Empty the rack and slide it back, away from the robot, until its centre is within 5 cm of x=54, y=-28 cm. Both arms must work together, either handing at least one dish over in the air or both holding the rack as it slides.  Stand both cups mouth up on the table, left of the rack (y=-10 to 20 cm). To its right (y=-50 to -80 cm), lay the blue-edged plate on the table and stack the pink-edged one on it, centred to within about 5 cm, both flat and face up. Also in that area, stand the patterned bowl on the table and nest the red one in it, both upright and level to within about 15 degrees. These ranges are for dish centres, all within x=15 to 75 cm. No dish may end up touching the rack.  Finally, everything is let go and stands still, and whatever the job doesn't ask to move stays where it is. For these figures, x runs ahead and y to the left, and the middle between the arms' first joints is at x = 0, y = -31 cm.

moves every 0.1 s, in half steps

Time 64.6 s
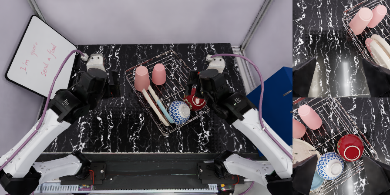C559 R550671367499550586600507497087 L458664361510551585599488496088

R509510502492494497460
R516520505486490495460
R529536508476482492460
R534548509469474488479
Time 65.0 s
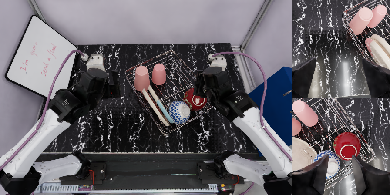C559 R554675368499556583600505498041 L458664361510551585599488496088

R534554506463466486483
R529552505461460485492
R525546504463458486500
R524536506466456489500
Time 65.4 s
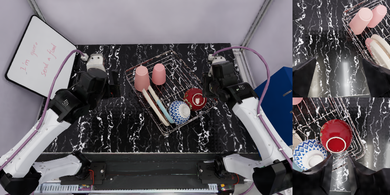C559 R561686369495574567600499509029 L458664361510551585599488496088

R525530507467456490500
R528530506466456489500
R529532508466458489500
R531534506466458489500
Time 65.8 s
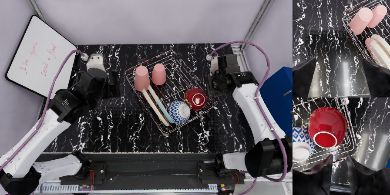C559 R567693371490586550597497525029 L458664361510551585599488496088

R520520503478468493500
R520516500481470492500
R519510502482472494500
R522508507482474494500
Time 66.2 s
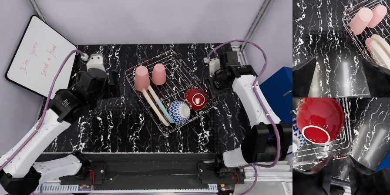C559 R571699371489592536593497537029 L458664361510551585599488496088

R517504508488480496500
R513504503490482497500
R509498502491484498500
R511498506491486498500
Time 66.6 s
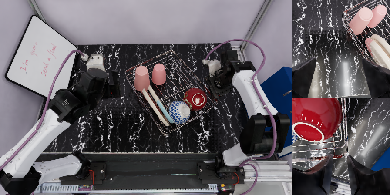C559 R574701371489595529590497543029 L458664361510551585599488496088

R512502507490486497500
R511502506491488498500
R512500504491488498500
R511498506493490499500
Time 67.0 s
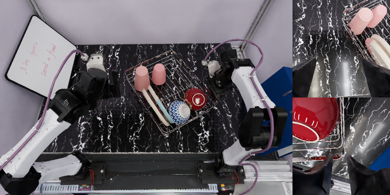C559 R576704372489597523588498547029 L458664361510551585599488496088

R506492505496492499500
R502490504497494500500
R500486503
R500486503
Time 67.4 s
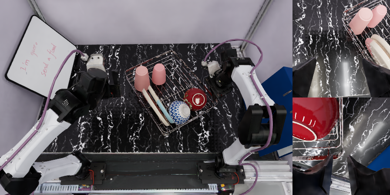C559 R577704372490597521587499549029 L458664361510551585599488496088

R499486504
R499488504
R499488504
R499494502
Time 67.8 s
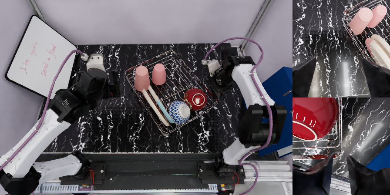C559 R577703373489597521587499550029 L458664361510551585599488496088

hold
hold
hold
hold
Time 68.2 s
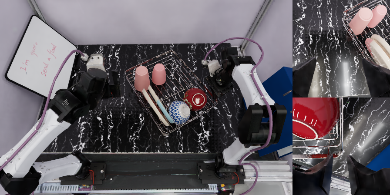C559 R576703372489597520587500550029 L458664361510551585599488496088

hold
R503508502
R502516504503498500500
R504530505
R505542506
R504554505
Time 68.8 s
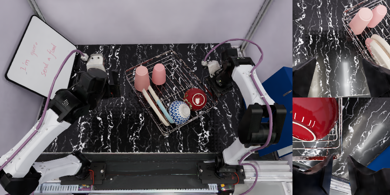C559 R577705373489597521586499551029 L458664361510551585599488496088

R504558505
R501554508
R499548507
R499538507
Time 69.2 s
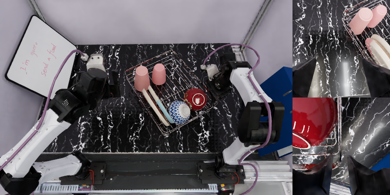C559 R577711373489597520586500551029 L458664361510551585599488496088

R501532506
R500524503
R499520502
R500518500
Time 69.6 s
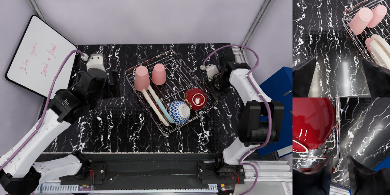C559 R577713374489597522586499551029 L458664361510551585599488496088

R500518497
R500518497500500500472
R499518494500500500472
R501514496500500500481
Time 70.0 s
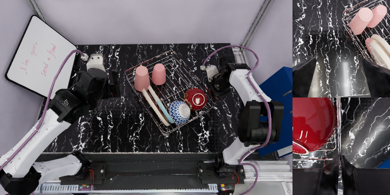C559 R577714374488597522587500550005 L458664361510551585599488496088

R501510498
R502510497
R502510497
R499508494
R496506492
R488504486500500497496
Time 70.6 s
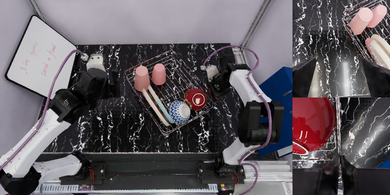C559 R577714374488597522587500549005 L458664361510551585599488496088

R483502479500502497496
R476504472497506498496
R467504461497508498496
R452504450493510499496
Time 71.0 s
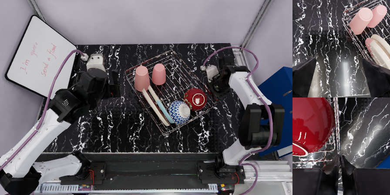C559 R577713373491596526588495547005 L458664361510551585599488496088

R439504438490512503496
R425506430488514506496
R418506426489516507496
R413506423488520509496
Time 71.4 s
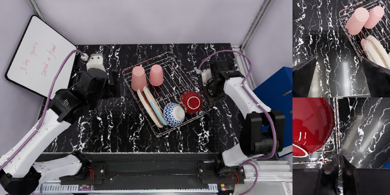C559 R570714367495596527591493541005 L458664361510551585599488496088

R409504422490522510496
R409506422490524510496
R410504423490524510496
R409504425490526510496
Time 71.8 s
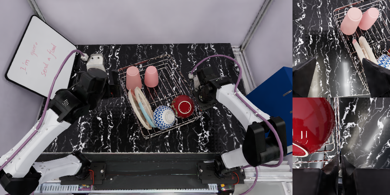C559 R558714360496596528594494534005 L458664361510551585599488496088

R412506427490528510496
R413504430491528508496
R414504431491530508496
R415504434491530508496
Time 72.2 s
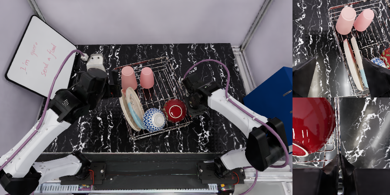C559 R548714352497596527597495526005 L458664361510551585599488496088

R413504435491530508496
R500500500500500500496
R500500500500500500497
R516500515498496506496
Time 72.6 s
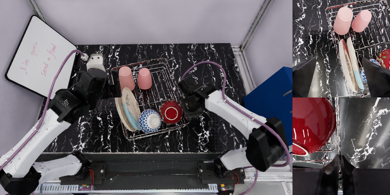C559 R544714350494596526597500522004 L458664361510551585599488496088

R517500511
R514500505502496494497
R512500504502496494497
R512500504502496494497
R512500504502496494497
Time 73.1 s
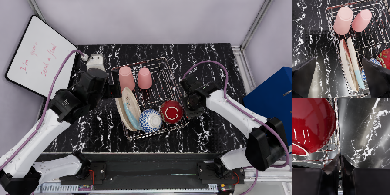C559 R544714351493596525597501522004 L458664361510551585599488496088

R512500504502496494497
R510500503502496494497
R510500503502496494497
R509500502502498494497
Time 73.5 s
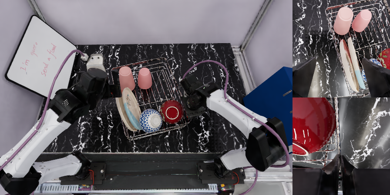C559 R544714351493596525597501523004 L458664361510551585599488496088

R509500502502498494497
R507500501502498494497
R507500501
R504500495501502496497
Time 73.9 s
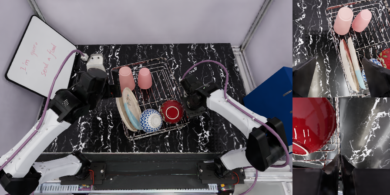C559 R545714351493596526597501524004 L458664361510551585599488496088

R499502492499502494497
R491502485499504494497
R486504479498508493497
R476504469496510495497
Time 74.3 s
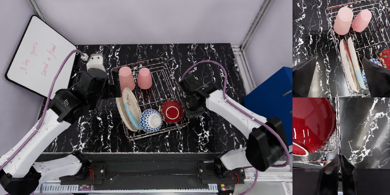C559 R545714351496596528597497525005 L458664361510551585599488496088

R465506460492514497497
R454506449490516503497
R444508442487518507496
R437508438486520512496
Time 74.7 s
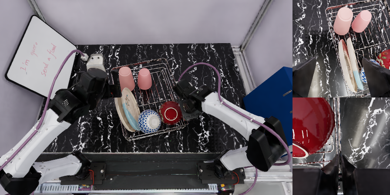C559 R543714349503595531597489522005 L458664361510551585599488496088

R432508437485522513496
R428508436485522516496
R425508440484522518496
R430508446482520519496
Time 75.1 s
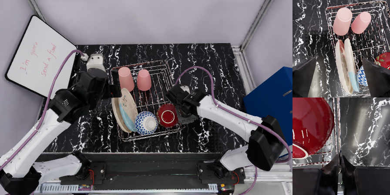C559 R539714345508594532598486517006 L458664361510551585599488496088

R432508450481518521496
R433510453483518522496
R433510453483518522496
R430510453484518523496
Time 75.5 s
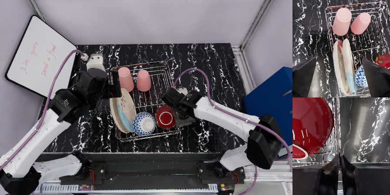C559 R537714342509594532598486513006 L458664361510551585599488496088

R435510457483516525496
R433510459483516525496
R433510459483516525496
R432510457483516525496
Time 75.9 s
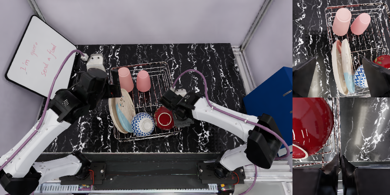C559 R535714341510594533598485511006 L458664361510551585599488496088

R432510460483516525496
R437510464482514524496
R440510466482512524522
R442510467483512525522
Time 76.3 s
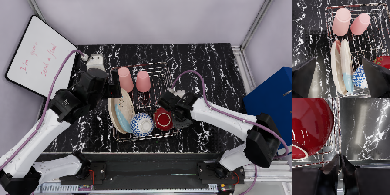C559 R534714340510595531598486511016 L458664361510551585599488496088

R442508467483512525519
R451500475489514524500
R460496479491514521500
R462496481490512520500
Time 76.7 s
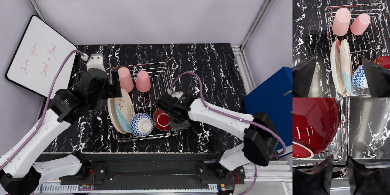C559 R531715338509595529599488509027 L458664361510551585599488496088

R463496482491508518500
R469496488492506517500
R475496496496504512500
R483494502498502509500
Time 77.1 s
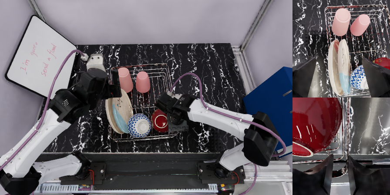C559 R528716335504597523600495506027 L458664361510551585599488496088

R488494509
R494494511
R497496513507500501500
R499496514507500501500
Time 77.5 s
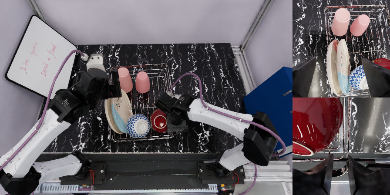C559 R527715334502598521600497506027 L458664361510551585599488496088

R499496514507500501500
R500496513507500501500
R500496513507500501500
R500496513507500501500
R500496513507500501500
R500496513507500501500
R500496510
R499496507
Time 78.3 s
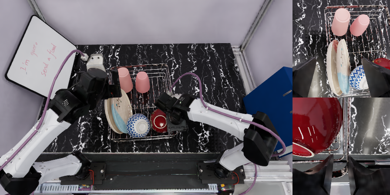C559 R527715335502597523600497506027 L458664361510551585599488496088

R501498506
hold
hold
hold
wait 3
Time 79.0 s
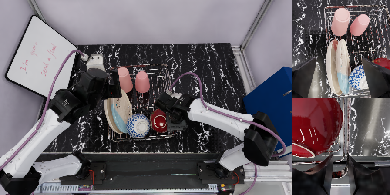C559 R527715336501597525600497506027 L458664361510551585599488496088

R501500496
R501500496
R502500494
R502500494
R509494495
R516486495
R524458496
R529436492495498496500
R532422497488500503500
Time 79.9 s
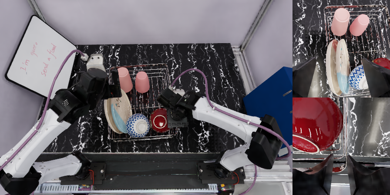C559 R526707339496595530600503506027 L458664361510551585599488496088

R536424500478502508500
R542448502469502517500
R549476495458500518500
R542494485454496523500
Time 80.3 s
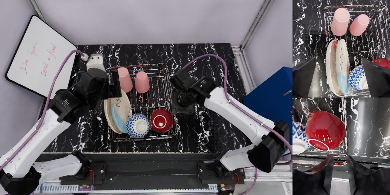C559 R528695348482594530598520499027 L458664361510551585599488496088

R532494482452494529500
R517486478455492536514 L519502489498496506483
R510482477455492538514 L534506479495494509483
R504482472455492538511 L557512466491490515487
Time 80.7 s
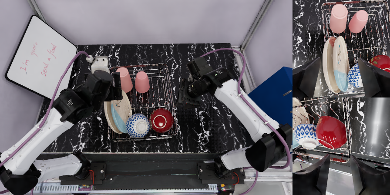C559 R532689354464590524592539494040 L463666359510554584599492494071

R499484469452492539500 L561510464489484517500
R498494463456492531500 L540502471495480514500
R495490461456492531500 L533512470492478514500
R492484461456494534500 L529522469487478513500
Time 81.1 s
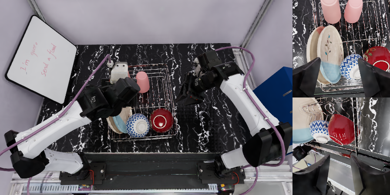C559 R532685356448584518584554490040 L474670353504560580600500496071

R491484463458494531500 L526514472490480510500
R490480464457496535500 L532530472486482512500
R488474463456496537500 L526540470484482511500
R488478463457496535500 L522532474487486510500
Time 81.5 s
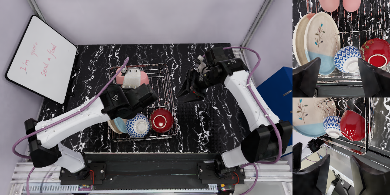C559 R531679358436575514574566486040 L482676349496568574600505501071

R486472466456496537500 L524542473487486510500
R479466466457496540500 L526548470484484511500
R480468467458496538500 L524542473485486506500
R479462468457498540500 L525554468484484508500
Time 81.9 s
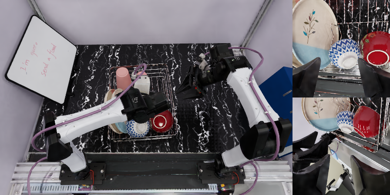C559 R530673358425565510563576483040 L487685346488572568599512505071

R476458472454498543500 L520560465483482509500
R478462473457498540500 L516550467485484509500
R474458478454498543500 L514558465486482512500
R475458480455500541500 L510554467487480510500
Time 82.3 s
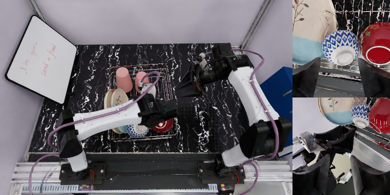C559 R527667357415553506551583478040 L490695342480576562598517511071

R474458485458500541500 L507550468490480510500
R480472487461500533500 L504534472493484509500
R484478488464498530500 L500526477494486508500
R487484485464498527500 L496518479497486508500
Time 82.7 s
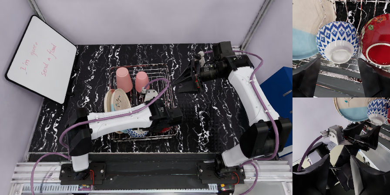C559 R524661358409542505539588474040 L492702339473578557596521516071

R487488485463496525500 L496518479497486508500
R488494483464496523500 L496518479497488510500
R489494481467496520500 L495514481497490510500
R492498481467496520500 L494510485497492510500
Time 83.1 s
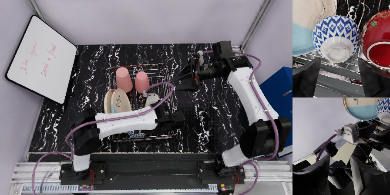C559 R523658360406535505532590470040 L493707337469578555595524521071

R493498479468496518500 L494506485497492510500
R494496478469496517500 L494506485497492510500
R493496477471494515500 L494504485497492510500
R494502478472494514500 L490500487497494508500
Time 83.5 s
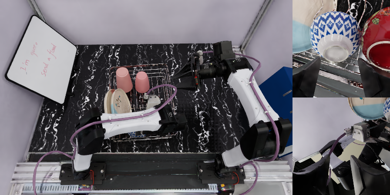C559 R522656360405530505527591469040 L493709336466577553594526523071

R497508478471494511500 L490494490498496506500
R498514476471494508500 L489490491498498506500
R498514476472492506500 L489490491499498507500
R500514474472492506500 L488490493499498507500
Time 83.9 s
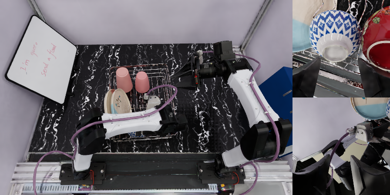C559 R522655361404528505525591468040 L493710335465578553594526524071

R500516474472492506500 L488490493499498507500
R500516477474494505500 L489490494498498506500
R499514482478496503500 L494492495
R500508487484498501500 L495496496
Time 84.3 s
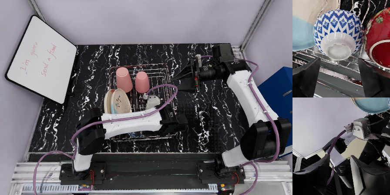C559 R522657358403526501524589462040 L492708335464577552593527525071

R501504493490498500500 L497500498
R500504497493498499500
hold
R499504504
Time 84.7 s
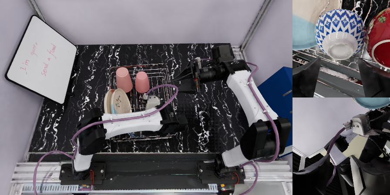C559 R522657357403526498524587457040 L492708334462577552593529525071

R499502504
R499500504
R499496502
R499496502
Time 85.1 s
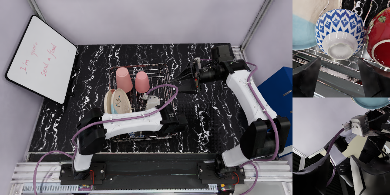C559 R522658357403526498524587457040 L492708334462577552593529525071

R500496503
R500496503
R500496503
hold
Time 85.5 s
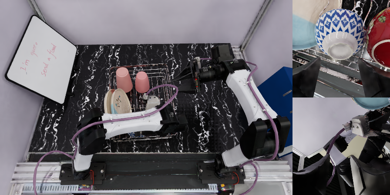C559 R522657357403526498524587458040 L492708334462577552593529525071

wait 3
L499506504
L497510508
L493518512503500500500
L488524516
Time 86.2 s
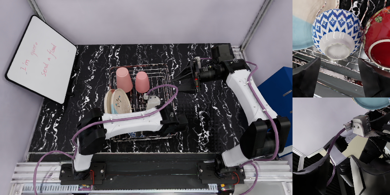C559 R522657357403526498524588458040 L493709335464577552593527525071

L482526517
L482522519
L484514518
L485508513
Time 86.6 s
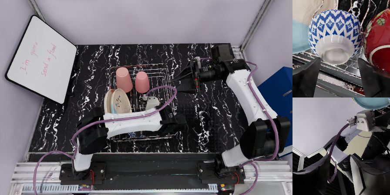C559 R522657357403526498524588458040 L493712336464578552593526525071

L484502511504502505500
L483500509504502505500
L483500509502502507460
L483500509502502507460
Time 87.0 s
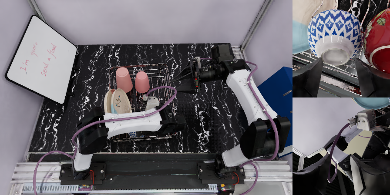C559 R522657357403526498524588458040 L492713336463577551593528524054

L485498509504502505460
L499500512504500498460
L499500512504500498460
L499500512504500498460
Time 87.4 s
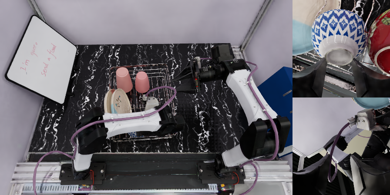C559 R522657357403526498524588458040 L491713336463577551593529523047

L497484510507502498490
L495468509509504495490
L497438508515510491490
L497408508521516486490
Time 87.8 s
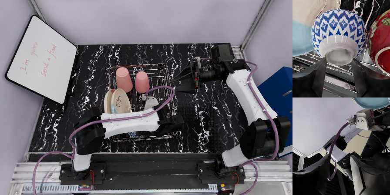C559 R522657357403526498524588458040 L490711336465577552593528522047

L498406506521516486490
L499390504526522482490
L503388502529526479490
L507400498528528481490
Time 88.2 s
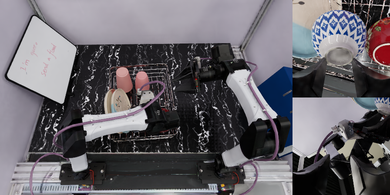C559 R522657357403526498524588458040 L489699338475574563597517518047

L508408499529532479490
L505420504530536480490
L505434509533540480490
L513436515536542477490
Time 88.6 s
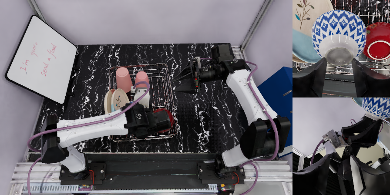C559 R522657357403526498524588458040 L486690338492567574600506505047

L522434520538544471490
L532432525539544469490
L536430525540544468490
L543424526540544465490
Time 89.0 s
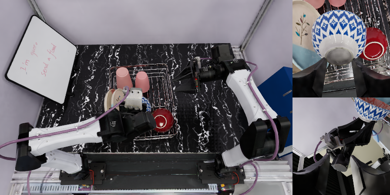C559 R522657357403526498524588458040 L485686341514555582599497485047

L544420529541542463490
L546416528541542461490
L552414525540546458490
L557410518539552457490
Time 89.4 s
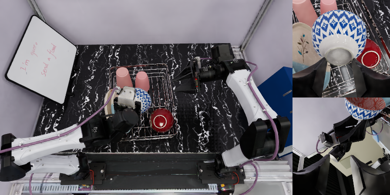C559 R522657357403526498524588458040 L484682346530539587595490471047

L559406515538556454490
L563398511541558453490
L565392507542560452490
L566386503545564452490
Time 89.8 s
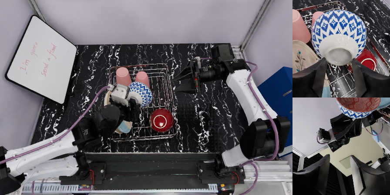C559 R522657357403526498524588458040 L484679351547524585588484456047

R494500501 L564380499546566450490
R490502500 L562374495549566450490
R483504499 L563366488552568449490
R476508499 L560362481555570449490
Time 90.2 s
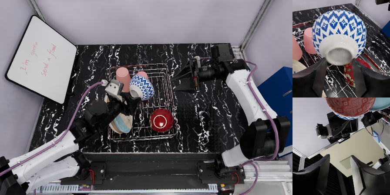C559 R521657358403526499524588458040 L485675357562507578578478441047

R479508494 L556372473549560457490
R482512494 L553378468548558461490
R483510492 L551382464547556463490
R483510492 L544386466545554464490
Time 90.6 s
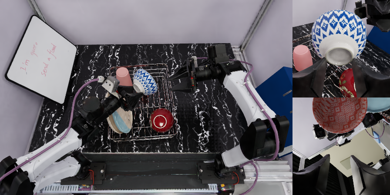C559 R518658359403526499524587457040 L488669360573491568565477428047

R486508489 L534398466539544469490
R487506490 L533400460538544471490
R489506489 L531400456538544471490
R487508487 L528406464538542471490
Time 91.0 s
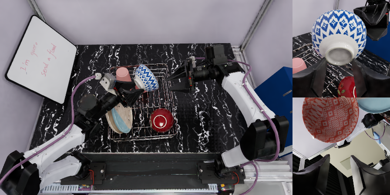C559 R516658359403526499524587457040 L489665361577480560556479420047

R486508489 L525414464536542473490
R489508489 L523418460537540475490
R492508491 L523420454533534480490
R496508489 L520426452531530483490
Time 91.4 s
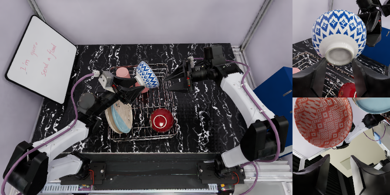C559 R515658359403526499524587457040 L490662362580471553549480415047

R499508489 L520432452525526487490
R499508489 L517442458521522489490
R497508488 L517450462519520492490
R499506489 L516454467516518492490
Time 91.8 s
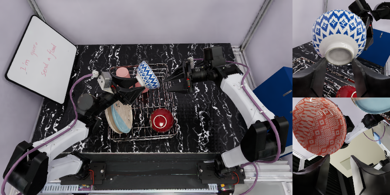C559 R515659358403526499524587457040 L491659360582467547543483412047

R498502493 L512460474515514494490
L508466483512508494490
L505472491508504496490
L504480495505502496490
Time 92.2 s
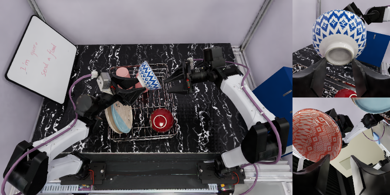C559 R515659358403526499524588458040 L492655357583462540538487409047

L502490501
hold
L499504504
L499506504
L499504504
L499504504
L500504503
L499504504
L500504503
L500504503
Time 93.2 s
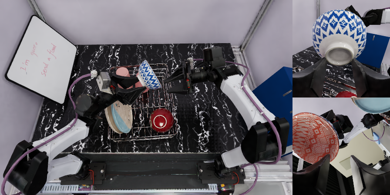C559 R515659358403526499524588458040 L492654357583461540538487408047

L500504503
hold
hold
hold
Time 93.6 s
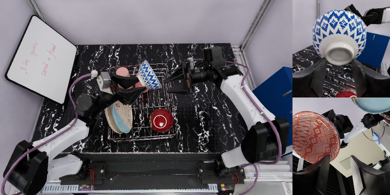C559 R515659358403526499524588458040 L492654357583462540538487408047

hold
hold
hold
R492502501
R482504501499500502500
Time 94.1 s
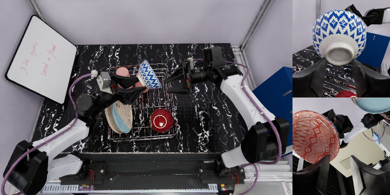C559 R514659357403526498524588458040 L492654357583462540538486409047

R468508503498498503500
R459510507496498505500
R460506509498498506500
R465504513499500507500
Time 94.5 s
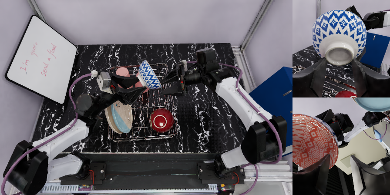C559 R509660356403524495524587457040 L492654357583462540538486409047

R478504516
R488504516
R495502516502502501460
R497504513502502501460
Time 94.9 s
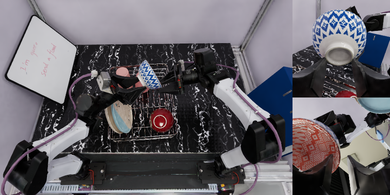C559 R507660357403522495522587456017 L492654357583462540538487409047

R497506510500502500473
R497504508504500501495
R497504508
R498504506507500501500
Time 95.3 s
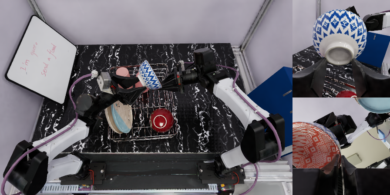C559 R507660357403522495522586454006 L492654357583462540539488409046

R498504506507500501496 L498498499498500499521
R499504504 L498498499498500499521
R499504504 L498500499498500499520
hold
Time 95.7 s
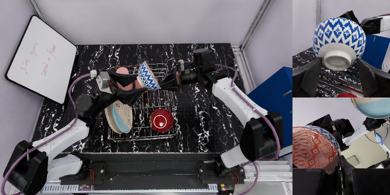C559 R506663359403524497523587457003 L492653357582460540539487409066

R502486491 L500508500
R502482491 L502512501
R502484491 L502512501
R524478501 L485522491498500506500
R544474511499498502498 L466532481497498508500
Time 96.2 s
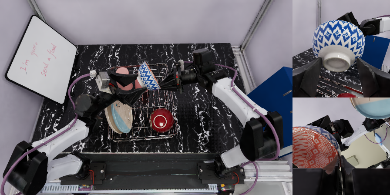C559 R507663359403524497523587457003 L491652356582459540539488409066

R569490508506496489498 L469546478489494517500
R583510504514496478498 L480564480480488530500
R573530491511494476498 L499572492474490533500
R571554474508492471498 L510588500468484538500
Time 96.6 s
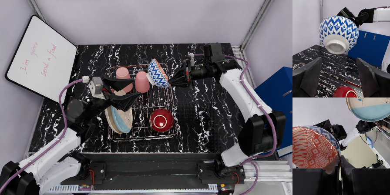C559 R517662362405531500529589466003 L487652351582464544543488410066

R573564468507492465498 L515594504465480539500
R571558474509494466498 L515584504469478537500
R577556476513494464498 L510574497473476535500
R579556473513494464498 L507572498473472535500
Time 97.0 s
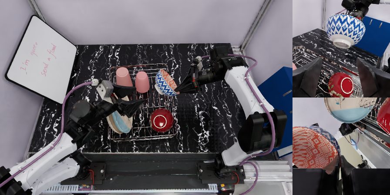C559 R527671359411546501544586473003 L490660348583481552550482415066

R579552473511494466498 L508572496473474535500
R584552474511494466498 L506574492474472533521
R586552471511494466498 L503574492474470533521
R587552466510494465498 L504572488475470532516
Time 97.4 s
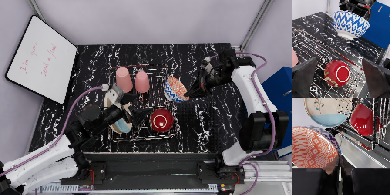C559 R538679359420560506558580483003 L493668343580499560559479422087

R588556462510494465498 L505568486475470529500
R587558456508494463498 L504566488475468526500
R586558455508494463498 L507570488472468526500
R586560455508494463498 L508570486470466525500
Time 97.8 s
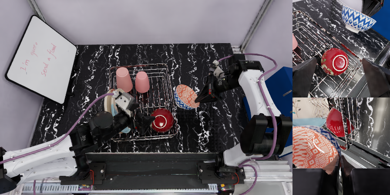C559 R550687357431572511571570491003 L496675338573514567568479430087

R584562457507494465498 L508568486472466524500
R582562460509494466498 L507566485473468522500
R578566464511494466498 L507568488471468521500
R576568468514492463498 L507568488471468521500
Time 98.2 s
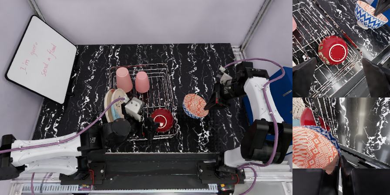C559 R561697353443581516581558497003 L500683334563530572578477441087

R569566470513494464498 L509564489472470519500
R566570473514494463498 L510566490471470521500
R565574475517496462498 L509566492471472521500
R560570475514496465498 L508562493472474519500
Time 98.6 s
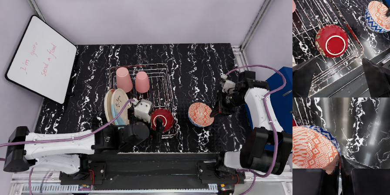C559 R569707350457587522590544504003 L504690332552544573586476454087

R556574477517496462498 L507564498471476521500
R552574482518496463498 L504564501470476522500
R546572483517498465498 L504558505472478524500
R534546489510500475498 L504562511470480525500
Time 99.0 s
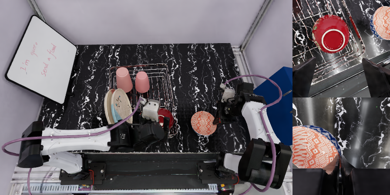C559 R574718346469591529595529510003 L508695332541556572591478465087

R527522498506502482498 L499562517468480525500
R519508502503502490498 L498560519468482525500
R514506495499504494498 L495554516470488525500
R509506489495504496498 L491546511474492523500
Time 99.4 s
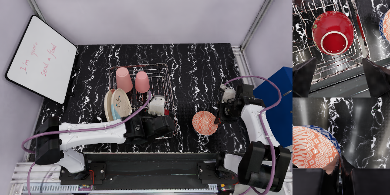C559 R576719348473590533596524512003 L511700336530567568595482475087

R508506486492504497498 L488540509477494520500
R505506486492502497498 L488536509481494518500
R504506485493502499498 L488536509481494518500
R503504487494502501498 L488536509481494518500
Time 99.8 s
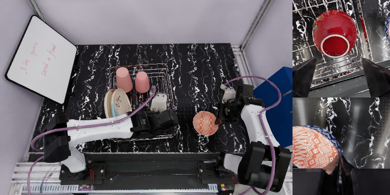C559 R577720347475591533597523511003 L511703338525573564597484479087

R500504487 L491534508482496517500
R499502492 L486532505485496516500
R498500496 L486528499489498514500
L485524496490498513500
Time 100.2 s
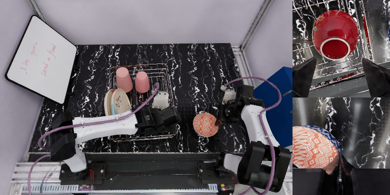C559 R577720346475592531597523510003 L512704339522576561597486481087

L485522496493498509500
L487520497493498509500
L486522499493498509500
L486520499494500508500
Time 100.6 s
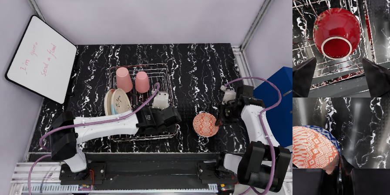C559 R577720346475592531597523510003 L511705339520578560598488482087

L490514500495500506500
L494506498
L497504498
hold
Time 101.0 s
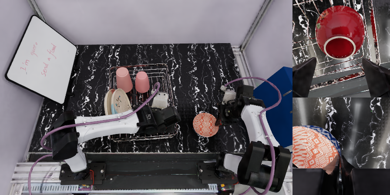C559 R577720346475592531597523510003 L510707339519579558598490482087

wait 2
R499504502499500502498 L502506504
R498510503 L504510508
R498520503495498504498 L506518515
R496530505494498505498 L508524522503500500500
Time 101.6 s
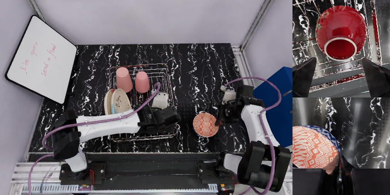C559 R577721346475592530597524510003 L510708340518579558598490483087

R495538506492498507498 L511526521
R494540508494496508498 L511526519
R494534511497496508498 L506522512
R494530511498498506498 L502516507
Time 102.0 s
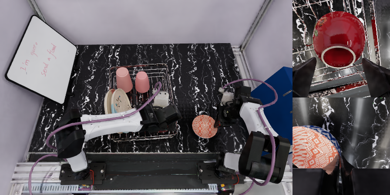C559 R577726346473593525596526509003 L511710342518579559598490484087

R495520509501498506498 L499512504
R494514508 L499512502
R495510506501498506520 L499512502502504501460
R495510504499498504520 L497512500502504501460
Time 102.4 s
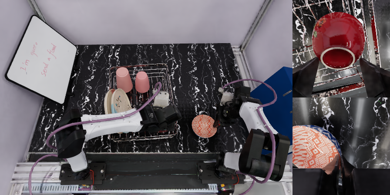C559 R577726347471592526596527510012 L512710343518579559598490483074

R496510502499498504518 L497510500502504501460
R499510502 L500508500501502498460
R500510500 L500508500500502500460
R501508498 L500508500500502500460
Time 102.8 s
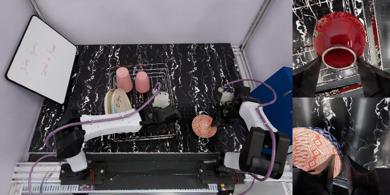C559 R576727347470592526595528510022 L511710342519578559598490482069

R501506498 L502508501
R501492498 L500492500
R501482498 L500478500
R500450497 L500446500503502500490
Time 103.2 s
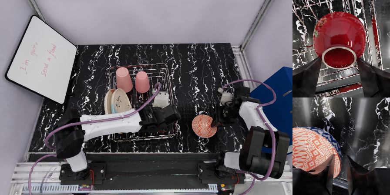C559 R576728347470592525595529510022 L511710342519578559598490482067

R498420499 L497414500505504496490
R482392504497502508500 L494376501514510488460
R464382505491504515500 L492346501524514478460
R438392495479508527500 L478336508534518469460
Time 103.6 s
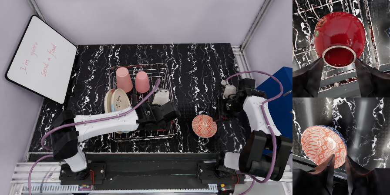C559 R575714350468591527595531510022 L510702342522577560597490477059

R444426484478506526500 L484356511532514469460
R433434481471508531500 L478374518534516469490
R431434482470510532500 L476404524536516470490
R421418492470510535500 L471418531539518469490
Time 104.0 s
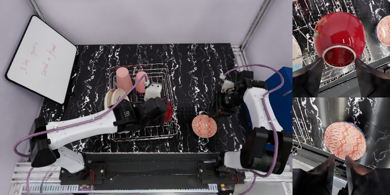C559 R568706350457588519590543505022 L504690343535567565593484467059

R431428495477508530500 L482416527534514469490
R429428490475510532500 L496398525538518461490
R427426489473510535500 L506392525539520457490
R436432491477508530500 L505408519535518461490
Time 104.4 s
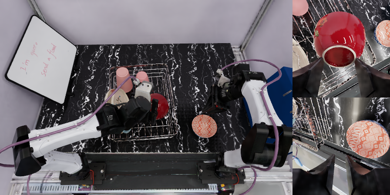C559 R559697352445583513583555499022 L499686345546556569588481457059

R432426496475508532518 L502404520536520460490
R429424493474508533518 L507396518539522457490
R436430494477506530514 L509402515535520459490
R432424496475508532500 L508394516539522457490
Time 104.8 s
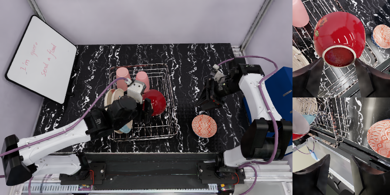C559 R551690353435575509575566492040 L496683348556544570583478448059

R431420495474508533500 L512388514541524453490
R438428495478506528500 L511394511539522457490
R434422497475506532500 L510390510543522455490
R432418496473506535500 L512380507545526452490
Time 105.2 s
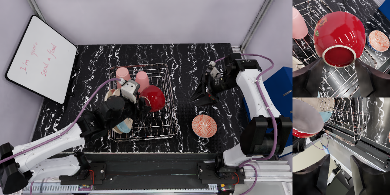C559 R543682355426567505566574485040 L494681350564531570576477440059

R442426496477506530500 L514386505540524455490
R440420499474506533500 L509380505544526453490
R437414499473506535500 L510372503548528451490
R447424500477504530500 L511380499543524455490
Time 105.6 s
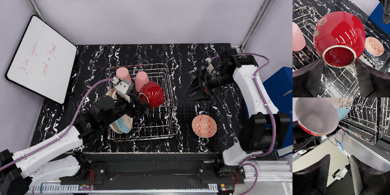C559 R536674356418557502555580477040 L493678353572517567569475432059

R444416500477504533500 L508374499547526453490
R446410504475504536500 L508364496552530449490
R454422504480504530500 L505374494548526454490
R451424508482502529500 L502374494549526457490
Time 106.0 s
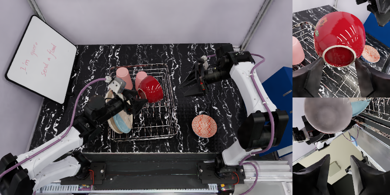C559 R530666357411546499544584468040 L492674356578501563561475425059

R452432506484502528500 L508374486547528458490
R451430508485500529500 L507380488546528460490
R461440505489500524500 L503392487540522465490
R462456503492500517500 L502394481537520465490
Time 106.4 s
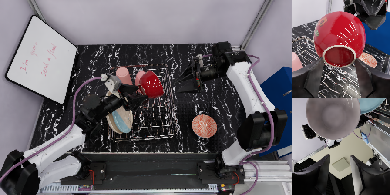C559 R524660359407536497535586462040 L492669358582487555552479417059

R464468500496500512500 L502396478533520467490
R464478495498498509500 L498402483532518469490
R467482490498498506500 L497410485528516471490
R471482488498498506500 L496416482526514472490
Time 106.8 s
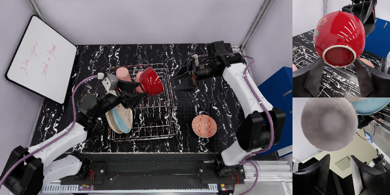C559 R520661360406534497533586460040 L492665359584478550546481414059

R474478488 L496418482525514474490
R475480486 L495420481527512475490
R477480484 L494422485526510477490
R482480484 L493426482522508479490
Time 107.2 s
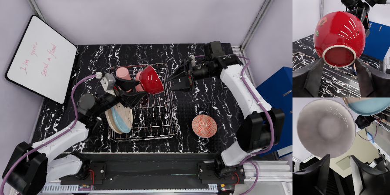C559 R517661360406533496532586459040 L492663359585472545542483411059

R487480485 L495432481520508480490
R493480487 L495436481516506482490
R494482485 L495440484515506484490
R495482484 L497444485514504485490
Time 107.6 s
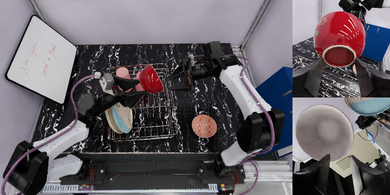C559 R517660361405532496531586459040 L492661358585469543540484410059

R495482484 L495446486514504485490
R495484486 L497450488513502487490
R497490490 L496456489510502490490
R498498499 L498466493508500493490
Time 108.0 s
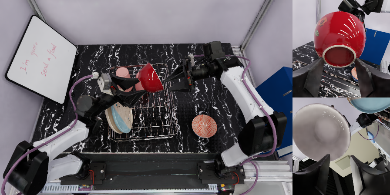C559 R516658358405532496531587461040 L492658357584465541539485409059

R499502502 L498472496506500495490
L498476496505500496490
L500480497
L500488497
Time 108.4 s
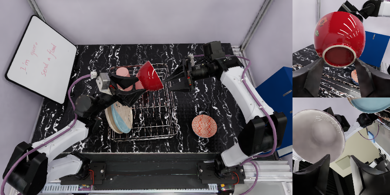C559 R516658358405532496531587460040 L491654356583462540538487408059

hold
L500504503
L502506504
L502506504
L502506504
L501506506
L501508506
L502508504
L502508504
L500508503
R492504501499500502500 L500508503
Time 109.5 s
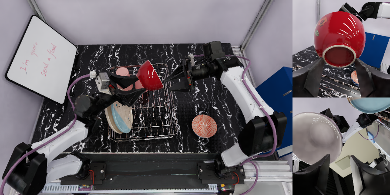C559 R516658358405532496531587461040 L491654356583461540538487408059

R484508501498500503500 L500506503
R473512499497498508500 L500506503
R467510500497498510500 L500504503
R468502503499498512500
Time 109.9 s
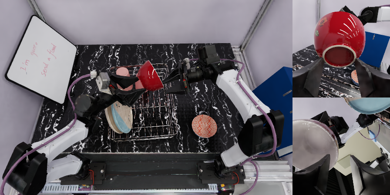C559 R512663358405530494530585457040 L491654357583462540538486409059

R470492502500498513500
R482482504504500511500
R492480501505500509500
R498480499505500506461
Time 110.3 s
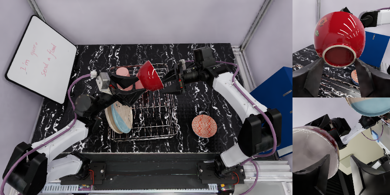C559 R509663359404528494528586456034 L491654357583462540538486409059

R501480496505498506461
R501482493504498505472
R502484491504498505500
R503484492504498505500
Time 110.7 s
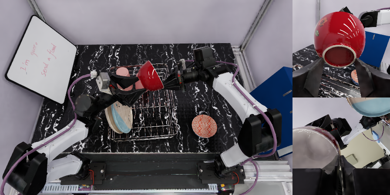C559 R509663359404527494527586456004 L491654357583462540538486408059

R503484492505498504500
R502484494 L500500500500500500516
R502486494 L500500500500500500516
R502488494 L500502500500500500516
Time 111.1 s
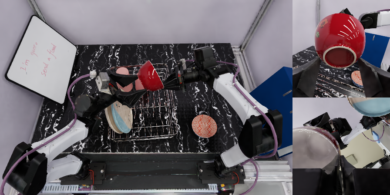C559 R509662359404527495527586457004 L491653356583461540538488408073

R501490496 L500508500
R500492497 L502514501
R500494497 L502516501
R500494497 L502516501
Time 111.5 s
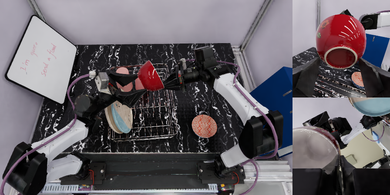C559 R509662359404527495526587458004 L491652356583460540538488408074

R519490508 L483522492
R539486518 L464528485496498505500
R555500517506498492497 L445506480496488505500
R563522513508498483497 L436484478497480508500
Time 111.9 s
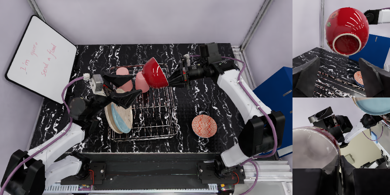C559 R514658360404527496526589463004 L485651355581459542542490410074

R559550503505496474497 L442470480495478509500
R556566490505496468497 L444470494491472511500
R555574487505496464497 L444468510489466511500
R558574487508498461497 L447470517487464513500
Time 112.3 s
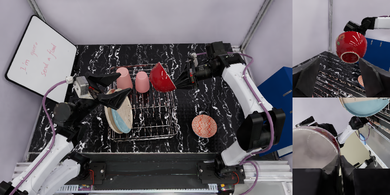C559 R521663359407537496536588470004 L476640350575457550552493415074

R563574488509498459497 L444468517487462513500
R565572487509500459497 L441466517489460514500
R565568487509500459497 L441468517487460513500
R571566484509500459497 L438466515489460514500
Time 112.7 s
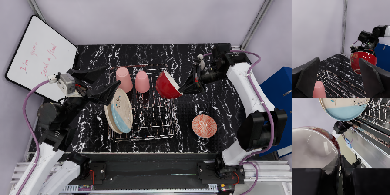C559 R529670358414551500550584478004 L467628348566457561566495425074

R573564478510498457497 L438468515487460513500
R574560474509498459497 L438470515489460514500
R577562469508498461497 L437466509490462513500
R579566467505498458497 L435464508493460512500
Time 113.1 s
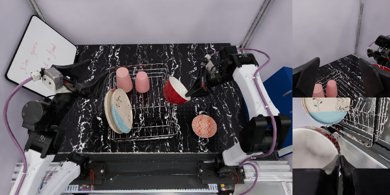C559 R538675357423563506562577487004 L458618348556459572578497438074

R579568467503500460497 L438464508493462512500
R580566468505500458497 L438460508493462512500
R580566468505500458497 L436458511491462511500
R579564470502500458497 L438464515491462511500
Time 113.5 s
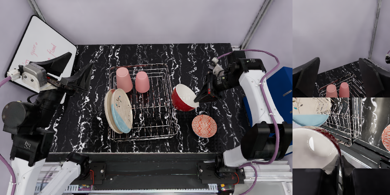C559 R548681354433573512573568494004 L449607346543458580588500453074

R579564470502500458497 L439466516489462511500
R580566471502500458497 L441466515489464511500
R580564471503500460497 L440462512490464513500
R580562476506500459497 L437462512491464511500
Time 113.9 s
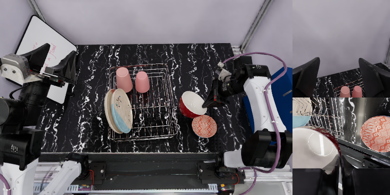C559 R557687351445582517583556498004 L439596345528458586595503470074

R579562480507498458497 L440462512491464511500
R575562482507500458497 L443464512490466510500
R576564483509500456497 L465484513489478507500
R575562485507500458497 L481506518488488506500
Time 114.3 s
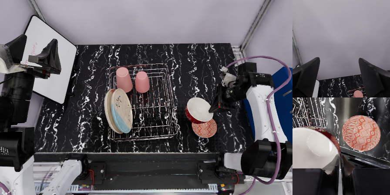C559 R564693348457587524590543504004 L431587344515457589599505485074

R571558487508502461497 L494526521486496505500
R559548493503502467497 L498524519489498504500
R551544494503502470497 L502518517492500504500
R546540496501502473497 L505516516494502505500
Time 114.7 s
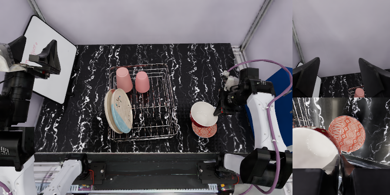C559 R570697347467590529594532508004 L430589345514460591599505487074

R545542494501504473497 L503514515494502505500
R543540493500506474497 L503512512495500504500
R542538495498506476497 L504508508
R542536495498506476497 L504502501
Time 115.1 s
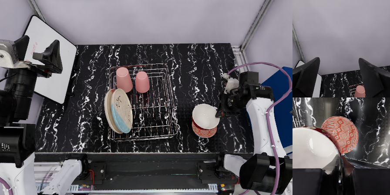C559 R572699346472591532596526510004 L431591347515463592599507486074

R541536496498506476497
R536534495498506480497 L495498496
R534528496495506484497 L495496496
R530524498494508485497 L497496498
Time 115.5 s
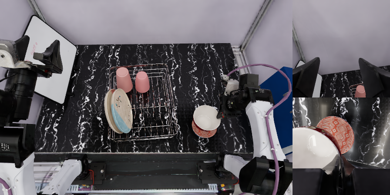C559 R574701346476591534597522512004 L431591347515463592599507487074

R527522498493508487497 L498498496
R525522497493508487497 L498498496
R524522496491508488497 L500498497
R521522496493508489497 L501498496
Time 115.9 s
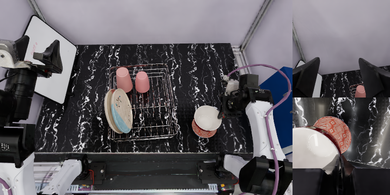C559 R575702346479592534598519510004 L431591347514463592599507487074

R518516496493506492497 L502498497
R511510499495504496497 L501498496
R506504499
hold
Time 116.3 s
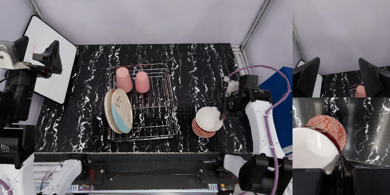C559 R577704346482593532598516508004 L431591346514462592599507488074

hold
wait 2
R496512505491502498497
R497524508482504494497
R498548509482504494497
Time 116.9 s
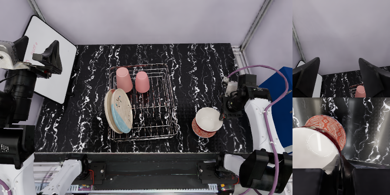C559 R577706346483595527599516506004 L431590346514462592599507488074

R498562509489502494497
R499568507
R499572504
R498554509
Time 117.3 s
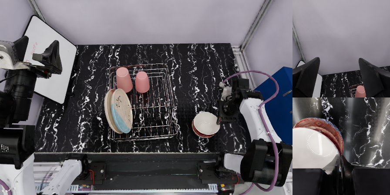C559 R578717346485596523599515504004 L431590346514462592599507488074

R499538512
R497518513
R495510506
R496504502500498497518
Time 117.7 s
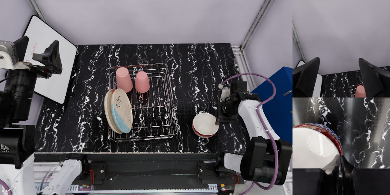C559 R578720347485596525599514504004 L431591346514462592599507488074

R496504502500498497518
R497502500500500497516
hold
R498504496
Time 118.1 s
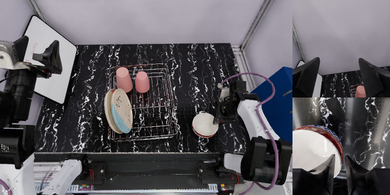C559 R577720348485595526599514504021 L431590346514462592599507488074

R501504496
R501504496
R502490497
R501478496
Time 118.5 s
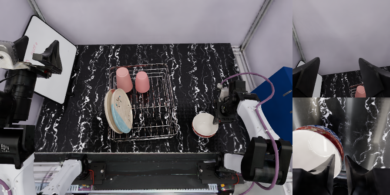C559 R577720347486596525599514504021 L431590346514462592599507488074

R496442495
R491404495502498501500
R464398497509498502500
R437414489513498503500
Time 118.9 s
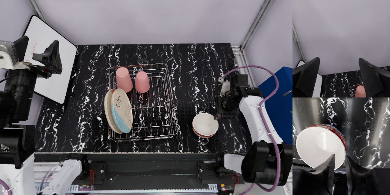C559 R574710349485595529599513507021 L431590346514462592599507488074

R416440475513498503500
R439460478508502503500
R444462487512506501500
R443462492514508501500
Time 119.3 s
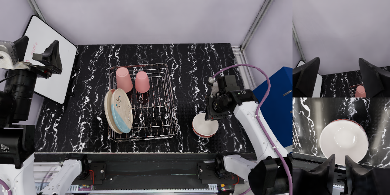C559 R563705346483593532598514511021 L431590346514462592599507488074

R428456492522506502500
R441458497520506503500
R445454506525510504500
R440454509528510504500
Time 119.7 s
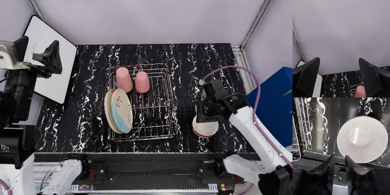C559 R552703342483592536598513515021 L431590346514462592599507487074

R423448508533506503500
R439448513531506506500
R441446517532510507500
R438448518535510507500
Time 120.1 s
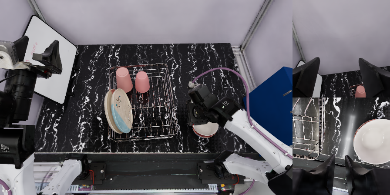C559 R542700340481588544597511520021 L431590346514462592599507487074

R421444510538506507500
R435450513532506507500
R438454518534510509500
R435456518535510507500
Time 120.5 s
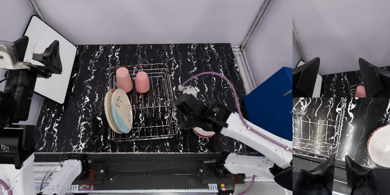C559 R531697338479582553597509524021 L431590346514462592599507487074

R419454510541506506500
R432454513534506509500
R431456517535508510500
R430454519537510511500
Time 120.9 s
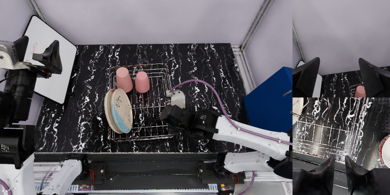C559 R520695335478575562596505529021 L431590346514462592599507487074

R413454511541506509500
R429458510533504510500
R431460515533506510500
R427458516534508511500
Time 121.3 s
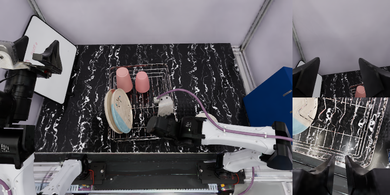C559 R509695333476568570595501532021 L431590346514462592599507487074

R409458510538504509500
R425464508531504509500
R429464513530506510500
R427462516530508510500
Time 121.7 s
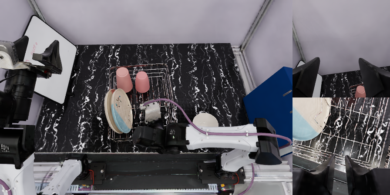C559 R498695332474560576594497534021 L431590346514462592599507487074

R409462510533504510500
R425468508528504509500
R430470509527504508500
R427464512528506509500
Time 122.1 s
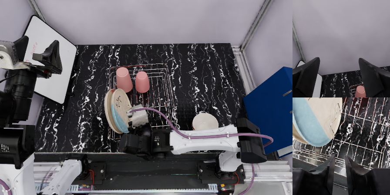C559 R487696331473553581594494535021 L431590346514462592599507487074

R413462511531504509500
R429468510526504505500
R443470512525504504500
R452466513522504504500
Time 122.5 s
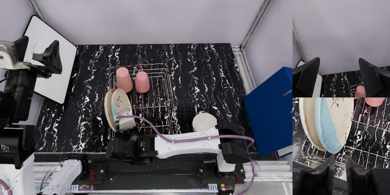C559 R476697330472546584593492535021 L431590346514462592599507487074

R453464514521504506500
R457468510519504505500
R464470510518504503500
R471468511516504502500
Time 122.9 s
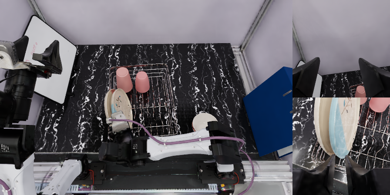C559 R470697330471542586593491535021 L431590346514462592599507487074

R476468512516504502500
R479468511513504503500
R477470510513504503500
R475472509513504503500
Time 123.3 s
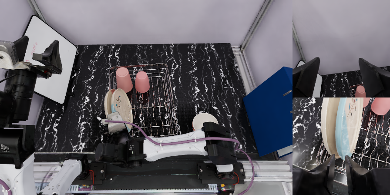C559 R467697330471540587593491535021 L431590346514462592599507487074

R483472509513504503500
R490472510512504501500
R495470509510504503500
R497470510510506503500
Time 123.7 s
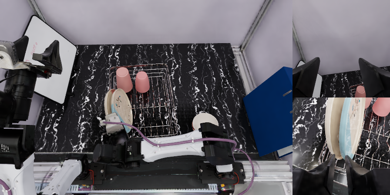C559 R465697330471539587593490535021 L431590346514462592599507487074

R497470510510506503500
R497470510509506502500
R498474509509504502500
R502486507
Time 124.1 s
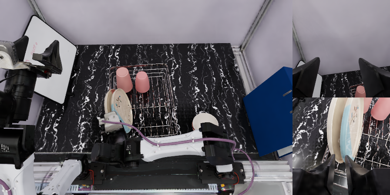C559 R464693331472535589594491533021 L431590346514462592599507487074

R505498504
R504502501
R503504500
R501504498
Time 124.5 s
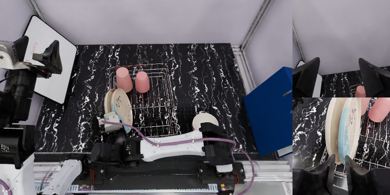C559 R465693331473534590594490532021 L431590346514462592599507487074

R501504498
R501504498
R501504498
R501504498
R501504498
R501504498
R501504498
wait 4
R498502506
R497506510
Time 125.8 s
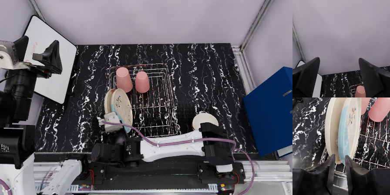C559 R465693331473534590594489533021 L431590346514462592599507487074

R494510521498498499500
R492512529
R489514534497496498500
R488514541
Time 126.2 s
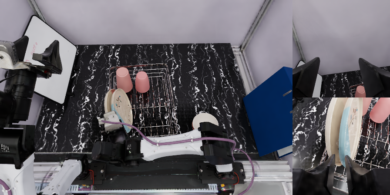C559 R464695333472534590594489533021 L431590346514462592599507487074

R488518541497496498500
R487520540497494498500
R487522533497494498500
R487520530497494498500
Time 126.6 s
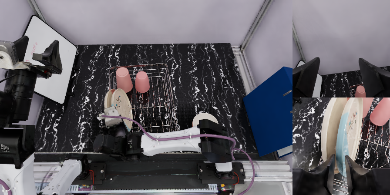C559 R464696338471534589593489534021 L431590346514462592599507487074

R486514522
R489512514
R491514511
R493514509
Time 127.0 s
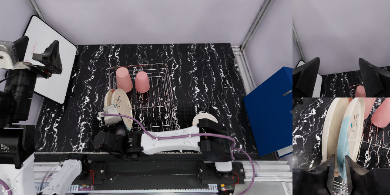C559 R463696339470534589593489536021 L431590346514462592599507487074

R495514509497498498480
R495514509497498498480
R497512508497500498487
R497512508498498496489
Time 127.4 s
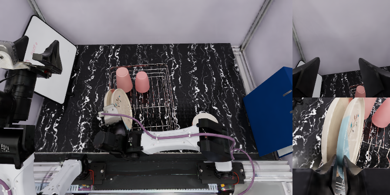C559 R462696340470534589593490536012 L431590346514462592599507487074

R498512506498498496489
R498512506498498496489
R506500505499498504490
R516488502497498513490
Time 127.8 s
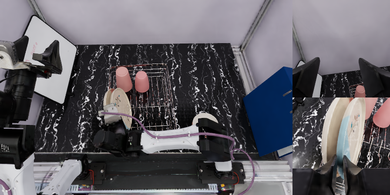C559 R461696340468534589593492536012 L431590346514462592599507487074

R529468502496500528490
R542448502497500540490
R536422503497504536490
R522400502500506530490
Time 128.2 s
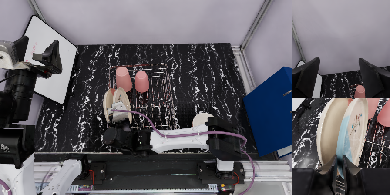C559 R464695341462533586592503540011 L431590346514462592599507487074

R503378500501508521490
R494354498504508521490
R496358499508510522490
R493340502510512523490
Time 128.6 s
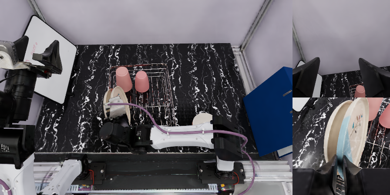C559 R462688340460537584591504541011 L431590346514462592599507487074

R490330503511514521490
R493346502511514521490
R508324509512514520490
R522358507514514518491
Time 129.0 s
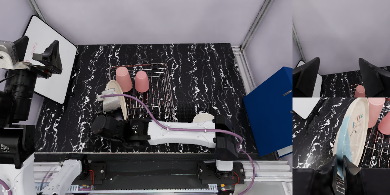C559 R459676340460537584591504541011 L431590346514462592599507487074

R533338513514512511490
R530356513515512514491
R554370529518512506490
R577390542520510500490
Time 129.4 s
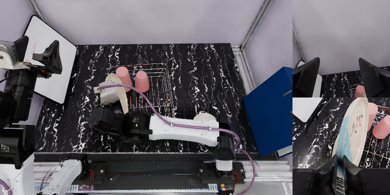C559 R461668342462538584591499541011 L431590346514462592599507487074

R598404550522508492491
R592400541521508499491
R597388538524506501491
R596384536525502504491
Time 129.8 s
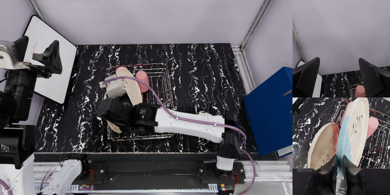C559 R471671350469542585589483541011 L431590346514462592599507487074

R602392541526500502491
R581392535524502508490
R579396541527502508491
R575400540528500509491
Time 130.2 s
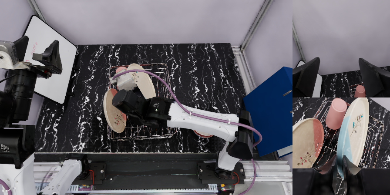C559 R483671356471544585585472544011 L431591346514462592599507487074

R585412543529498505491
R571406535528500509491
R569402541530502510491
R565402540531498512491
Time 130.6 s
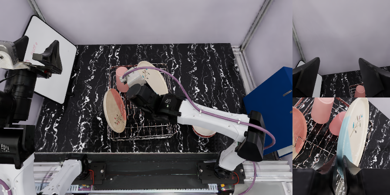C559 R494675362474546585580461546011 L431591346514462592599507487074

R573412546531498509491
R562410538530498510491
R562408541533500510491
R555412540534496511491
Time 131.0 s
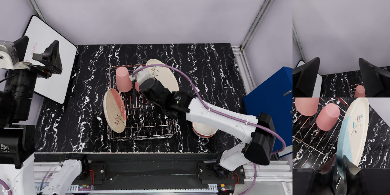C559 R505678368476549584574453548011 L431591346514462592599507487074

R564418545534494509491
R551412539534496511491
R553410543537498511491
R547412544538496509491
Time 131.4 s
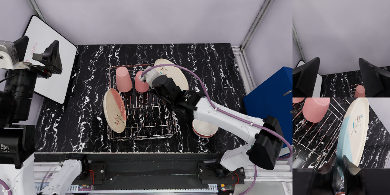C559 R515684373478551583567447551011 L431591346514462592599507487074

R553418549539494508491
R541410545539496512491
R543410549541496509491
R539410551543494510491
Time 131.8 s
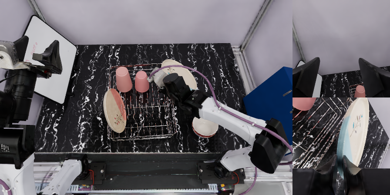C559 R525690378479554581561442554011 L431591346514462592599507487074

R546416556545492507491
R535408550545494510491
R537406554547494508491
R532404557548492507491
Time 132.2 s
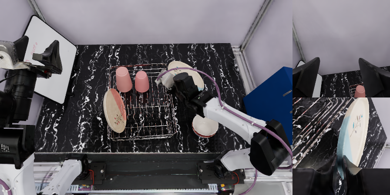C559 R535697383480557580554439557011 L431591346514462592599507487074

R537408567551490506491
R527400559551492506491
R529404563552492505491
R526406568552490502491
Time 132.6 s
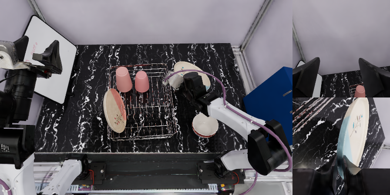C559 R544702387480558579548436559011 L431591346514462592599507487074

R531416577554488499491
R523412571551492499490
R525420575551492496491
R524422577552490495491
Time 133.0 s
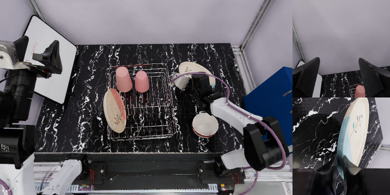C559 R552708391481559578542433561011 L431591346514462592599507487074

R531424587553488493491
R524414580554490496491
R528412582555492492491
R527410586557488491491
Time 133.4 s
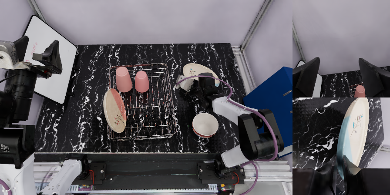C559 R560716396481561577535431563011 L431591346514462592599507487074

R534416597558488487491
R524410590557490491491
R530412589557490488491
R529412590558488487491
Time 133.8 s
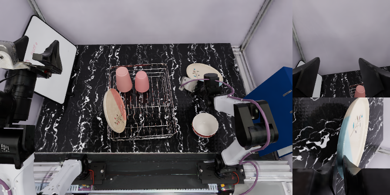C559 R567723401482561577528428563011 L431591346514462592599507487074

R534416597558488484491
R529416590555490484491
R525416582551492486491
R517416576547492488491
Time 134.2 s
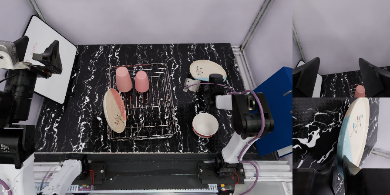C559 R574727407483557580520422560011 L431591346514462592599507487074

R514416574546492490491
R512416570542494492491
R509414567541496493491
R507412563536496495491
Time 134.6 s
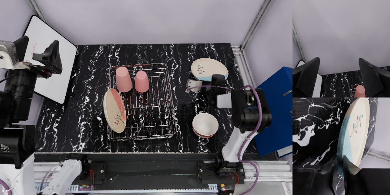C559 R577730410483555582514419558011 L431591346514462592599507487074

R503414561536496495491
R503414558535498497491
R503418558535498497491
R504418556535498497491
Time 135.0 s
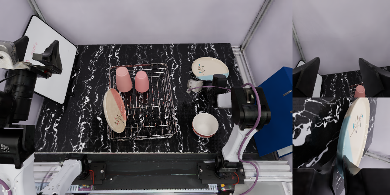C559 R579731412483554582511418556011 L431591346514462592599507487074

R501416554532500497491
R498414549531500499491
R494412546530500500491
R496412545530500500491
R496412545530500500491
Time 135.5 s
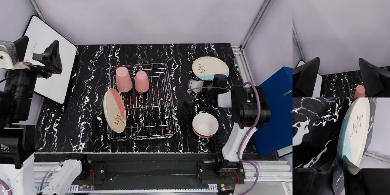C559 R580731413483554582511418556011 L431591346514462592599507487074

R493412545530500500491
R494414544530502500491
R494418541530502500491
R497422536531502499491
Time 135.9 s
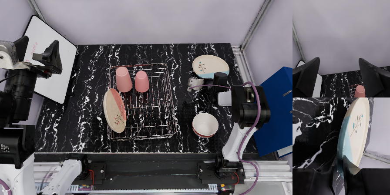C559 R580729415483553583512417555011 L431591346514462592599507487074

R498430529527500498491
R499436524524500498491
R498444522521500499491
R498450519520500498491
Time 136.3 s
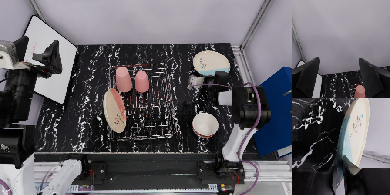C559 R580724417483547586512414549011 L431591346514462592599507487074

R497464513514500498491
R498480509508500499491
R500494503
hold
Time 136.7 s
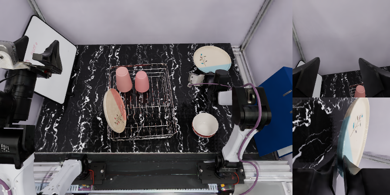C559 R580721419483543589511411545011 L431591346514462592599507487074

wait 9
R501514498497500500491
R501526498496500499491
R501546498490500500491
R501566498487502500491
R501578498484502501491
R502582497484502501491
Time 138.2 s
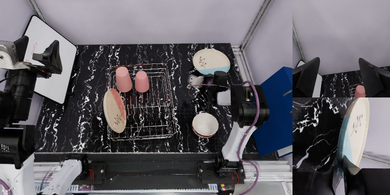C559 R580727418483547587511413549011 L431591346514462592599507487074

R501564498489502501491
R500544503
R499524504
R499514504
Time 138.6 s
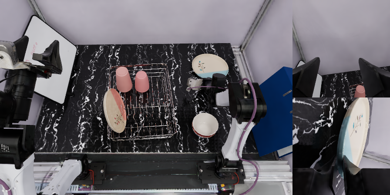C559 R580732418484549585511415551011 L431591346514462592599507487074

R499512504500500500514
R499514502499500502510
R500518500496500502509
R498540486486500502500
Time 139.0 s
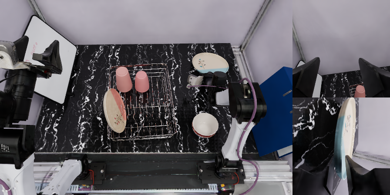C559 R580726422484541590510410543021 L431591346514462592599507487074

R498558476478500503500
R498562473478500503500
R496556466478500503500
R493544459480500502500
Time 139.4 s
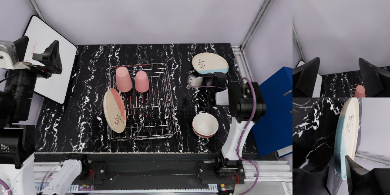C559 R580729421484543589511411545021 L431591346514462592599507487074

R488522450483500502500
R484508439485500503500
R481460437488500503500
R478414443495500504500
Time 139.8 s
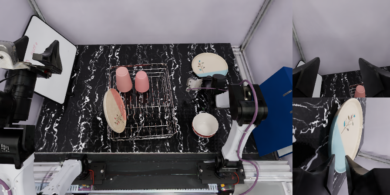C559 R578725417483544588510412546021 L431591346514462592599507487074

R455408430489504514500
R430440410479508524500
R406486392465508536500
R400510384458510541500
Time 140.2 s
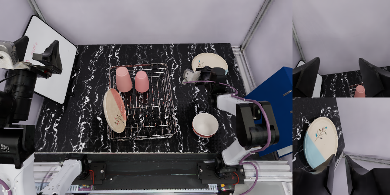C559 R566701411478533592518409538021 L431591346514462592599507487074

R419526389457514540500
R437532398460516535500
R449538405461518531500
R473552424461516521500
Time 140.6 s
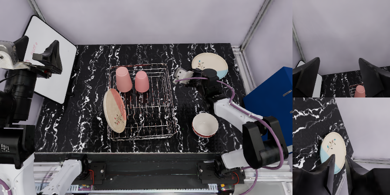C559 R552694401473533590535416541021 L431591346514462592599507487074

R472550425464516520510
R469542426467516520510
R454528419470514522508
R465524430474512518500
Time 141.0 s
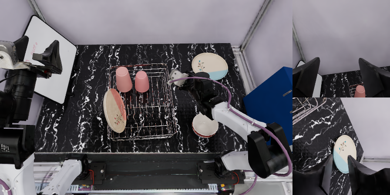C559 R543692393471535589545423545030 L431591346514462592599507487074

R470522434475514519500
R469520436475516519500
R453514430476516522500
R464510442479514517500
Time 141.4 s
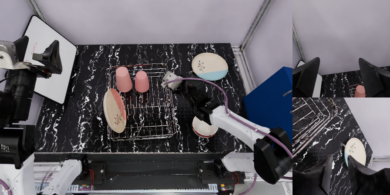C559 R534690386468536588554431548030 L431591346514462592599507487074

R468510443482516517500
R471516440482518517500
R457516431481516518500
R468514443482514514500
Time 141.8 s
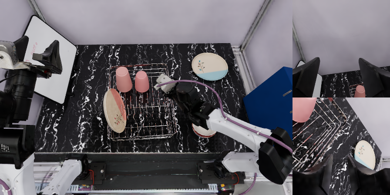C559 R524688378466534587562438548030 L431591346514462592599507487074

R475512448483518515500
R473516446485520513500
R456520436483518515500
R469526448485514509500
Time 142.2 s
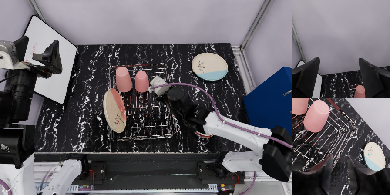C559 R515684371464531588570447548030 L431591346514462592599507487074

R473532454484518508500
R473540454482520507500
R456538443484518508500
R467536451485514503500
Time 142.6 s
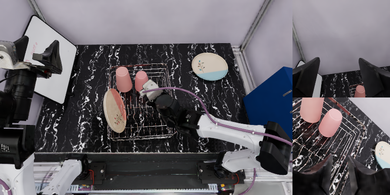C559 R505684364463530588576456548030 L431591346514462592599507487074

R473538456488516503500
R475538458488518503500
R458538450488518506500
R469538456489514501500
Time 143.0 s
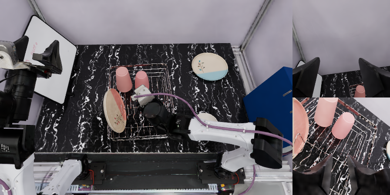C559 R495685357462530588581464547030 L431591346514462592599507487074

R473538459490516500500
R475538460490518500500
R460538451489518501500
R472540458490514497500
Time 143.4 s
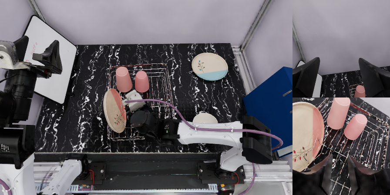C559 R485685351462529588585473545030 L431591346514462592599507487074

R477544462491516495500
R478544463494516495500
R462542455494516498500
R474542462495512494500
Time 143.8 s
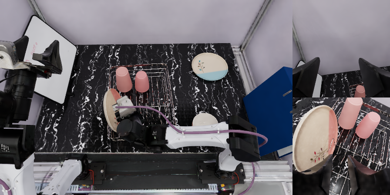C559 R475687345462529588588481544030 L431591346514462592599507487074

R477542464495514494500
R476542466495516494500
R465540460496516495500
R478544463496512492500
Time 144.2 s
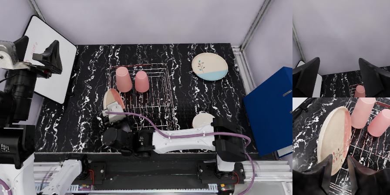C559 R464688339462528588590489542030 L431591346514462592599507487074

R490546470497512488500
R502540478498514486500
R499534482500514487500
R502538481501512486500
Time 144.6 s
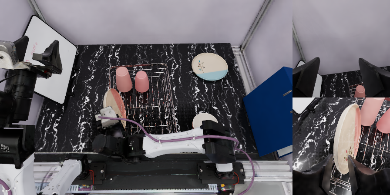C559 R458689335463528589591495540030 L431591346514462592599507487074

R511542483502510481500
R516538489502510481500
R517534491502508481500
R519532492502508481500
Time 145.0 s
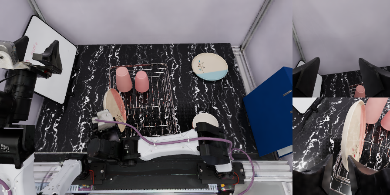C559 R455690333463528589592497539030 L431591346514462592599507487074

R517534491503508480500
R517536491503508480500
R523538493504508478500
R528536496503508477500
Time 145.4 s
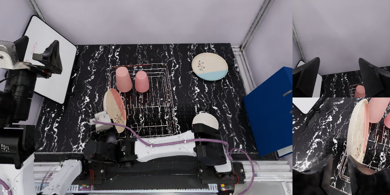C559 R453691331464528589592499538030 L431591346514462592599507487074

R533532500504508478500
R533530500504506478500
R534532501506506476500
R534532501506506476500
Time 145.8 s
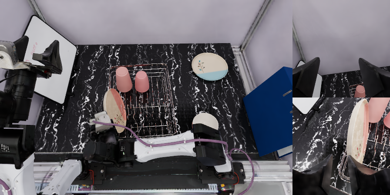C559 R453691331465528589593498537030 L431591346514462592599507487074

R533532500503506477500
R528532499502504478500
R524528501502502481500
R517518501501500486500
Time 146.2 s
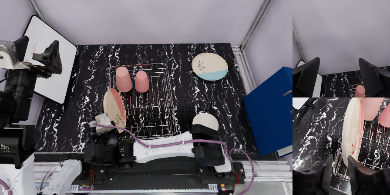C559 R455694331468529590593492535030 L431591346514462592599507487074

R512510501502500491500
R507506501
R504504501
hold
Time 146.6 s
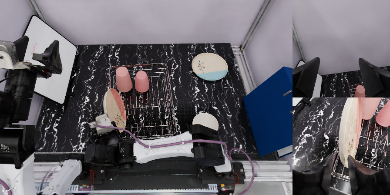C559 R457695332470530590593489535030 L431591346514462592599507487074

hold
R498496499
R497494500
R497494500
R497494500
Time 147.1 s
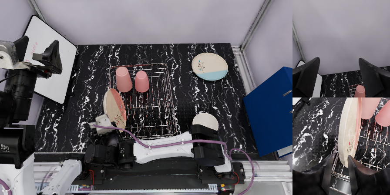C559 R457695331470530590593488535030 L431591346514462592599507487074

R497494500
R497494500
R497496500
R498502506499498502500
R499508512499496502500
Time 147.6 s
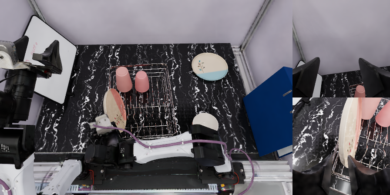C559 R457696332469530590593487536030 L431591346514462592599507487074

R494512524
R490510533
R481502538496496505500
R480506545495496504500
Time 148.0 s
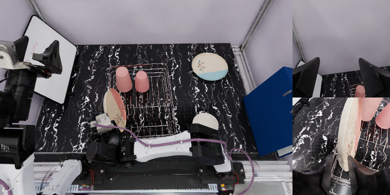C559 R457696335469529591592487536030 L431591346514462592599507487074

R479512540496496502500
R480518532494494501500
R481520518496494499500
R484522511496494499500
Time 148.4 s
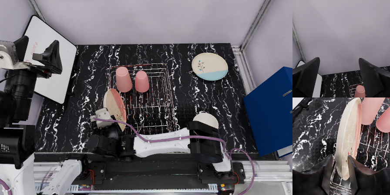C559 R455696339469528591593488536030 L431591346514462592599507487074

R487520507496494499500
R488518506494494501500
R491520505494496498470
R492520507494496498470
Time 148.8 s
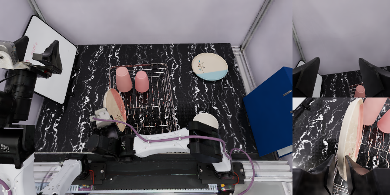C559 R455696339468528590592488537016 L431591346514462592599507487074

R494518505494498498480
R495518504495496496490
R496516502496496495490
R498516503496496495490
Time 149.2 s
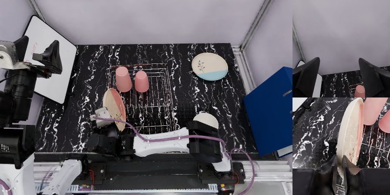C559 R454696339467528590593490537011 L431591346514462592599507487074

R506504502498498503490
R516492502496498512490
R530472503498498526491
R546452503496500538491
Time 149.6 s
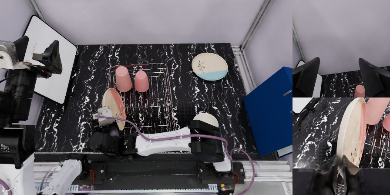C559 R454696340463528589592498539010 L431591346514462592599507487074

R540428501499502534491
R529404502499504527491
R512382501501506521491
R503356500503508522491
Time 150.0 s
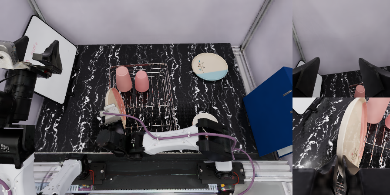C559 R457695340460530586591502542010 L431591346514462592599507487074

R503358500504508524491
R500328500508512526491
R505344504511514529491
R508354506512514530491
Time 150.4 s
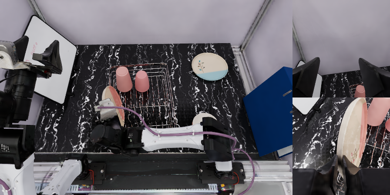C559 R455687339458533585590502543010 L431591346514462592599507487074

R506344505514514528491
R509358505512514527491
R508356506512514530491
R519330512515514527491
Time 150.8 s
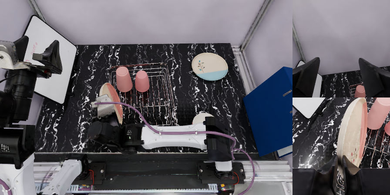C559 R454682339458534584590502544010 L431591346514462592599507487074

R523350513514516524491
R520354513514516524491
R528330519517516521491
R531352519517516518492
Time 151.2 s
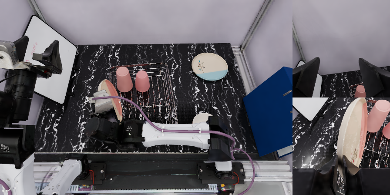C559 R453674339458535584590501544010 L431591346514462592599507487074

R531360519517516521491
R557378531520514513492
R582392541522512504491
R604388552526510500492
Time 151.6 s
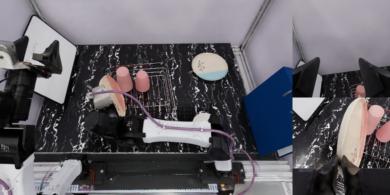C559 R457673342461537584589493545010 L431591346514462592599507487074

R594380542524510508492
R568364527522510520492
R537358508521510532492
R527370501520508530492
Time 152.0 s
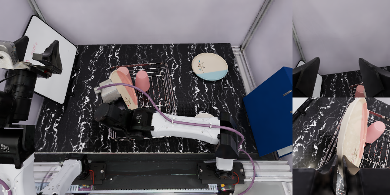C559 R465672348464538585588484544010 L431591346514462592599507487074

R550380514523506523492
R576384529525506514491
R599386542527504508492
R583376539528508516492
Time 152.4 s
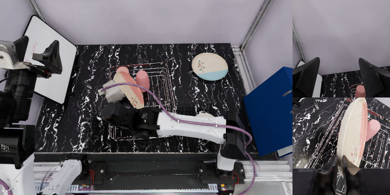C559 R472675350465541584584475548010 L431591346514462592599507487074

R558368530526510525492
R532370515527508531492
R542386517526506525492
R566396529528504516492
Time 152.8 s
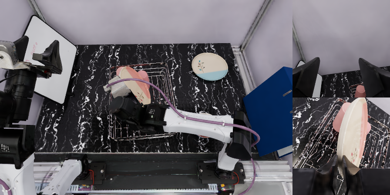C559 R477674353465541584582470548010 L431591346514462592599507487074

R591400543530504510492
R578386540531506516492
R554378532530508523492
R546384528531504522492
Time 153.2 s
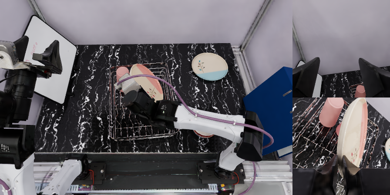C559 R488676359469543585578461549010 L431591346514462592599507487074

R557400531532502517492
R578412543531500509492
R573404544533506513492
R570400547536504513492
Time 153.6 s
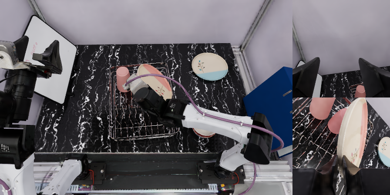C559 R498680364470546584572453551010 L431591346514462592599507487074

R563402543537502511492
R567410544537498508492
R555404540536500513492
R558406545539502512492
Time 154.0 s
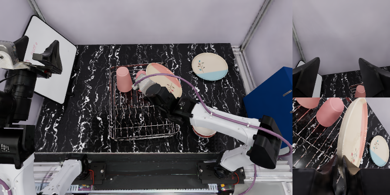C559 R508685368472548583565446553010 L431591346514462592599507487074

R554408547540500511492
R561414552541498509492
R549406548541500512492
R548406550543500510492
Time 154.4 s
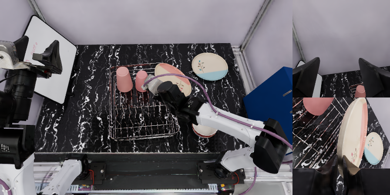C559 R519691373475552582558441555010 L431591346514462592599507487074

R544404551545496510492
R549410558547496508492
R541402552547498511492
R542402557547498508492
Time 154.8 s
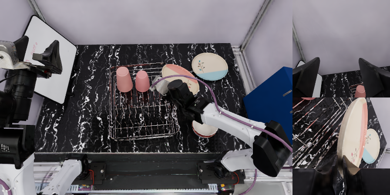C559 R529697378477555580551437558010 L431591346514462592599507487074

R537400559549496508492
R544404567552494505492
R535396563552496508492
R535396565554496506492
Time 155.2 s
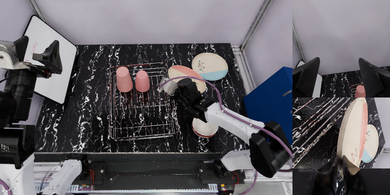C559 R538704382478558579545434561010 L431591346514462592599507487074

R533396571555494504492
R540402579557494501491
R531400574556496503492
R533408579555496497491
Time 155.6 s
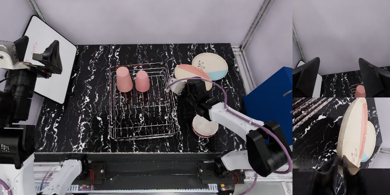C559 R547708386479558579540431561010 L431591346514462592599507487074

R530412582554494496491
R540416589556492493492
R532406583556494496492
R534406587558494494492
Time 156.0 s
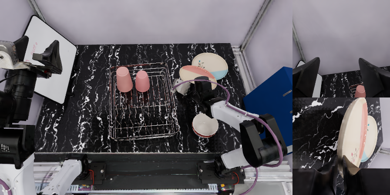C559 R555715391480560577534430563010 L431591346514462592599507487074

R533402591559492493491
R538404601560490488492
R532398593560492491491
R536400594560494488492
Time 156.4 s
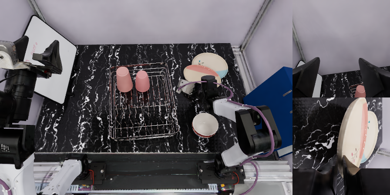C559 R563721397480561577528428564010 L431591346514462592599507487074

R536402597559492485492
R543410601558492484492
R539408593554494486492
R535406588551494486492
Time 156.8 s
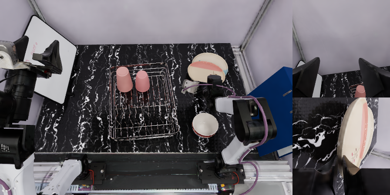C559 R571725403481558580520423560010 L431591346514462592599507487074

R528406582547496488492
R524406580544496489492
R520406576543498490492
R517406569542498492492
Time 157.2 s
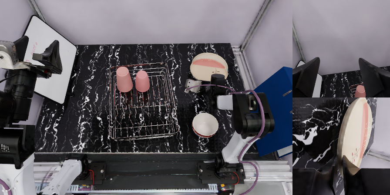C559 R575727408482556581515421559010 L431591346514462592599507487074

R514406564541498493492
R512406563541500493492
R513406561538500494492
R512408560538500494492
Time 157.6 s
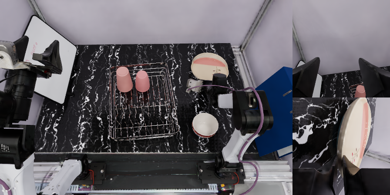C559 R577727410481555581513420558010 L431591346514462592599507487074

R513408558538500494492
R510410556536502493492
R508408552536502495492
R505406549535504497492
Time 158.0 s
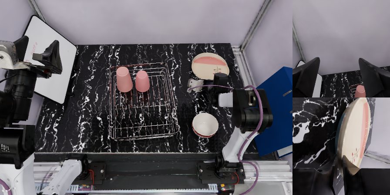C559 R578728411481555581511419557010 L431591346514462592599507487074

R504406546535504497492
R502406547535504497492
R502406547535504497492
R503406545535504497492
R501408544534502496492
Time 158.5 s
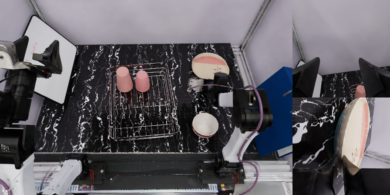C559 R579727412481554582512419557010 L431591346514462592599507487074

R503412542534502496492
R503418535531502496492
R501428528530500498492
R500436523526500500492
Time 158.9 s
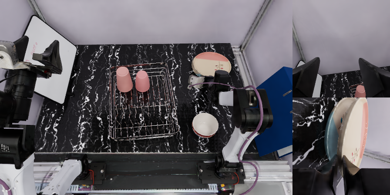C559 R580723415483550585512416552010 L431591346514462592599507487074

R498444519523498500492
R496458515518498499492
R497474510511498499492
R496492505
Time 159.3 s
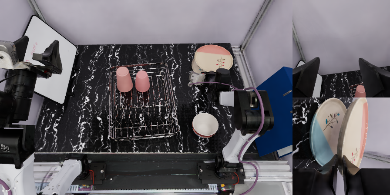C559 R580717417484543589512411545010 L431591346514462592599507487074

hold
R497504500
R497504500
R497504500
R497504500
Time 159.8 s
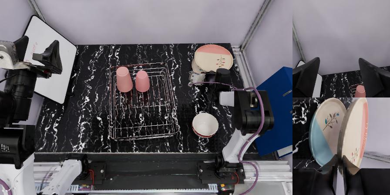C559 R580716417484543589511411545010 L431591346514462592599507487074

R497504500
R497504500
R498504499
R497504500
R498504499
R499516502495500504492
R499528504491500505492
R499546507484500508492
R500564510479498511492
R499578507476500512492
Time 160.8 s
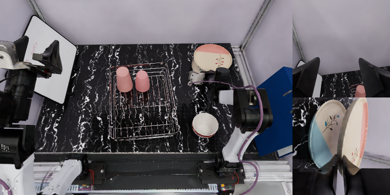C559 R579718419482544588511412546010 L431591346514462592599507487074

R501584498475500513492
R502578491477502510492
R506564489483502509492
R505544494487502507492
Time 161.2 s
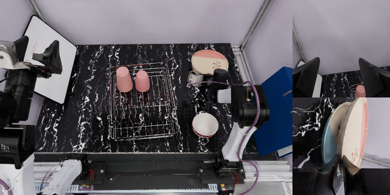C559 R578726419480549585513415552010 L431591346514462592599507487074

R506532495491502505492
R506526495491502505514
R508524496494504505511
R506526495491504505510
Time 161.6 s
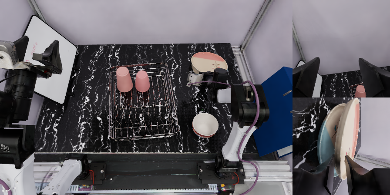C559 R578723421480545587513413548021 L431591346514462592599507487074

R507542485485504506500
R506552479479504507500
R506552479481502505500
R504544472481502505500
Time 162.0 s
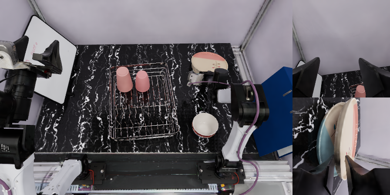C559 R579725421480546587514414549021 L431591346514462592599507487074

R499532466482502504500
R490508454486500502500
R484492445489500501500
R481450437490500503500
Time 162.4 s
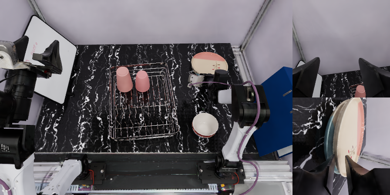C559 R579725418480548585515416552021 L431591346514462592599507487074

R481412440492502504500
R450402441482506517500
R419428435464510527500
R390458430448512538540
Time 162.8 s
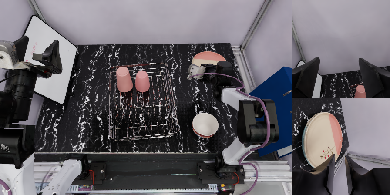C559 R571700416476540588521413545025 L431591346514462592599507487074

R383478419439512543540
R402506411437514539540
R421520409439514533529
R435528411444514527525
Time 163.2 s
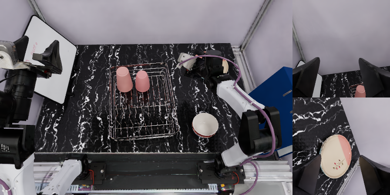C559 R553689411467547582538427557080 L431591346514462592599507487074

R454536422450512519514
R449528425455510518500
R445520427460508519500
R431512426460506522500
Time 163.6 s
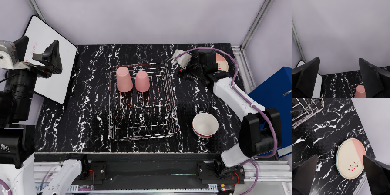C559 R543688405462553576547440565087 L431591346514462592599507487074

R443512433465506516500
R442516435465506519500
R441524436465508519500
R429528432461506521500
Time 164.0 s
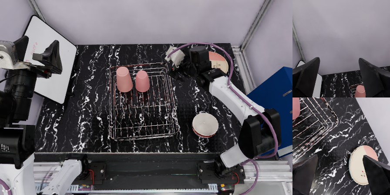C559 R532685401455553572553451569087 L431591346514462592599507487074

R443528440465506516500
R439538448465508516500
R437558454464510517500
R423572456460508519500
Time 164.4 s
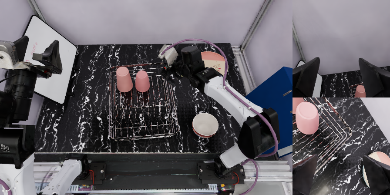C559 R521683396449553568559464572087 L431591346514462592599507487074

R439568461466508514500
R441566475469510517500
R439564483472512519500
R429572488473514522500
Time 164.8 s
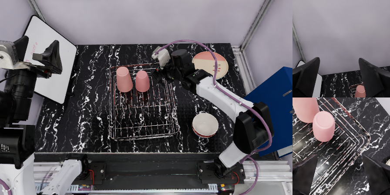C559 R511689395445554564564478574087 L431591346514462592599507487074

R438572485475512516500
R451568488477512513500
R466562491481512511500
R472564494482512507500
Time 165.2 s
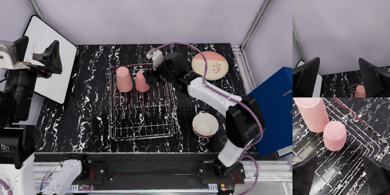C559 R502694396441551563568490572087 L431591346514462592599507487074

R476568492482510504500
R480568487482508501500
R487562485483508499500
R489558484484506498500
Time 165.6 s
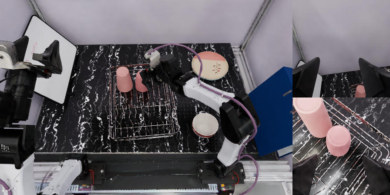C559 R498697397440550563570496571087 L431591346514462592599507487074

R492556484485506496500
R492558481486506495500
R492560481486506495500
R496558479485504493500
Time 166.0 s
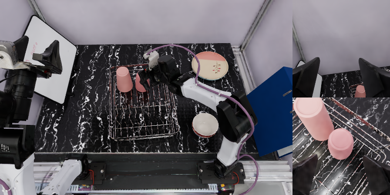C559 R496698398439548563571498570087 L431591346514462592599507487074

R502556478486504492500
R507554478486504489500
R509552479486504489500
R508552476486502489500
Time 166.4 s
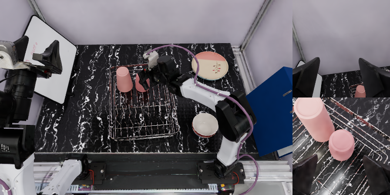C559 R495699398439548563572499569087 L431591346514462592599507487074

R508552476486502489500
R510550477487502490500
R512546479489502489500
R512538484490502490500
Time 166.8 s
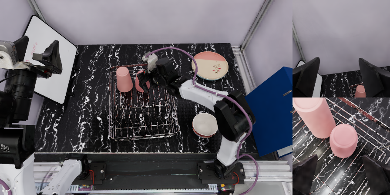C559 R495703396441552562572500569087 L431591346514462592599507487074

R510522490492502494500
R505508496
hold
hold
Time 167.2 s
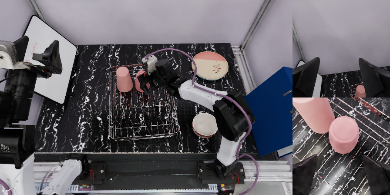C559 R496706395443555561573500568087 L431591346514462592599507487074

R500496500
R499494502
R499496502
R499494502
R499496502
R499496502
R499496502
R499494502
R495498509
R494504518501498498500
R485512532
R477516546500498497500
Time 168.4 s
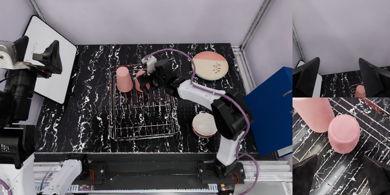C559 R495708396444557560573500568087 L431591346514462592599507487074

R464516553
R457514555
R460514548
R464512543
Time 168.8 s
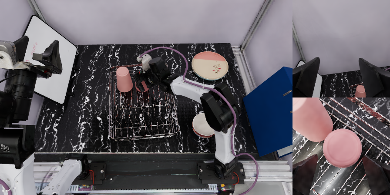C559 R491714403444558559573501568087 L431591346514462592599507487074

R475500532
R483486525506498502500
R489478517508498503468
R491476515508498503468
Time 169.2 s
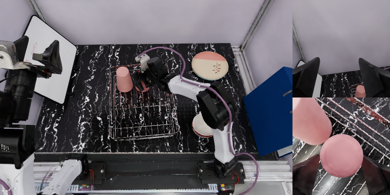C559 R489716405445559559573501568072 L431591346514462592599507487074

R492478514506498502475
R492478514506498502492
R492480514506498502492
R493486509504498501492
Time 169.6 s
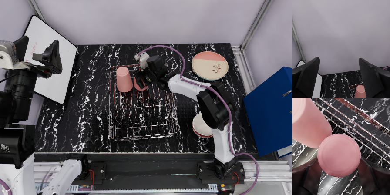C559 R488713406444557560573500568064 L431591346514462592599507487074

R498480503505498504490
R500470497505498504490
R505440494509498507490 L509514505498506496500
R506412489514498511490 L518526509496510495500
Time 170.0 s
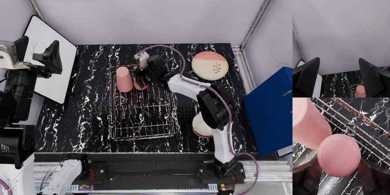C559 R488712406443556560573499569064 L431591347515463592599507487074

R509404489516498512490 L520530510496510495500
R519384482508500519490 L531540512497516490500
R533386477499500524490 L531544512498516486500
R538406477492502524490 L527544511498514486500
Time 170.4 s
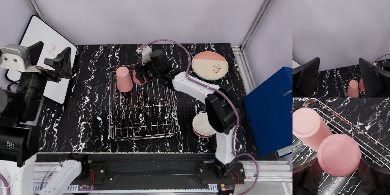C559 R489698406439549563572501569064 L436600349523467592597504477074

R548416474480502530490 L532548515498516483500
R549424470470502535490 L536550515498518480500
R536442467471500531490 L531538512499516482500
R529438466469500534490 L534540511499516482500
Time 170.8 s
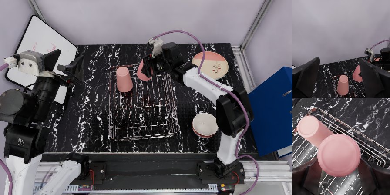C559 R497690406435547560573517566064 L442609352529470591595497469074

R521432463466498537490 L534538511500516480500
R514436465473498532490 L529532508501516483500
R512422469473498538490 L531540512499516482500
R510414470474500540490 L536540513500520480500
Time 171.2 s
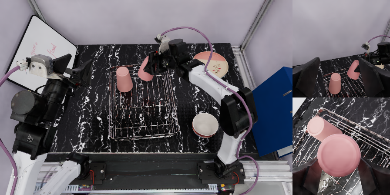C559 R499686403429546554570535562064 L447617355533471590592490462074

R506422472477500536490 L534534509501518483500
R505418471476500537490 L541540509501522483500
R500418470474498540490 L548538507502526481500
R499426472477498536490 L543532503502524484500
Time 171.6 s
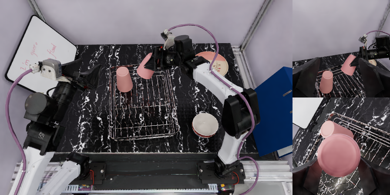C559 R500681402423542549564553556064 L452627358538472588588483456074

R498422473475498539490 L548540507501526483461
R495418474475498542490 L549536505502528481461
R494420475482498537490 L545530504502524484471
R492416478481498541490 L548540507498526483500
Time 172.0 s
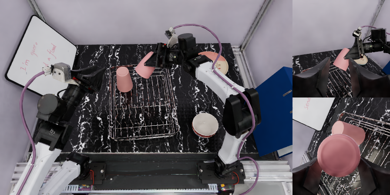C559 R499677400419537544557568546064 L457635360545472585582476448036

R489410479481500544490 L552540508499528482500
R490416480485498539490 L544536506501524483500
R490418480484498541490 L548546510498526483500
R490420477480498542490 L549542508499528482500
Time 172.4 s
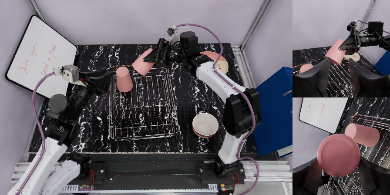C559 R497671400414529542545580538064 L463644363551472581575469442036

R493430479483498538490 L543528503502524484500
R493434477479498540490 L546538506501526483500
R493440477477498540490 L549536502502526481500
R496448476479498534490 L541530499503524482500
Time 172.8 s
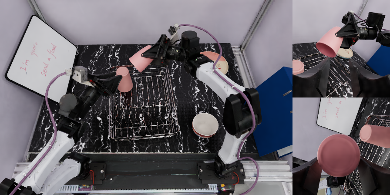C559 R495665399410519540532590529064 L469654367557474578568462437036

R494444478480496535490 L542520502505522484500
R494446478481496534490 L540500503507518485500
R496450479480496532490 L539494505508518486500
R498462480482496527490 L532498502506514489500
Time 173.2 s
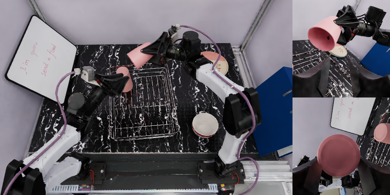C559 R494659399408510538519596521064 L475659369561472574561458433036

R498466480484496523490 L523488503507510491500
R498472480487496520490 L520482500506508492500
R499478482487498520490 L520480500506506495500
R501480483488498519490 L518478503506506495500
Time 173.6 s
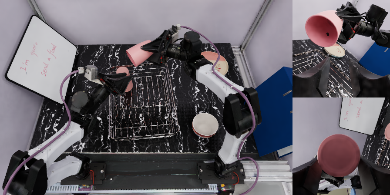C559 R493656398407504537510598515064 L478660371563472572559457432036

R499482484488498516490 L516470505508504493500
R501480486489498517490 L517462508508502493500
R499480484491498515490 L515458507509502495500
R501488486493498512490 L512458501509502495500
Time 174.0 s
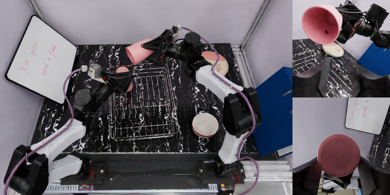C559 R493653398407500537504599511064 L480660372564472571558457431036

R501494486494498508490 L503464502508500493500
R501498486496498505490 L503470500508500493500
R501502486 L503470500508500493500
R501502486 L501470498506500495500
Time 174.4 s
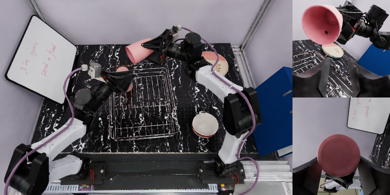C559 R493653398407498537502600510064 L481659372564471571557457430036

R501502486 L501470498506500495500
R500500487 L498472499506500495500
R500492487 L498480499505500496500
R500484490 L498490499
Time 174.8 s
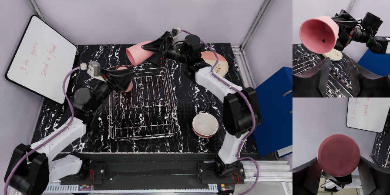C559 R493655397407499537502600507064 L481656372564468570557458429036

R500484490 L500496500
R501484493
R499490494
hold
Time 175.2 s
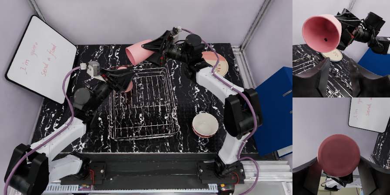C559 R493652396407497536501600509064 L481655372564468570557458429036

R499504502
R500506503
R500506503
R500506503
R500506503
R500506503
R500506503
R500506503
R500506503
R500506503 L504496505
R500504503 L509494512
R500504503 L517488521499504502500
R500504503 L522490527
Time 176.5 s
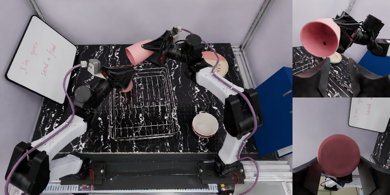C559 R493652396407497536501600509064 L482653374564466569556458428036

R500504503 L525488532496506502500
R500504503 L527490531495506504500
R499504502 L528494529494508505500
R500506503 L531498529494508505500
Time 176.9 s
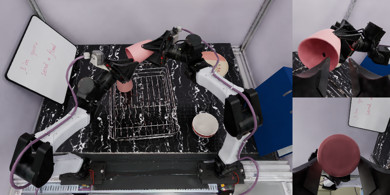C559 R493652396407497536501600509064 L485648380564465569555459428036

R500504503 L529504525492508507500
R500504503 L527508521492510507500
R500504503 L520514510492508507500
R500504503 L513516503494508505500
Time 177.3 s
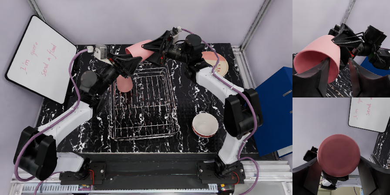C559 R493652396407498536501600509064 L488646383565466568554459427036

R499504502 L508520499494506505465
L508522499494506505465
L508522499494506505476
R499504504 L509514495496506505500
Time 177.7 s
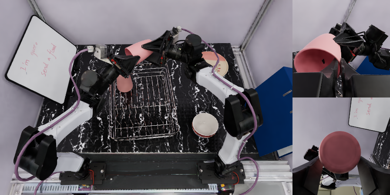C559 R493652396407497536501600509063 L488647383565467568555458428005

R499504504 L508514496496506505500
R499504504 L508514496496506505500
R499504504498500499525 L508514496496506505496
R499504504498500499525 L508514496496506505496
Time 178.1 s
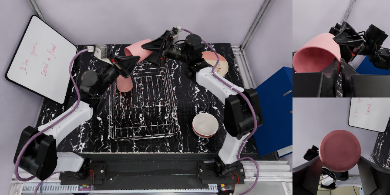C559 R493653396407498536501600509075 L488648383567469567554457427005

R500502503497500500522 L508512496496506505496
hold
R500494500 L490486503504494495497
R500494500 L489482504506492495497
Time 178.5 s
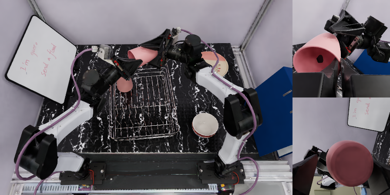C559 R493653396407499536501600508087 L490651382570473565552457426005

R500494500 L489482504506492495497
R522494492 L472484491506494495497
R545496484 L452486478505494496497
R560504475505500496500 L430496463500494503497
R569504463511498493500 L414512451494494508497
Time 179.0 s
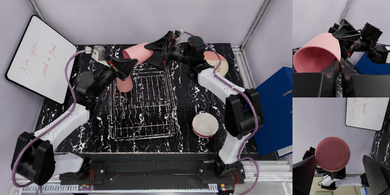C559 R498657396407501537503600505087 L484647380568469567554459427005

R561492457517496491500 L423528453487496513497
R529502462528496481500 L432554455476498524497
R499520469532494472500 L438582462464498533497
R488530476526496472500 L454592474461498533497
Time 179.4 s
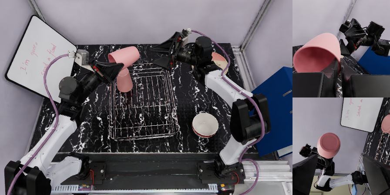C559 R503657394408504538511598515087 L472646372567476571560460430005

R479538481527496468500 L451596475457498535497
R471532485534498466500 L446594471457498540497
R476520489532498472500 L453574476464498533497
R472524491534500469500 L446564468466498534497
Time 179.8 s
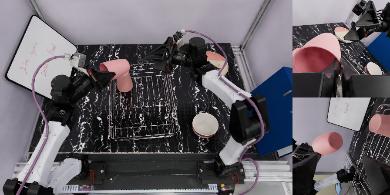C559 R499663392408513538524593526087 L464655370566498575568459440004

R474534495537502465500 L445566460465498536497
R478526496529502472500 L453560469470498530497
R472532496532500469500 L450564464467498533497
R473536499537502465500 L447570457463500535497
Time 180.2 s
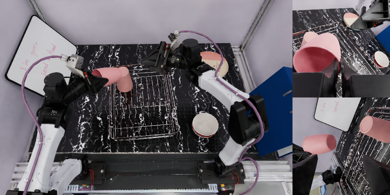C559 R495668391411521540537585538087 L456661366562517577576462447004

R466546501541502461500 L433576456458498541497
R460558502543502457500 L430580453455496541497
R461564508543502455500 L435592450450498542497
R463564512544504453500 L438600447448498541497
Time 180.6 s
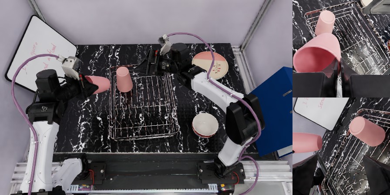C559 R489677390416530544552568552087 L446668362553540575585469457004

R465560516546504454500 L436600448449496544497
R465556516547504456500 L435600447451494543497
R464556520547504456500 L436600448451494543497
R463554525548504454500 L436598448453492544497
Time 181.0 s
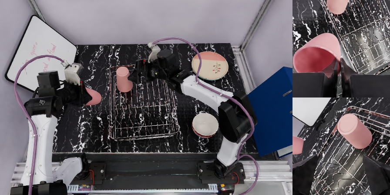C559 R482688391423539551564545562087 L437680357541564565591477465004

R462550529549504457500 L440600451453490544497
R460548532550504458500 L444600452453490544497
R475526529540504471500 L461580459464494533497
R474516533541504473500 L467588457463494532497
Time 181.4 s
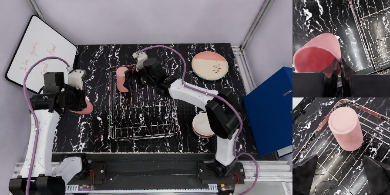C559 R477699392432546557571520568087 L431689353524579556596490473004

R475506536538504477500 L472592455462494529497
R469500537539502479500 L473594456464494527497
R473496525530502488500 L476588459464492523497
R483488515519500495500 L479576461470492520497
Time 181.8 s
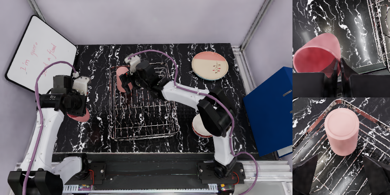C559 R474703395438547563572503569087 L428699350514587547597499474004

R492476514514502501500 L485564468474494518497
R490470513512500504500 L488556470478492516497
R490472510511500506500 L490550474480492512497
R488472509511500506500 L491546475483492509497
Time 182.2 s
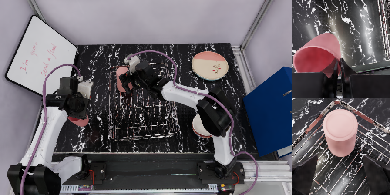C559 R474703396439546565573500569087 L427704348508591541597503475004

R489476507508500506500 L490544477484492508497
R492482504506500505500 L491544475484494508497
R494488501 L491544475484494508497
R497496498 L493538477485494506497
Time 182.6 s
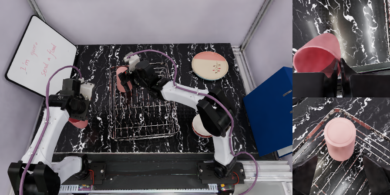C559 R473700397438542566573500568087 L427707347504592539597506476004

L494530478486494505497
R501502496 L495526481488496503497
R502504497 L496524479488496503497
R502504497 L496524479488496503497
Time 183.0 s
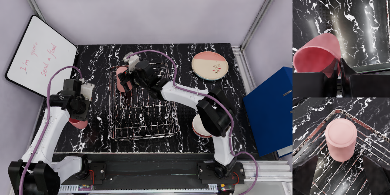C559 R473700397438541566573500569087 L426707347503592538597507477004

R502502497 L496524479488496503497
R502504497 L498522480489496501497
R502502497 L498516483490498500497
R502502497 L499508489494498501497
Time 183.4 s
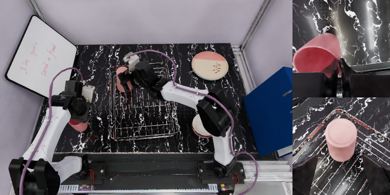C559 R473700397438541566573500569087 L426710346502594535597506478004

R504502498 L499502492
R502502497 L499502492
R502504497 L501502493
R502504497 L501500496
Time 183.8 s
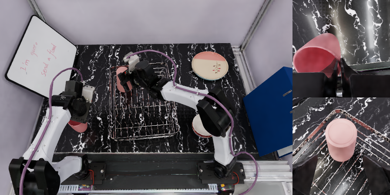C559 R473700397438541566573500569087 L426710345501594534597506478004

R504502498
R503504500
R503504500
R503504500
R501502498
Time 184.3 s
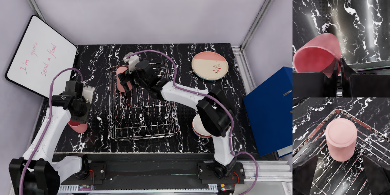C559 R473700397438542566573500569087 L426710344501594533597506478004

R503502500
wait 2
R496508505 L499506504502502497497
R493514509497500498500 L501512506
R484524521 L501522508506502495497
R475534532495500496500 L501530511511504493497
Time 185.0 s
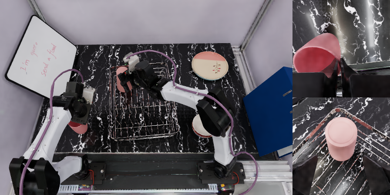C559 R472701398438542566573500569087 L426713344501595532597506478004

R462540546 L502528517513504493497
R454544553 L501520521517504491497
R458538548 L504506524516506492497
R464532543 L506502522513506493497
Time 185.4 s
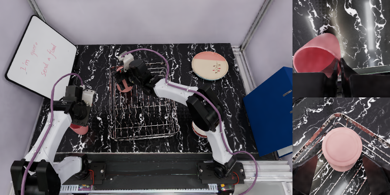C559 R466706403438544566573500569087 L426716344503593536598505479004

R477520530 L505502516509506495497
R487512520 L505502514506506495497
R492508514500498500475 L503502512506506495519
R493508512500498500475 L504502511505506496519
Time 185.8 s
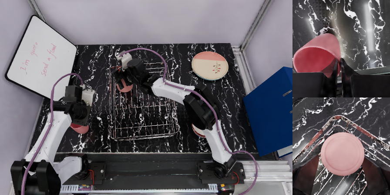C559 R465707405438544566573500569075 L426716345504593537597505478013

R493508512500498500480 L503502510505504496517
R491508511500498500493 L504500505
R491508508500498500493 L502498504
R494508505500498500493
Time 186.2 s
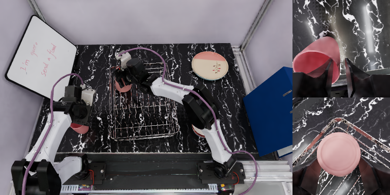C559 R464707406438543566573500569069 L426716346506592539597504476022

R499508502
R503492500500500500504 L500486497
R504476498503500502490 L500474497
R509440495507500508490 L501436498501500498500
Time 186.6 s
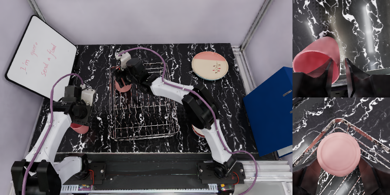C559 R463707406438543565573500569069 L426716346506592539597504476022

R512408491511500511504 L504398501502500497500
R531384486505500519500 L518392506513502487500
R548362481501502528500 L530412503518504481500
R552362482498502532490 L533452490513504477500
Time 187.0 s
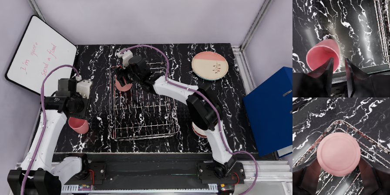C559 R466700405436541564572503570069 L428702349511588547597501475022

R560368481488504539490 L542456495516504472500
R562388475478502541504 L548448507524504466500
R565410465467500545500 L556440513531504460500
R565414462463500547500 L560434521534504456500
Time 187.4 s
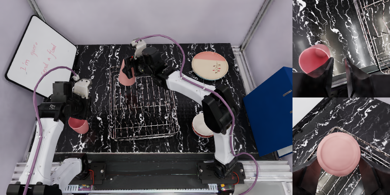C559 R476687404431536563572521566069 L434695349524579556595491471022

R553410460462500552490 L564436525536506454500
R543406460462498552490 L566442526534506453500
R535408459464496553504 L566444526534508453500
R532412459462496552500 L566436526537508453500
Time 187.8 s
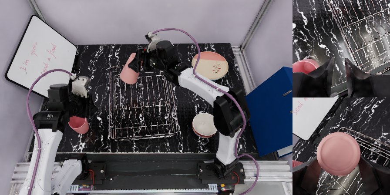C559 R483679403425532558566547559069 L442689351540562567591479465022

R529416459462498552500 L568430527540508452513
R527414462464498553490 L566426529540508452513
R523412464466498554490 L566424529540508452510
R520408468467498555504 L569422528540510452500
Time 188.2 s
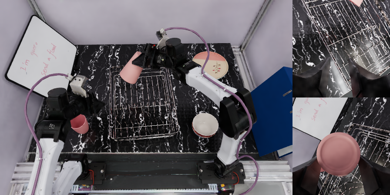C559 R487674400420528553555570546069 L449682354552540576585469458035

R518404471469498557500 L568420527541510451500
R516404469470498558500 L566416526542510452500
R515404471470498558490 L563410526544508450500
R515404471470498558490 L562406525544508450500
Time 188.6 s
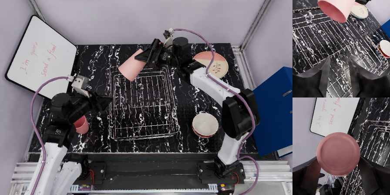C559 R489668399415520550538587530069 L459676356562516577575461447035

R515404474473500558504 L558402527546506450500
R518404473473500558500 L553400526546502450500
R521406473473500558500 L551400529545500449500
R521406476476500554490 L545402530542500452500
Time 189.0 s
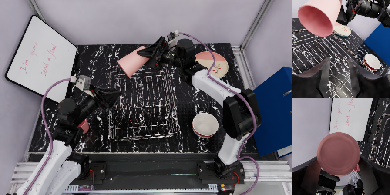C559 R490663399413510549518597513069 L468668359568490573564459435035

R520414478483500545490 L530410526536496457500
R517424478493500532504 L520420526529494466500
R516434477502498524500 L516430522520494475500
R513442477506500515500 L514438521515494481500
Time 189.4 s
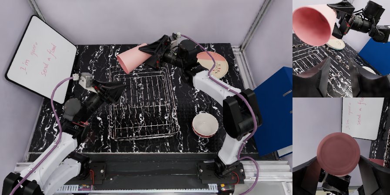C559 R491659399413503548506600504069 L473663363566476571559459431035

R514448478509500512490 L513450523509496485500
R513452480510500510504 L512448520508496486500
R513452480510500510500 L511442519509496485500
R512456481508500509500 L512442517510496487500
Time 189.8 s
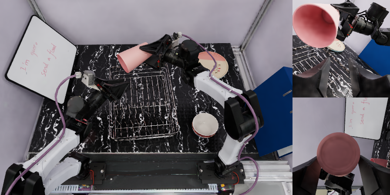C559 R492656397412500548503600506069 L475662366565475571559458431035

R509468489508500506490 L512444517510496487500
R504488495 L511448516507496488500
R500508503498500499504 L507452511507496488500
R498518506 L504456508507496488500
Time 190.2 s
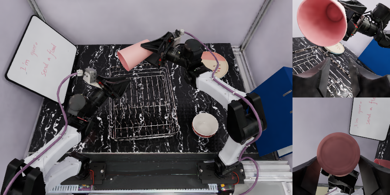C559 R493651395412495548500599510069 L476661367565473571559458431035

R498516506 L502458507506496489500
R498516506497502498490 L502460507506498489500
R498516506 L502462504505498491500
R498514506496502499504 L504462505505498491500
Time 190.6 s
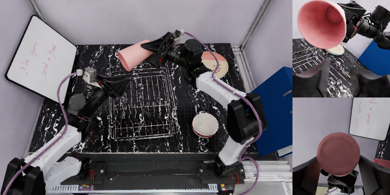C559 R493651395412496548500600510069 L476659368564472571559458431035

R498514506 L502464504505498491500
R498512506 L500478503503498492500
R499512504497502498490 L499494502
R498510506
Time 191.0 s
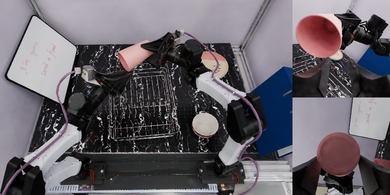C559 R493652395412496548500600509069 L477655368562468571558458430035

R499510504497500498504
R498508503 L500506500
R498506503 L500506500
L500506500
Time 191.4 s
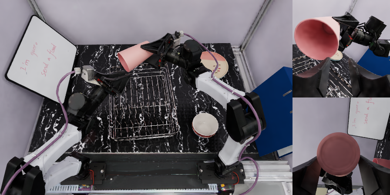C559 R493654396412498548501600507069 L477655368562467571558457430035

R500494500502500501490 L501506498
R500492500502500501504 L501506498
R500490497 L500506500
R501490498 L500506500
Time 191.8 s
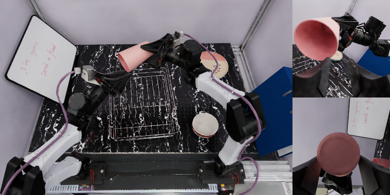C559 R493654396412498548502600507069 L477655368562467571558457430035

R501490498503500502490 L500506500
R501492498 L500506500
R500492497502500501504 L505502506
R500492497 L512498514498502503500
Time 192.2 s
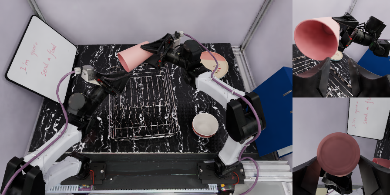C559 R493654396412498548502600507069 L477655368562468572558457431035

R500492500 L519492525
R500492500503500502490 L525478532499502504500
R500492500 L529466535
R500492497504500501504 L529464535502504504500
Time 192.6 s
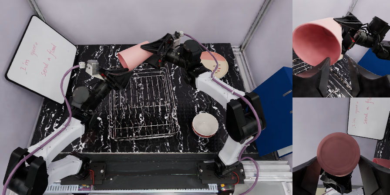C559 R493654396412498548501600507069 L480654373563470571558456431035

R500492497 L527474531
R500494500 L522478527
R500494500 L515486517
R501494498502500501490 L509488507
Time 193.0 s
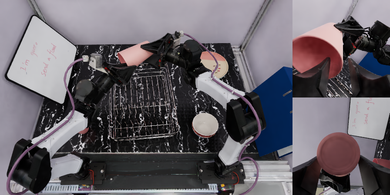C559 R493654396412498548501600507069 L483652377564470571557456431035

R500496500502500501504 L506490502502502504465
L506490499502502504465
L506490499502502504477
L506490499
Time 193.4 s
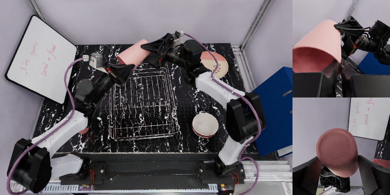C559 R493653396413497549501600507068 L483652378564471571558457431005

L506492499
L506494499
R500500497501500498521 L504496498
R500500497501500498521 L504496498
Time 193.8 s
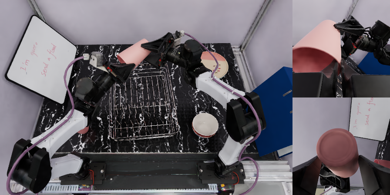C559 R493653396413496549500600508078 L483652378564472571558457431005

R500502497501500498517 L502498497
L498492499
R501504498 L497488500
R501504498 L497488500
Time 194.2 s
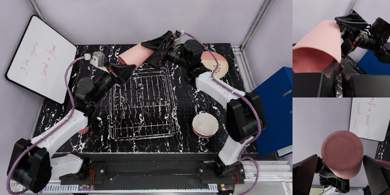C559 R493652396413496549500600509087 L484653378566473571558457430005

R501504498 L497488500
R520506488 L477490487
R540506478 L460492474
R557514458499496494500 L432502467498496503496
R566518447503492492500 L411520464490494510496
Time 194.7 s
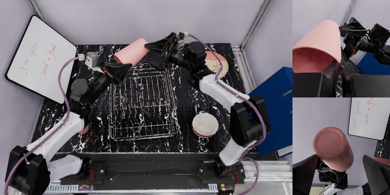C559 R498652393413496549501600510087 L478647375564469570558460429005

R558522449505490491500 L417544473482496514496
R527536445511482486500 L425574492467496523496
R503550444516476479500 L431598507454496530496
R490552454514476478500 L446598511455498528496
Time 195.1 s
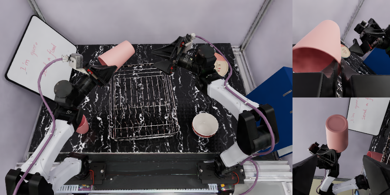C559 R504653386410497544505598518087 L465650374562480576565459436005

R486560449518474476500 L440582509456496531496
R486560443522472472500 L438566502460496535496
R484566432525468468500 L425562502458494538496
R479566426527466465500 L422568503455492541496
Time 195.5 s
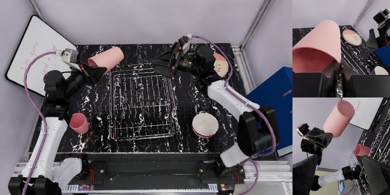C559 R503658381406502535514593533087 L454654376559500581574460446005

R477568419527464465460 L429584500450494542496
R478570420528464464460 L431594497444494543496
R480570421528464464463 L436596491444494543496
R482570423528464464491 L437592487445494541496
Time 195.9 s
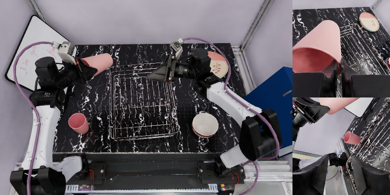C559 R499665371403512522522583551044 L444661379553527581583465457005

R483564424528464464495 L439592483447492542496
R482556425530462465500 L438592482447490542496
R485548425531464466500 L439594481449488544496
R486548423531464466500 L440594479449486544496
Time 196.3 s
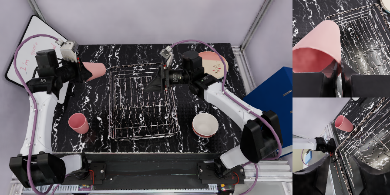C559 R496672362404525510525570567041 L437669380542552574591473467005

R489552423530464465500 L446596476449486544496
R488554427531466463500 L450596476449486544496
R490558431531468463500 L460600474449488544496
R491562433531470463500 L462602473449488544496
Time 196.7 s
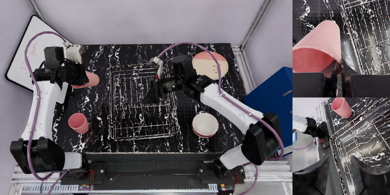C559 R493677352408538500521553582041 L431681379527573563596484478005

R494566432531470463500 L464608472449488544496
R495562435531470463500 L465610473450488545496
R495558441531472466500 L468612473453488542496
R497556445531474466500 L472612471454488540496
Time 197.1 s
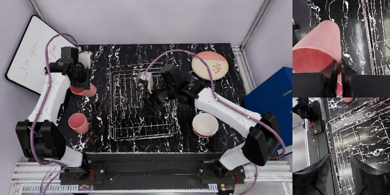C559 R490685342415552494515535593041 L430695380510587548598498482005

R502548458522480472500 L475594468461488533496
R500554457523480470500 L477568464469488524496
R497558455525478468500 L479546461478490516496
R494564449527476468500 L481530462483492509496
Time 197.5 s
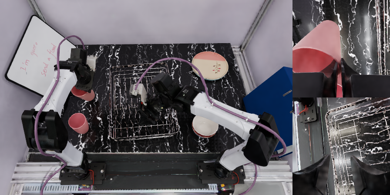C559 R488690335422562493507519598041 L428701380501591541599506485005

R495568451525476468500 L485528461484494508496
R500568464522482469500 L488528460482494507496
R504568472516488469500 L489528461482494507496
R507568475509490472500 L491524465484496505496
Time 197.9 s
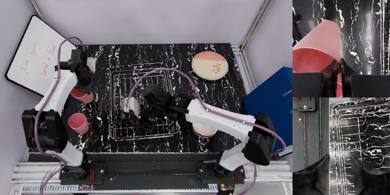C559 R486695330428569495497505600041 L427703378498593538599507486005

R509562479507492475500 L495516474488498503496
R510558480503494477500 L497510485493498502496
R512556479502494478500 L499504492
R513558477500494477500
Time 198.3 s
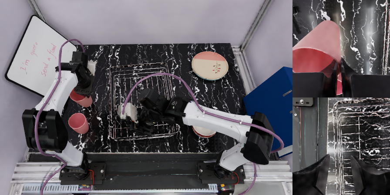C559 R485697328431572497494498600041 L427705375496594534599508487005

R513558477500494477500
R513560477500494477500 L500498503
R516556479496496479500
R518552483495498481500
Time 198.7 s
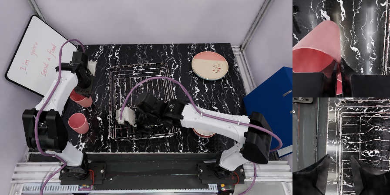C559 R484698327433574498491495599041 L427705375496594533599508487005

R518548486492500481500
R518548486491500483500
R518546483491500483500
R518546483491500483500
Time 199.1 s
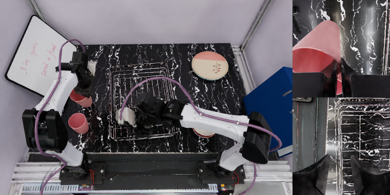C559 R485700327434575498491495600041 L427705375496594533599508487005

R517542485491500485500
R513530487493500489500
R508512493496500495500
hold
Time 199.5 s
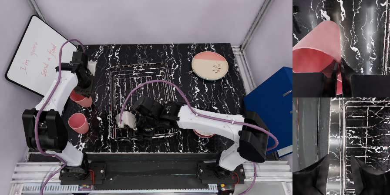C559 R487705325439579496491498600041 L427705375496594533599508487005

R498494499
R497494500
R497494500
R496494502
R494494501
R496494502
R497494500
R496494502
R496494502
R496502502 L502506501496502499496
R496508502 L502514501490502500496
R494522501 L500526503482502501496
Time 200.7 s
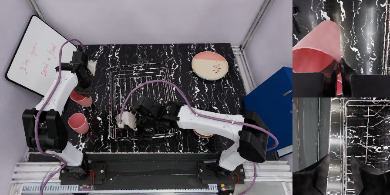C559 R487705325440580496491499600041 L427705375496594533599508487005

R494534501 L502536504475502503496
R497546500 L500536503473502502496
R497554500499500502500 L502526501476502502496
R494548501 L501510498483502502496
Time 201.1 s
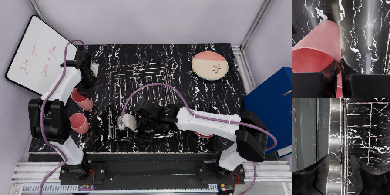C559 R487710325440580495491499600041 L427711376496597523599508486005

R493540502 L500502497489502501496
R492526501 L499502494490502500496
R493516502 L501502493492502501496
R494510501 L501502493492502501496
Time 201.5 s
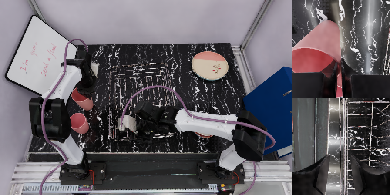C559 R487713325439579496491499600041 L427711377496597522599508486005

R497510500 L501502493492502501496
R498512499499500502460 L501502496493502499518
R498512499499500502460 L501500496494502501518
R501512498499500502472 L501500496496502499517
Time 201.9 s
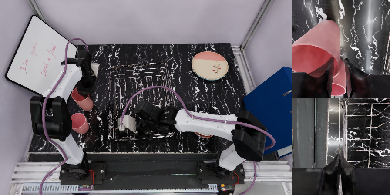C559 R486713326438579496491498600003 L427711376495598519599507486021

R501510498
R502510497
R505510496
R508510496
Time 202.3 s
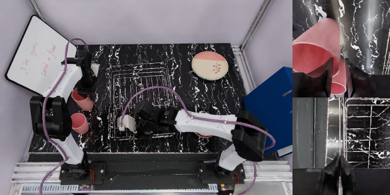C559 R485713326437577497491497600003 L427711375495598518599507485022

R510508503496500495498 L500488503
R510506510496500495499 L499476502
R512504517496500495499 L488450493503498500500
R508502522496498495499 L478432480
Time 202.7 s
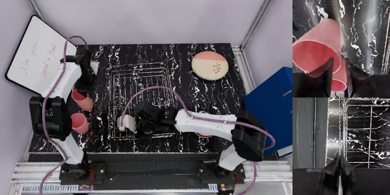C559 R485713326436577496491498600003 L427707376495598519599508485022

R509500527498498493498 L470426470502498501500
R510498536501500493498 L464420452514490501500
R513494543502502491498 L461418437527484501500
R515494537502502491498 L470434441527484501500
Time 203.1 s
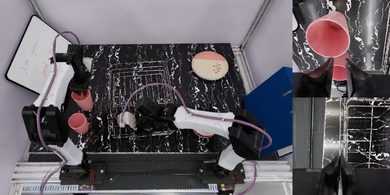C559 R485713329436576494490499599003 L422696372495596526599509488022

R516492545502502491498 L473452444526482502500
R515490552502502491498 L476472456522482502500
R515490562502502491498 L479496468512484501500
R515490569502502491498 L482498484509486502500
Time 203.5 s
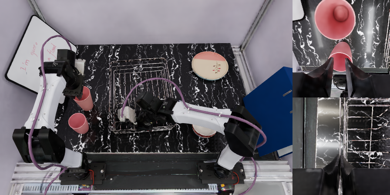C559 R485713335436577494490499599003 L420690365493594534599510493022

R514490577503502492498 L488500499509488502500
R513490584502502494498 L492506501504490501500
R513490591502502494498 L492506501504490501500
R514490597502502494498 L492506501504490501500
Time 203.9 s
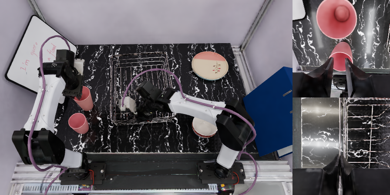C559 R485713347437577495491499600003 L420690364493593535599510494022

R515490598502502494498 L492504501504492501500
R515488595502500494498 L493500502504494501500
R516488593502500494498 L496496502504496501500
R516488593502500494498
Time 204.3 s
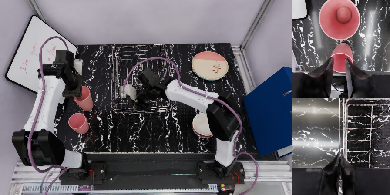C559 R485713361437577496493499600003 L419691365491593537599510498022

R517488592502500494498
R517488592502500494498
R518486582
R519486570
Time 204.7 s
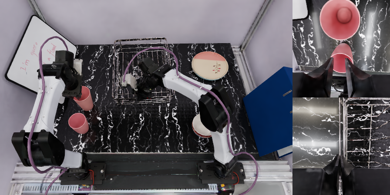C559 R485713375437577498493498600003 L419690365491592537599511499022

R518486542
R518488519
R516488505499498494534
R516488502498500496535
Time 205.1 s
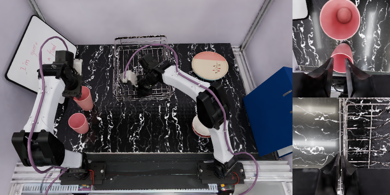C559 R485713378438578497493498600020 L419690365491592537599511499022

R515486504498500496530
R511482509
R505480509
R501482508
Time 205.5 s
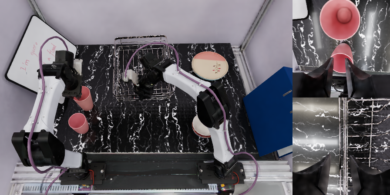C559 R487712379439579496494500600037 L419690365491592537599511499022

R500492503
R500482500
R500468500
R502446497
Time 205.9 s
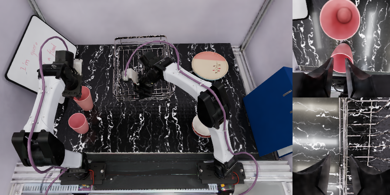C559 R487709379439579496493499600037 L419690365491592537599511499022

R505438494
R511442489
R513448487
R513452487
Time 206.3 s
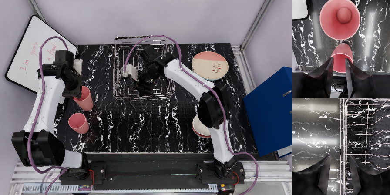C559 R488703378439579496493500600037 L419690365491592537599511499022

R511454489
R511456489
R510456490
R509454492
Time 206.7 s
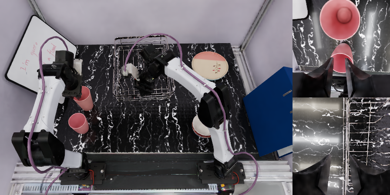C559 R489701377440580494493502600037 L419690365491592537599511499022

R508450493506500505500
R508448493506500505500
R506452495506500505500
R505454496508500506500
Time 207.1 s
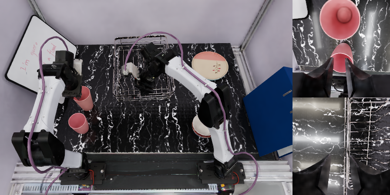C559 R489699377441580494493502600037 L419691364491593537599511499022

R502460497508500506500
R502462497506500505500
R502462497508502506500
R501462498508502506500
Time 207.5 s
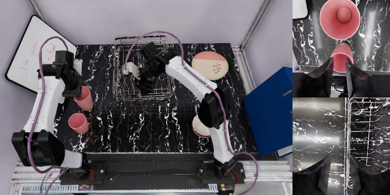C559 R490697376441580494492501600037 L419691364491593537599511499022

R501468498506502505500
R500480500
hold
R499508502
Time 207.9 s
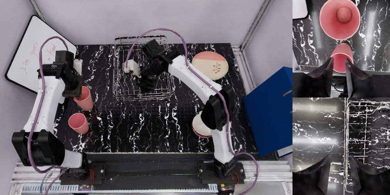C559 R490693376439579497492498600037 L419691364491593537599511499022

R499510502
R499510502
R499510502
R499508502
R498508503
R498508503
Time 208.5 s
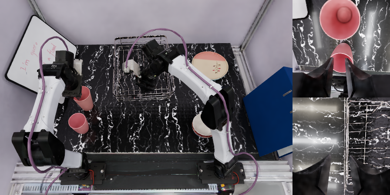C559 R490693376439579497493498600037 L419691364491593537599511499022

R498508503
R499508502
R499508502
R499508502
R499508502
R499508502
R499506502
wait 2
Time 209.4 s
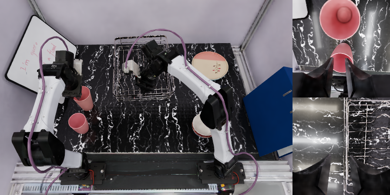C559 R490694376439579497493499600037 L419691364491593537599511499022

hold
hold
hold
hold
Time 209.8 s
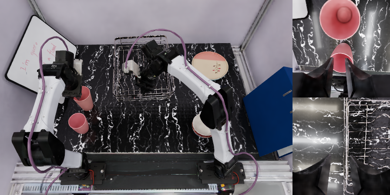C559 R490694376439579497493499600037 L419691364491593537599511499022

done
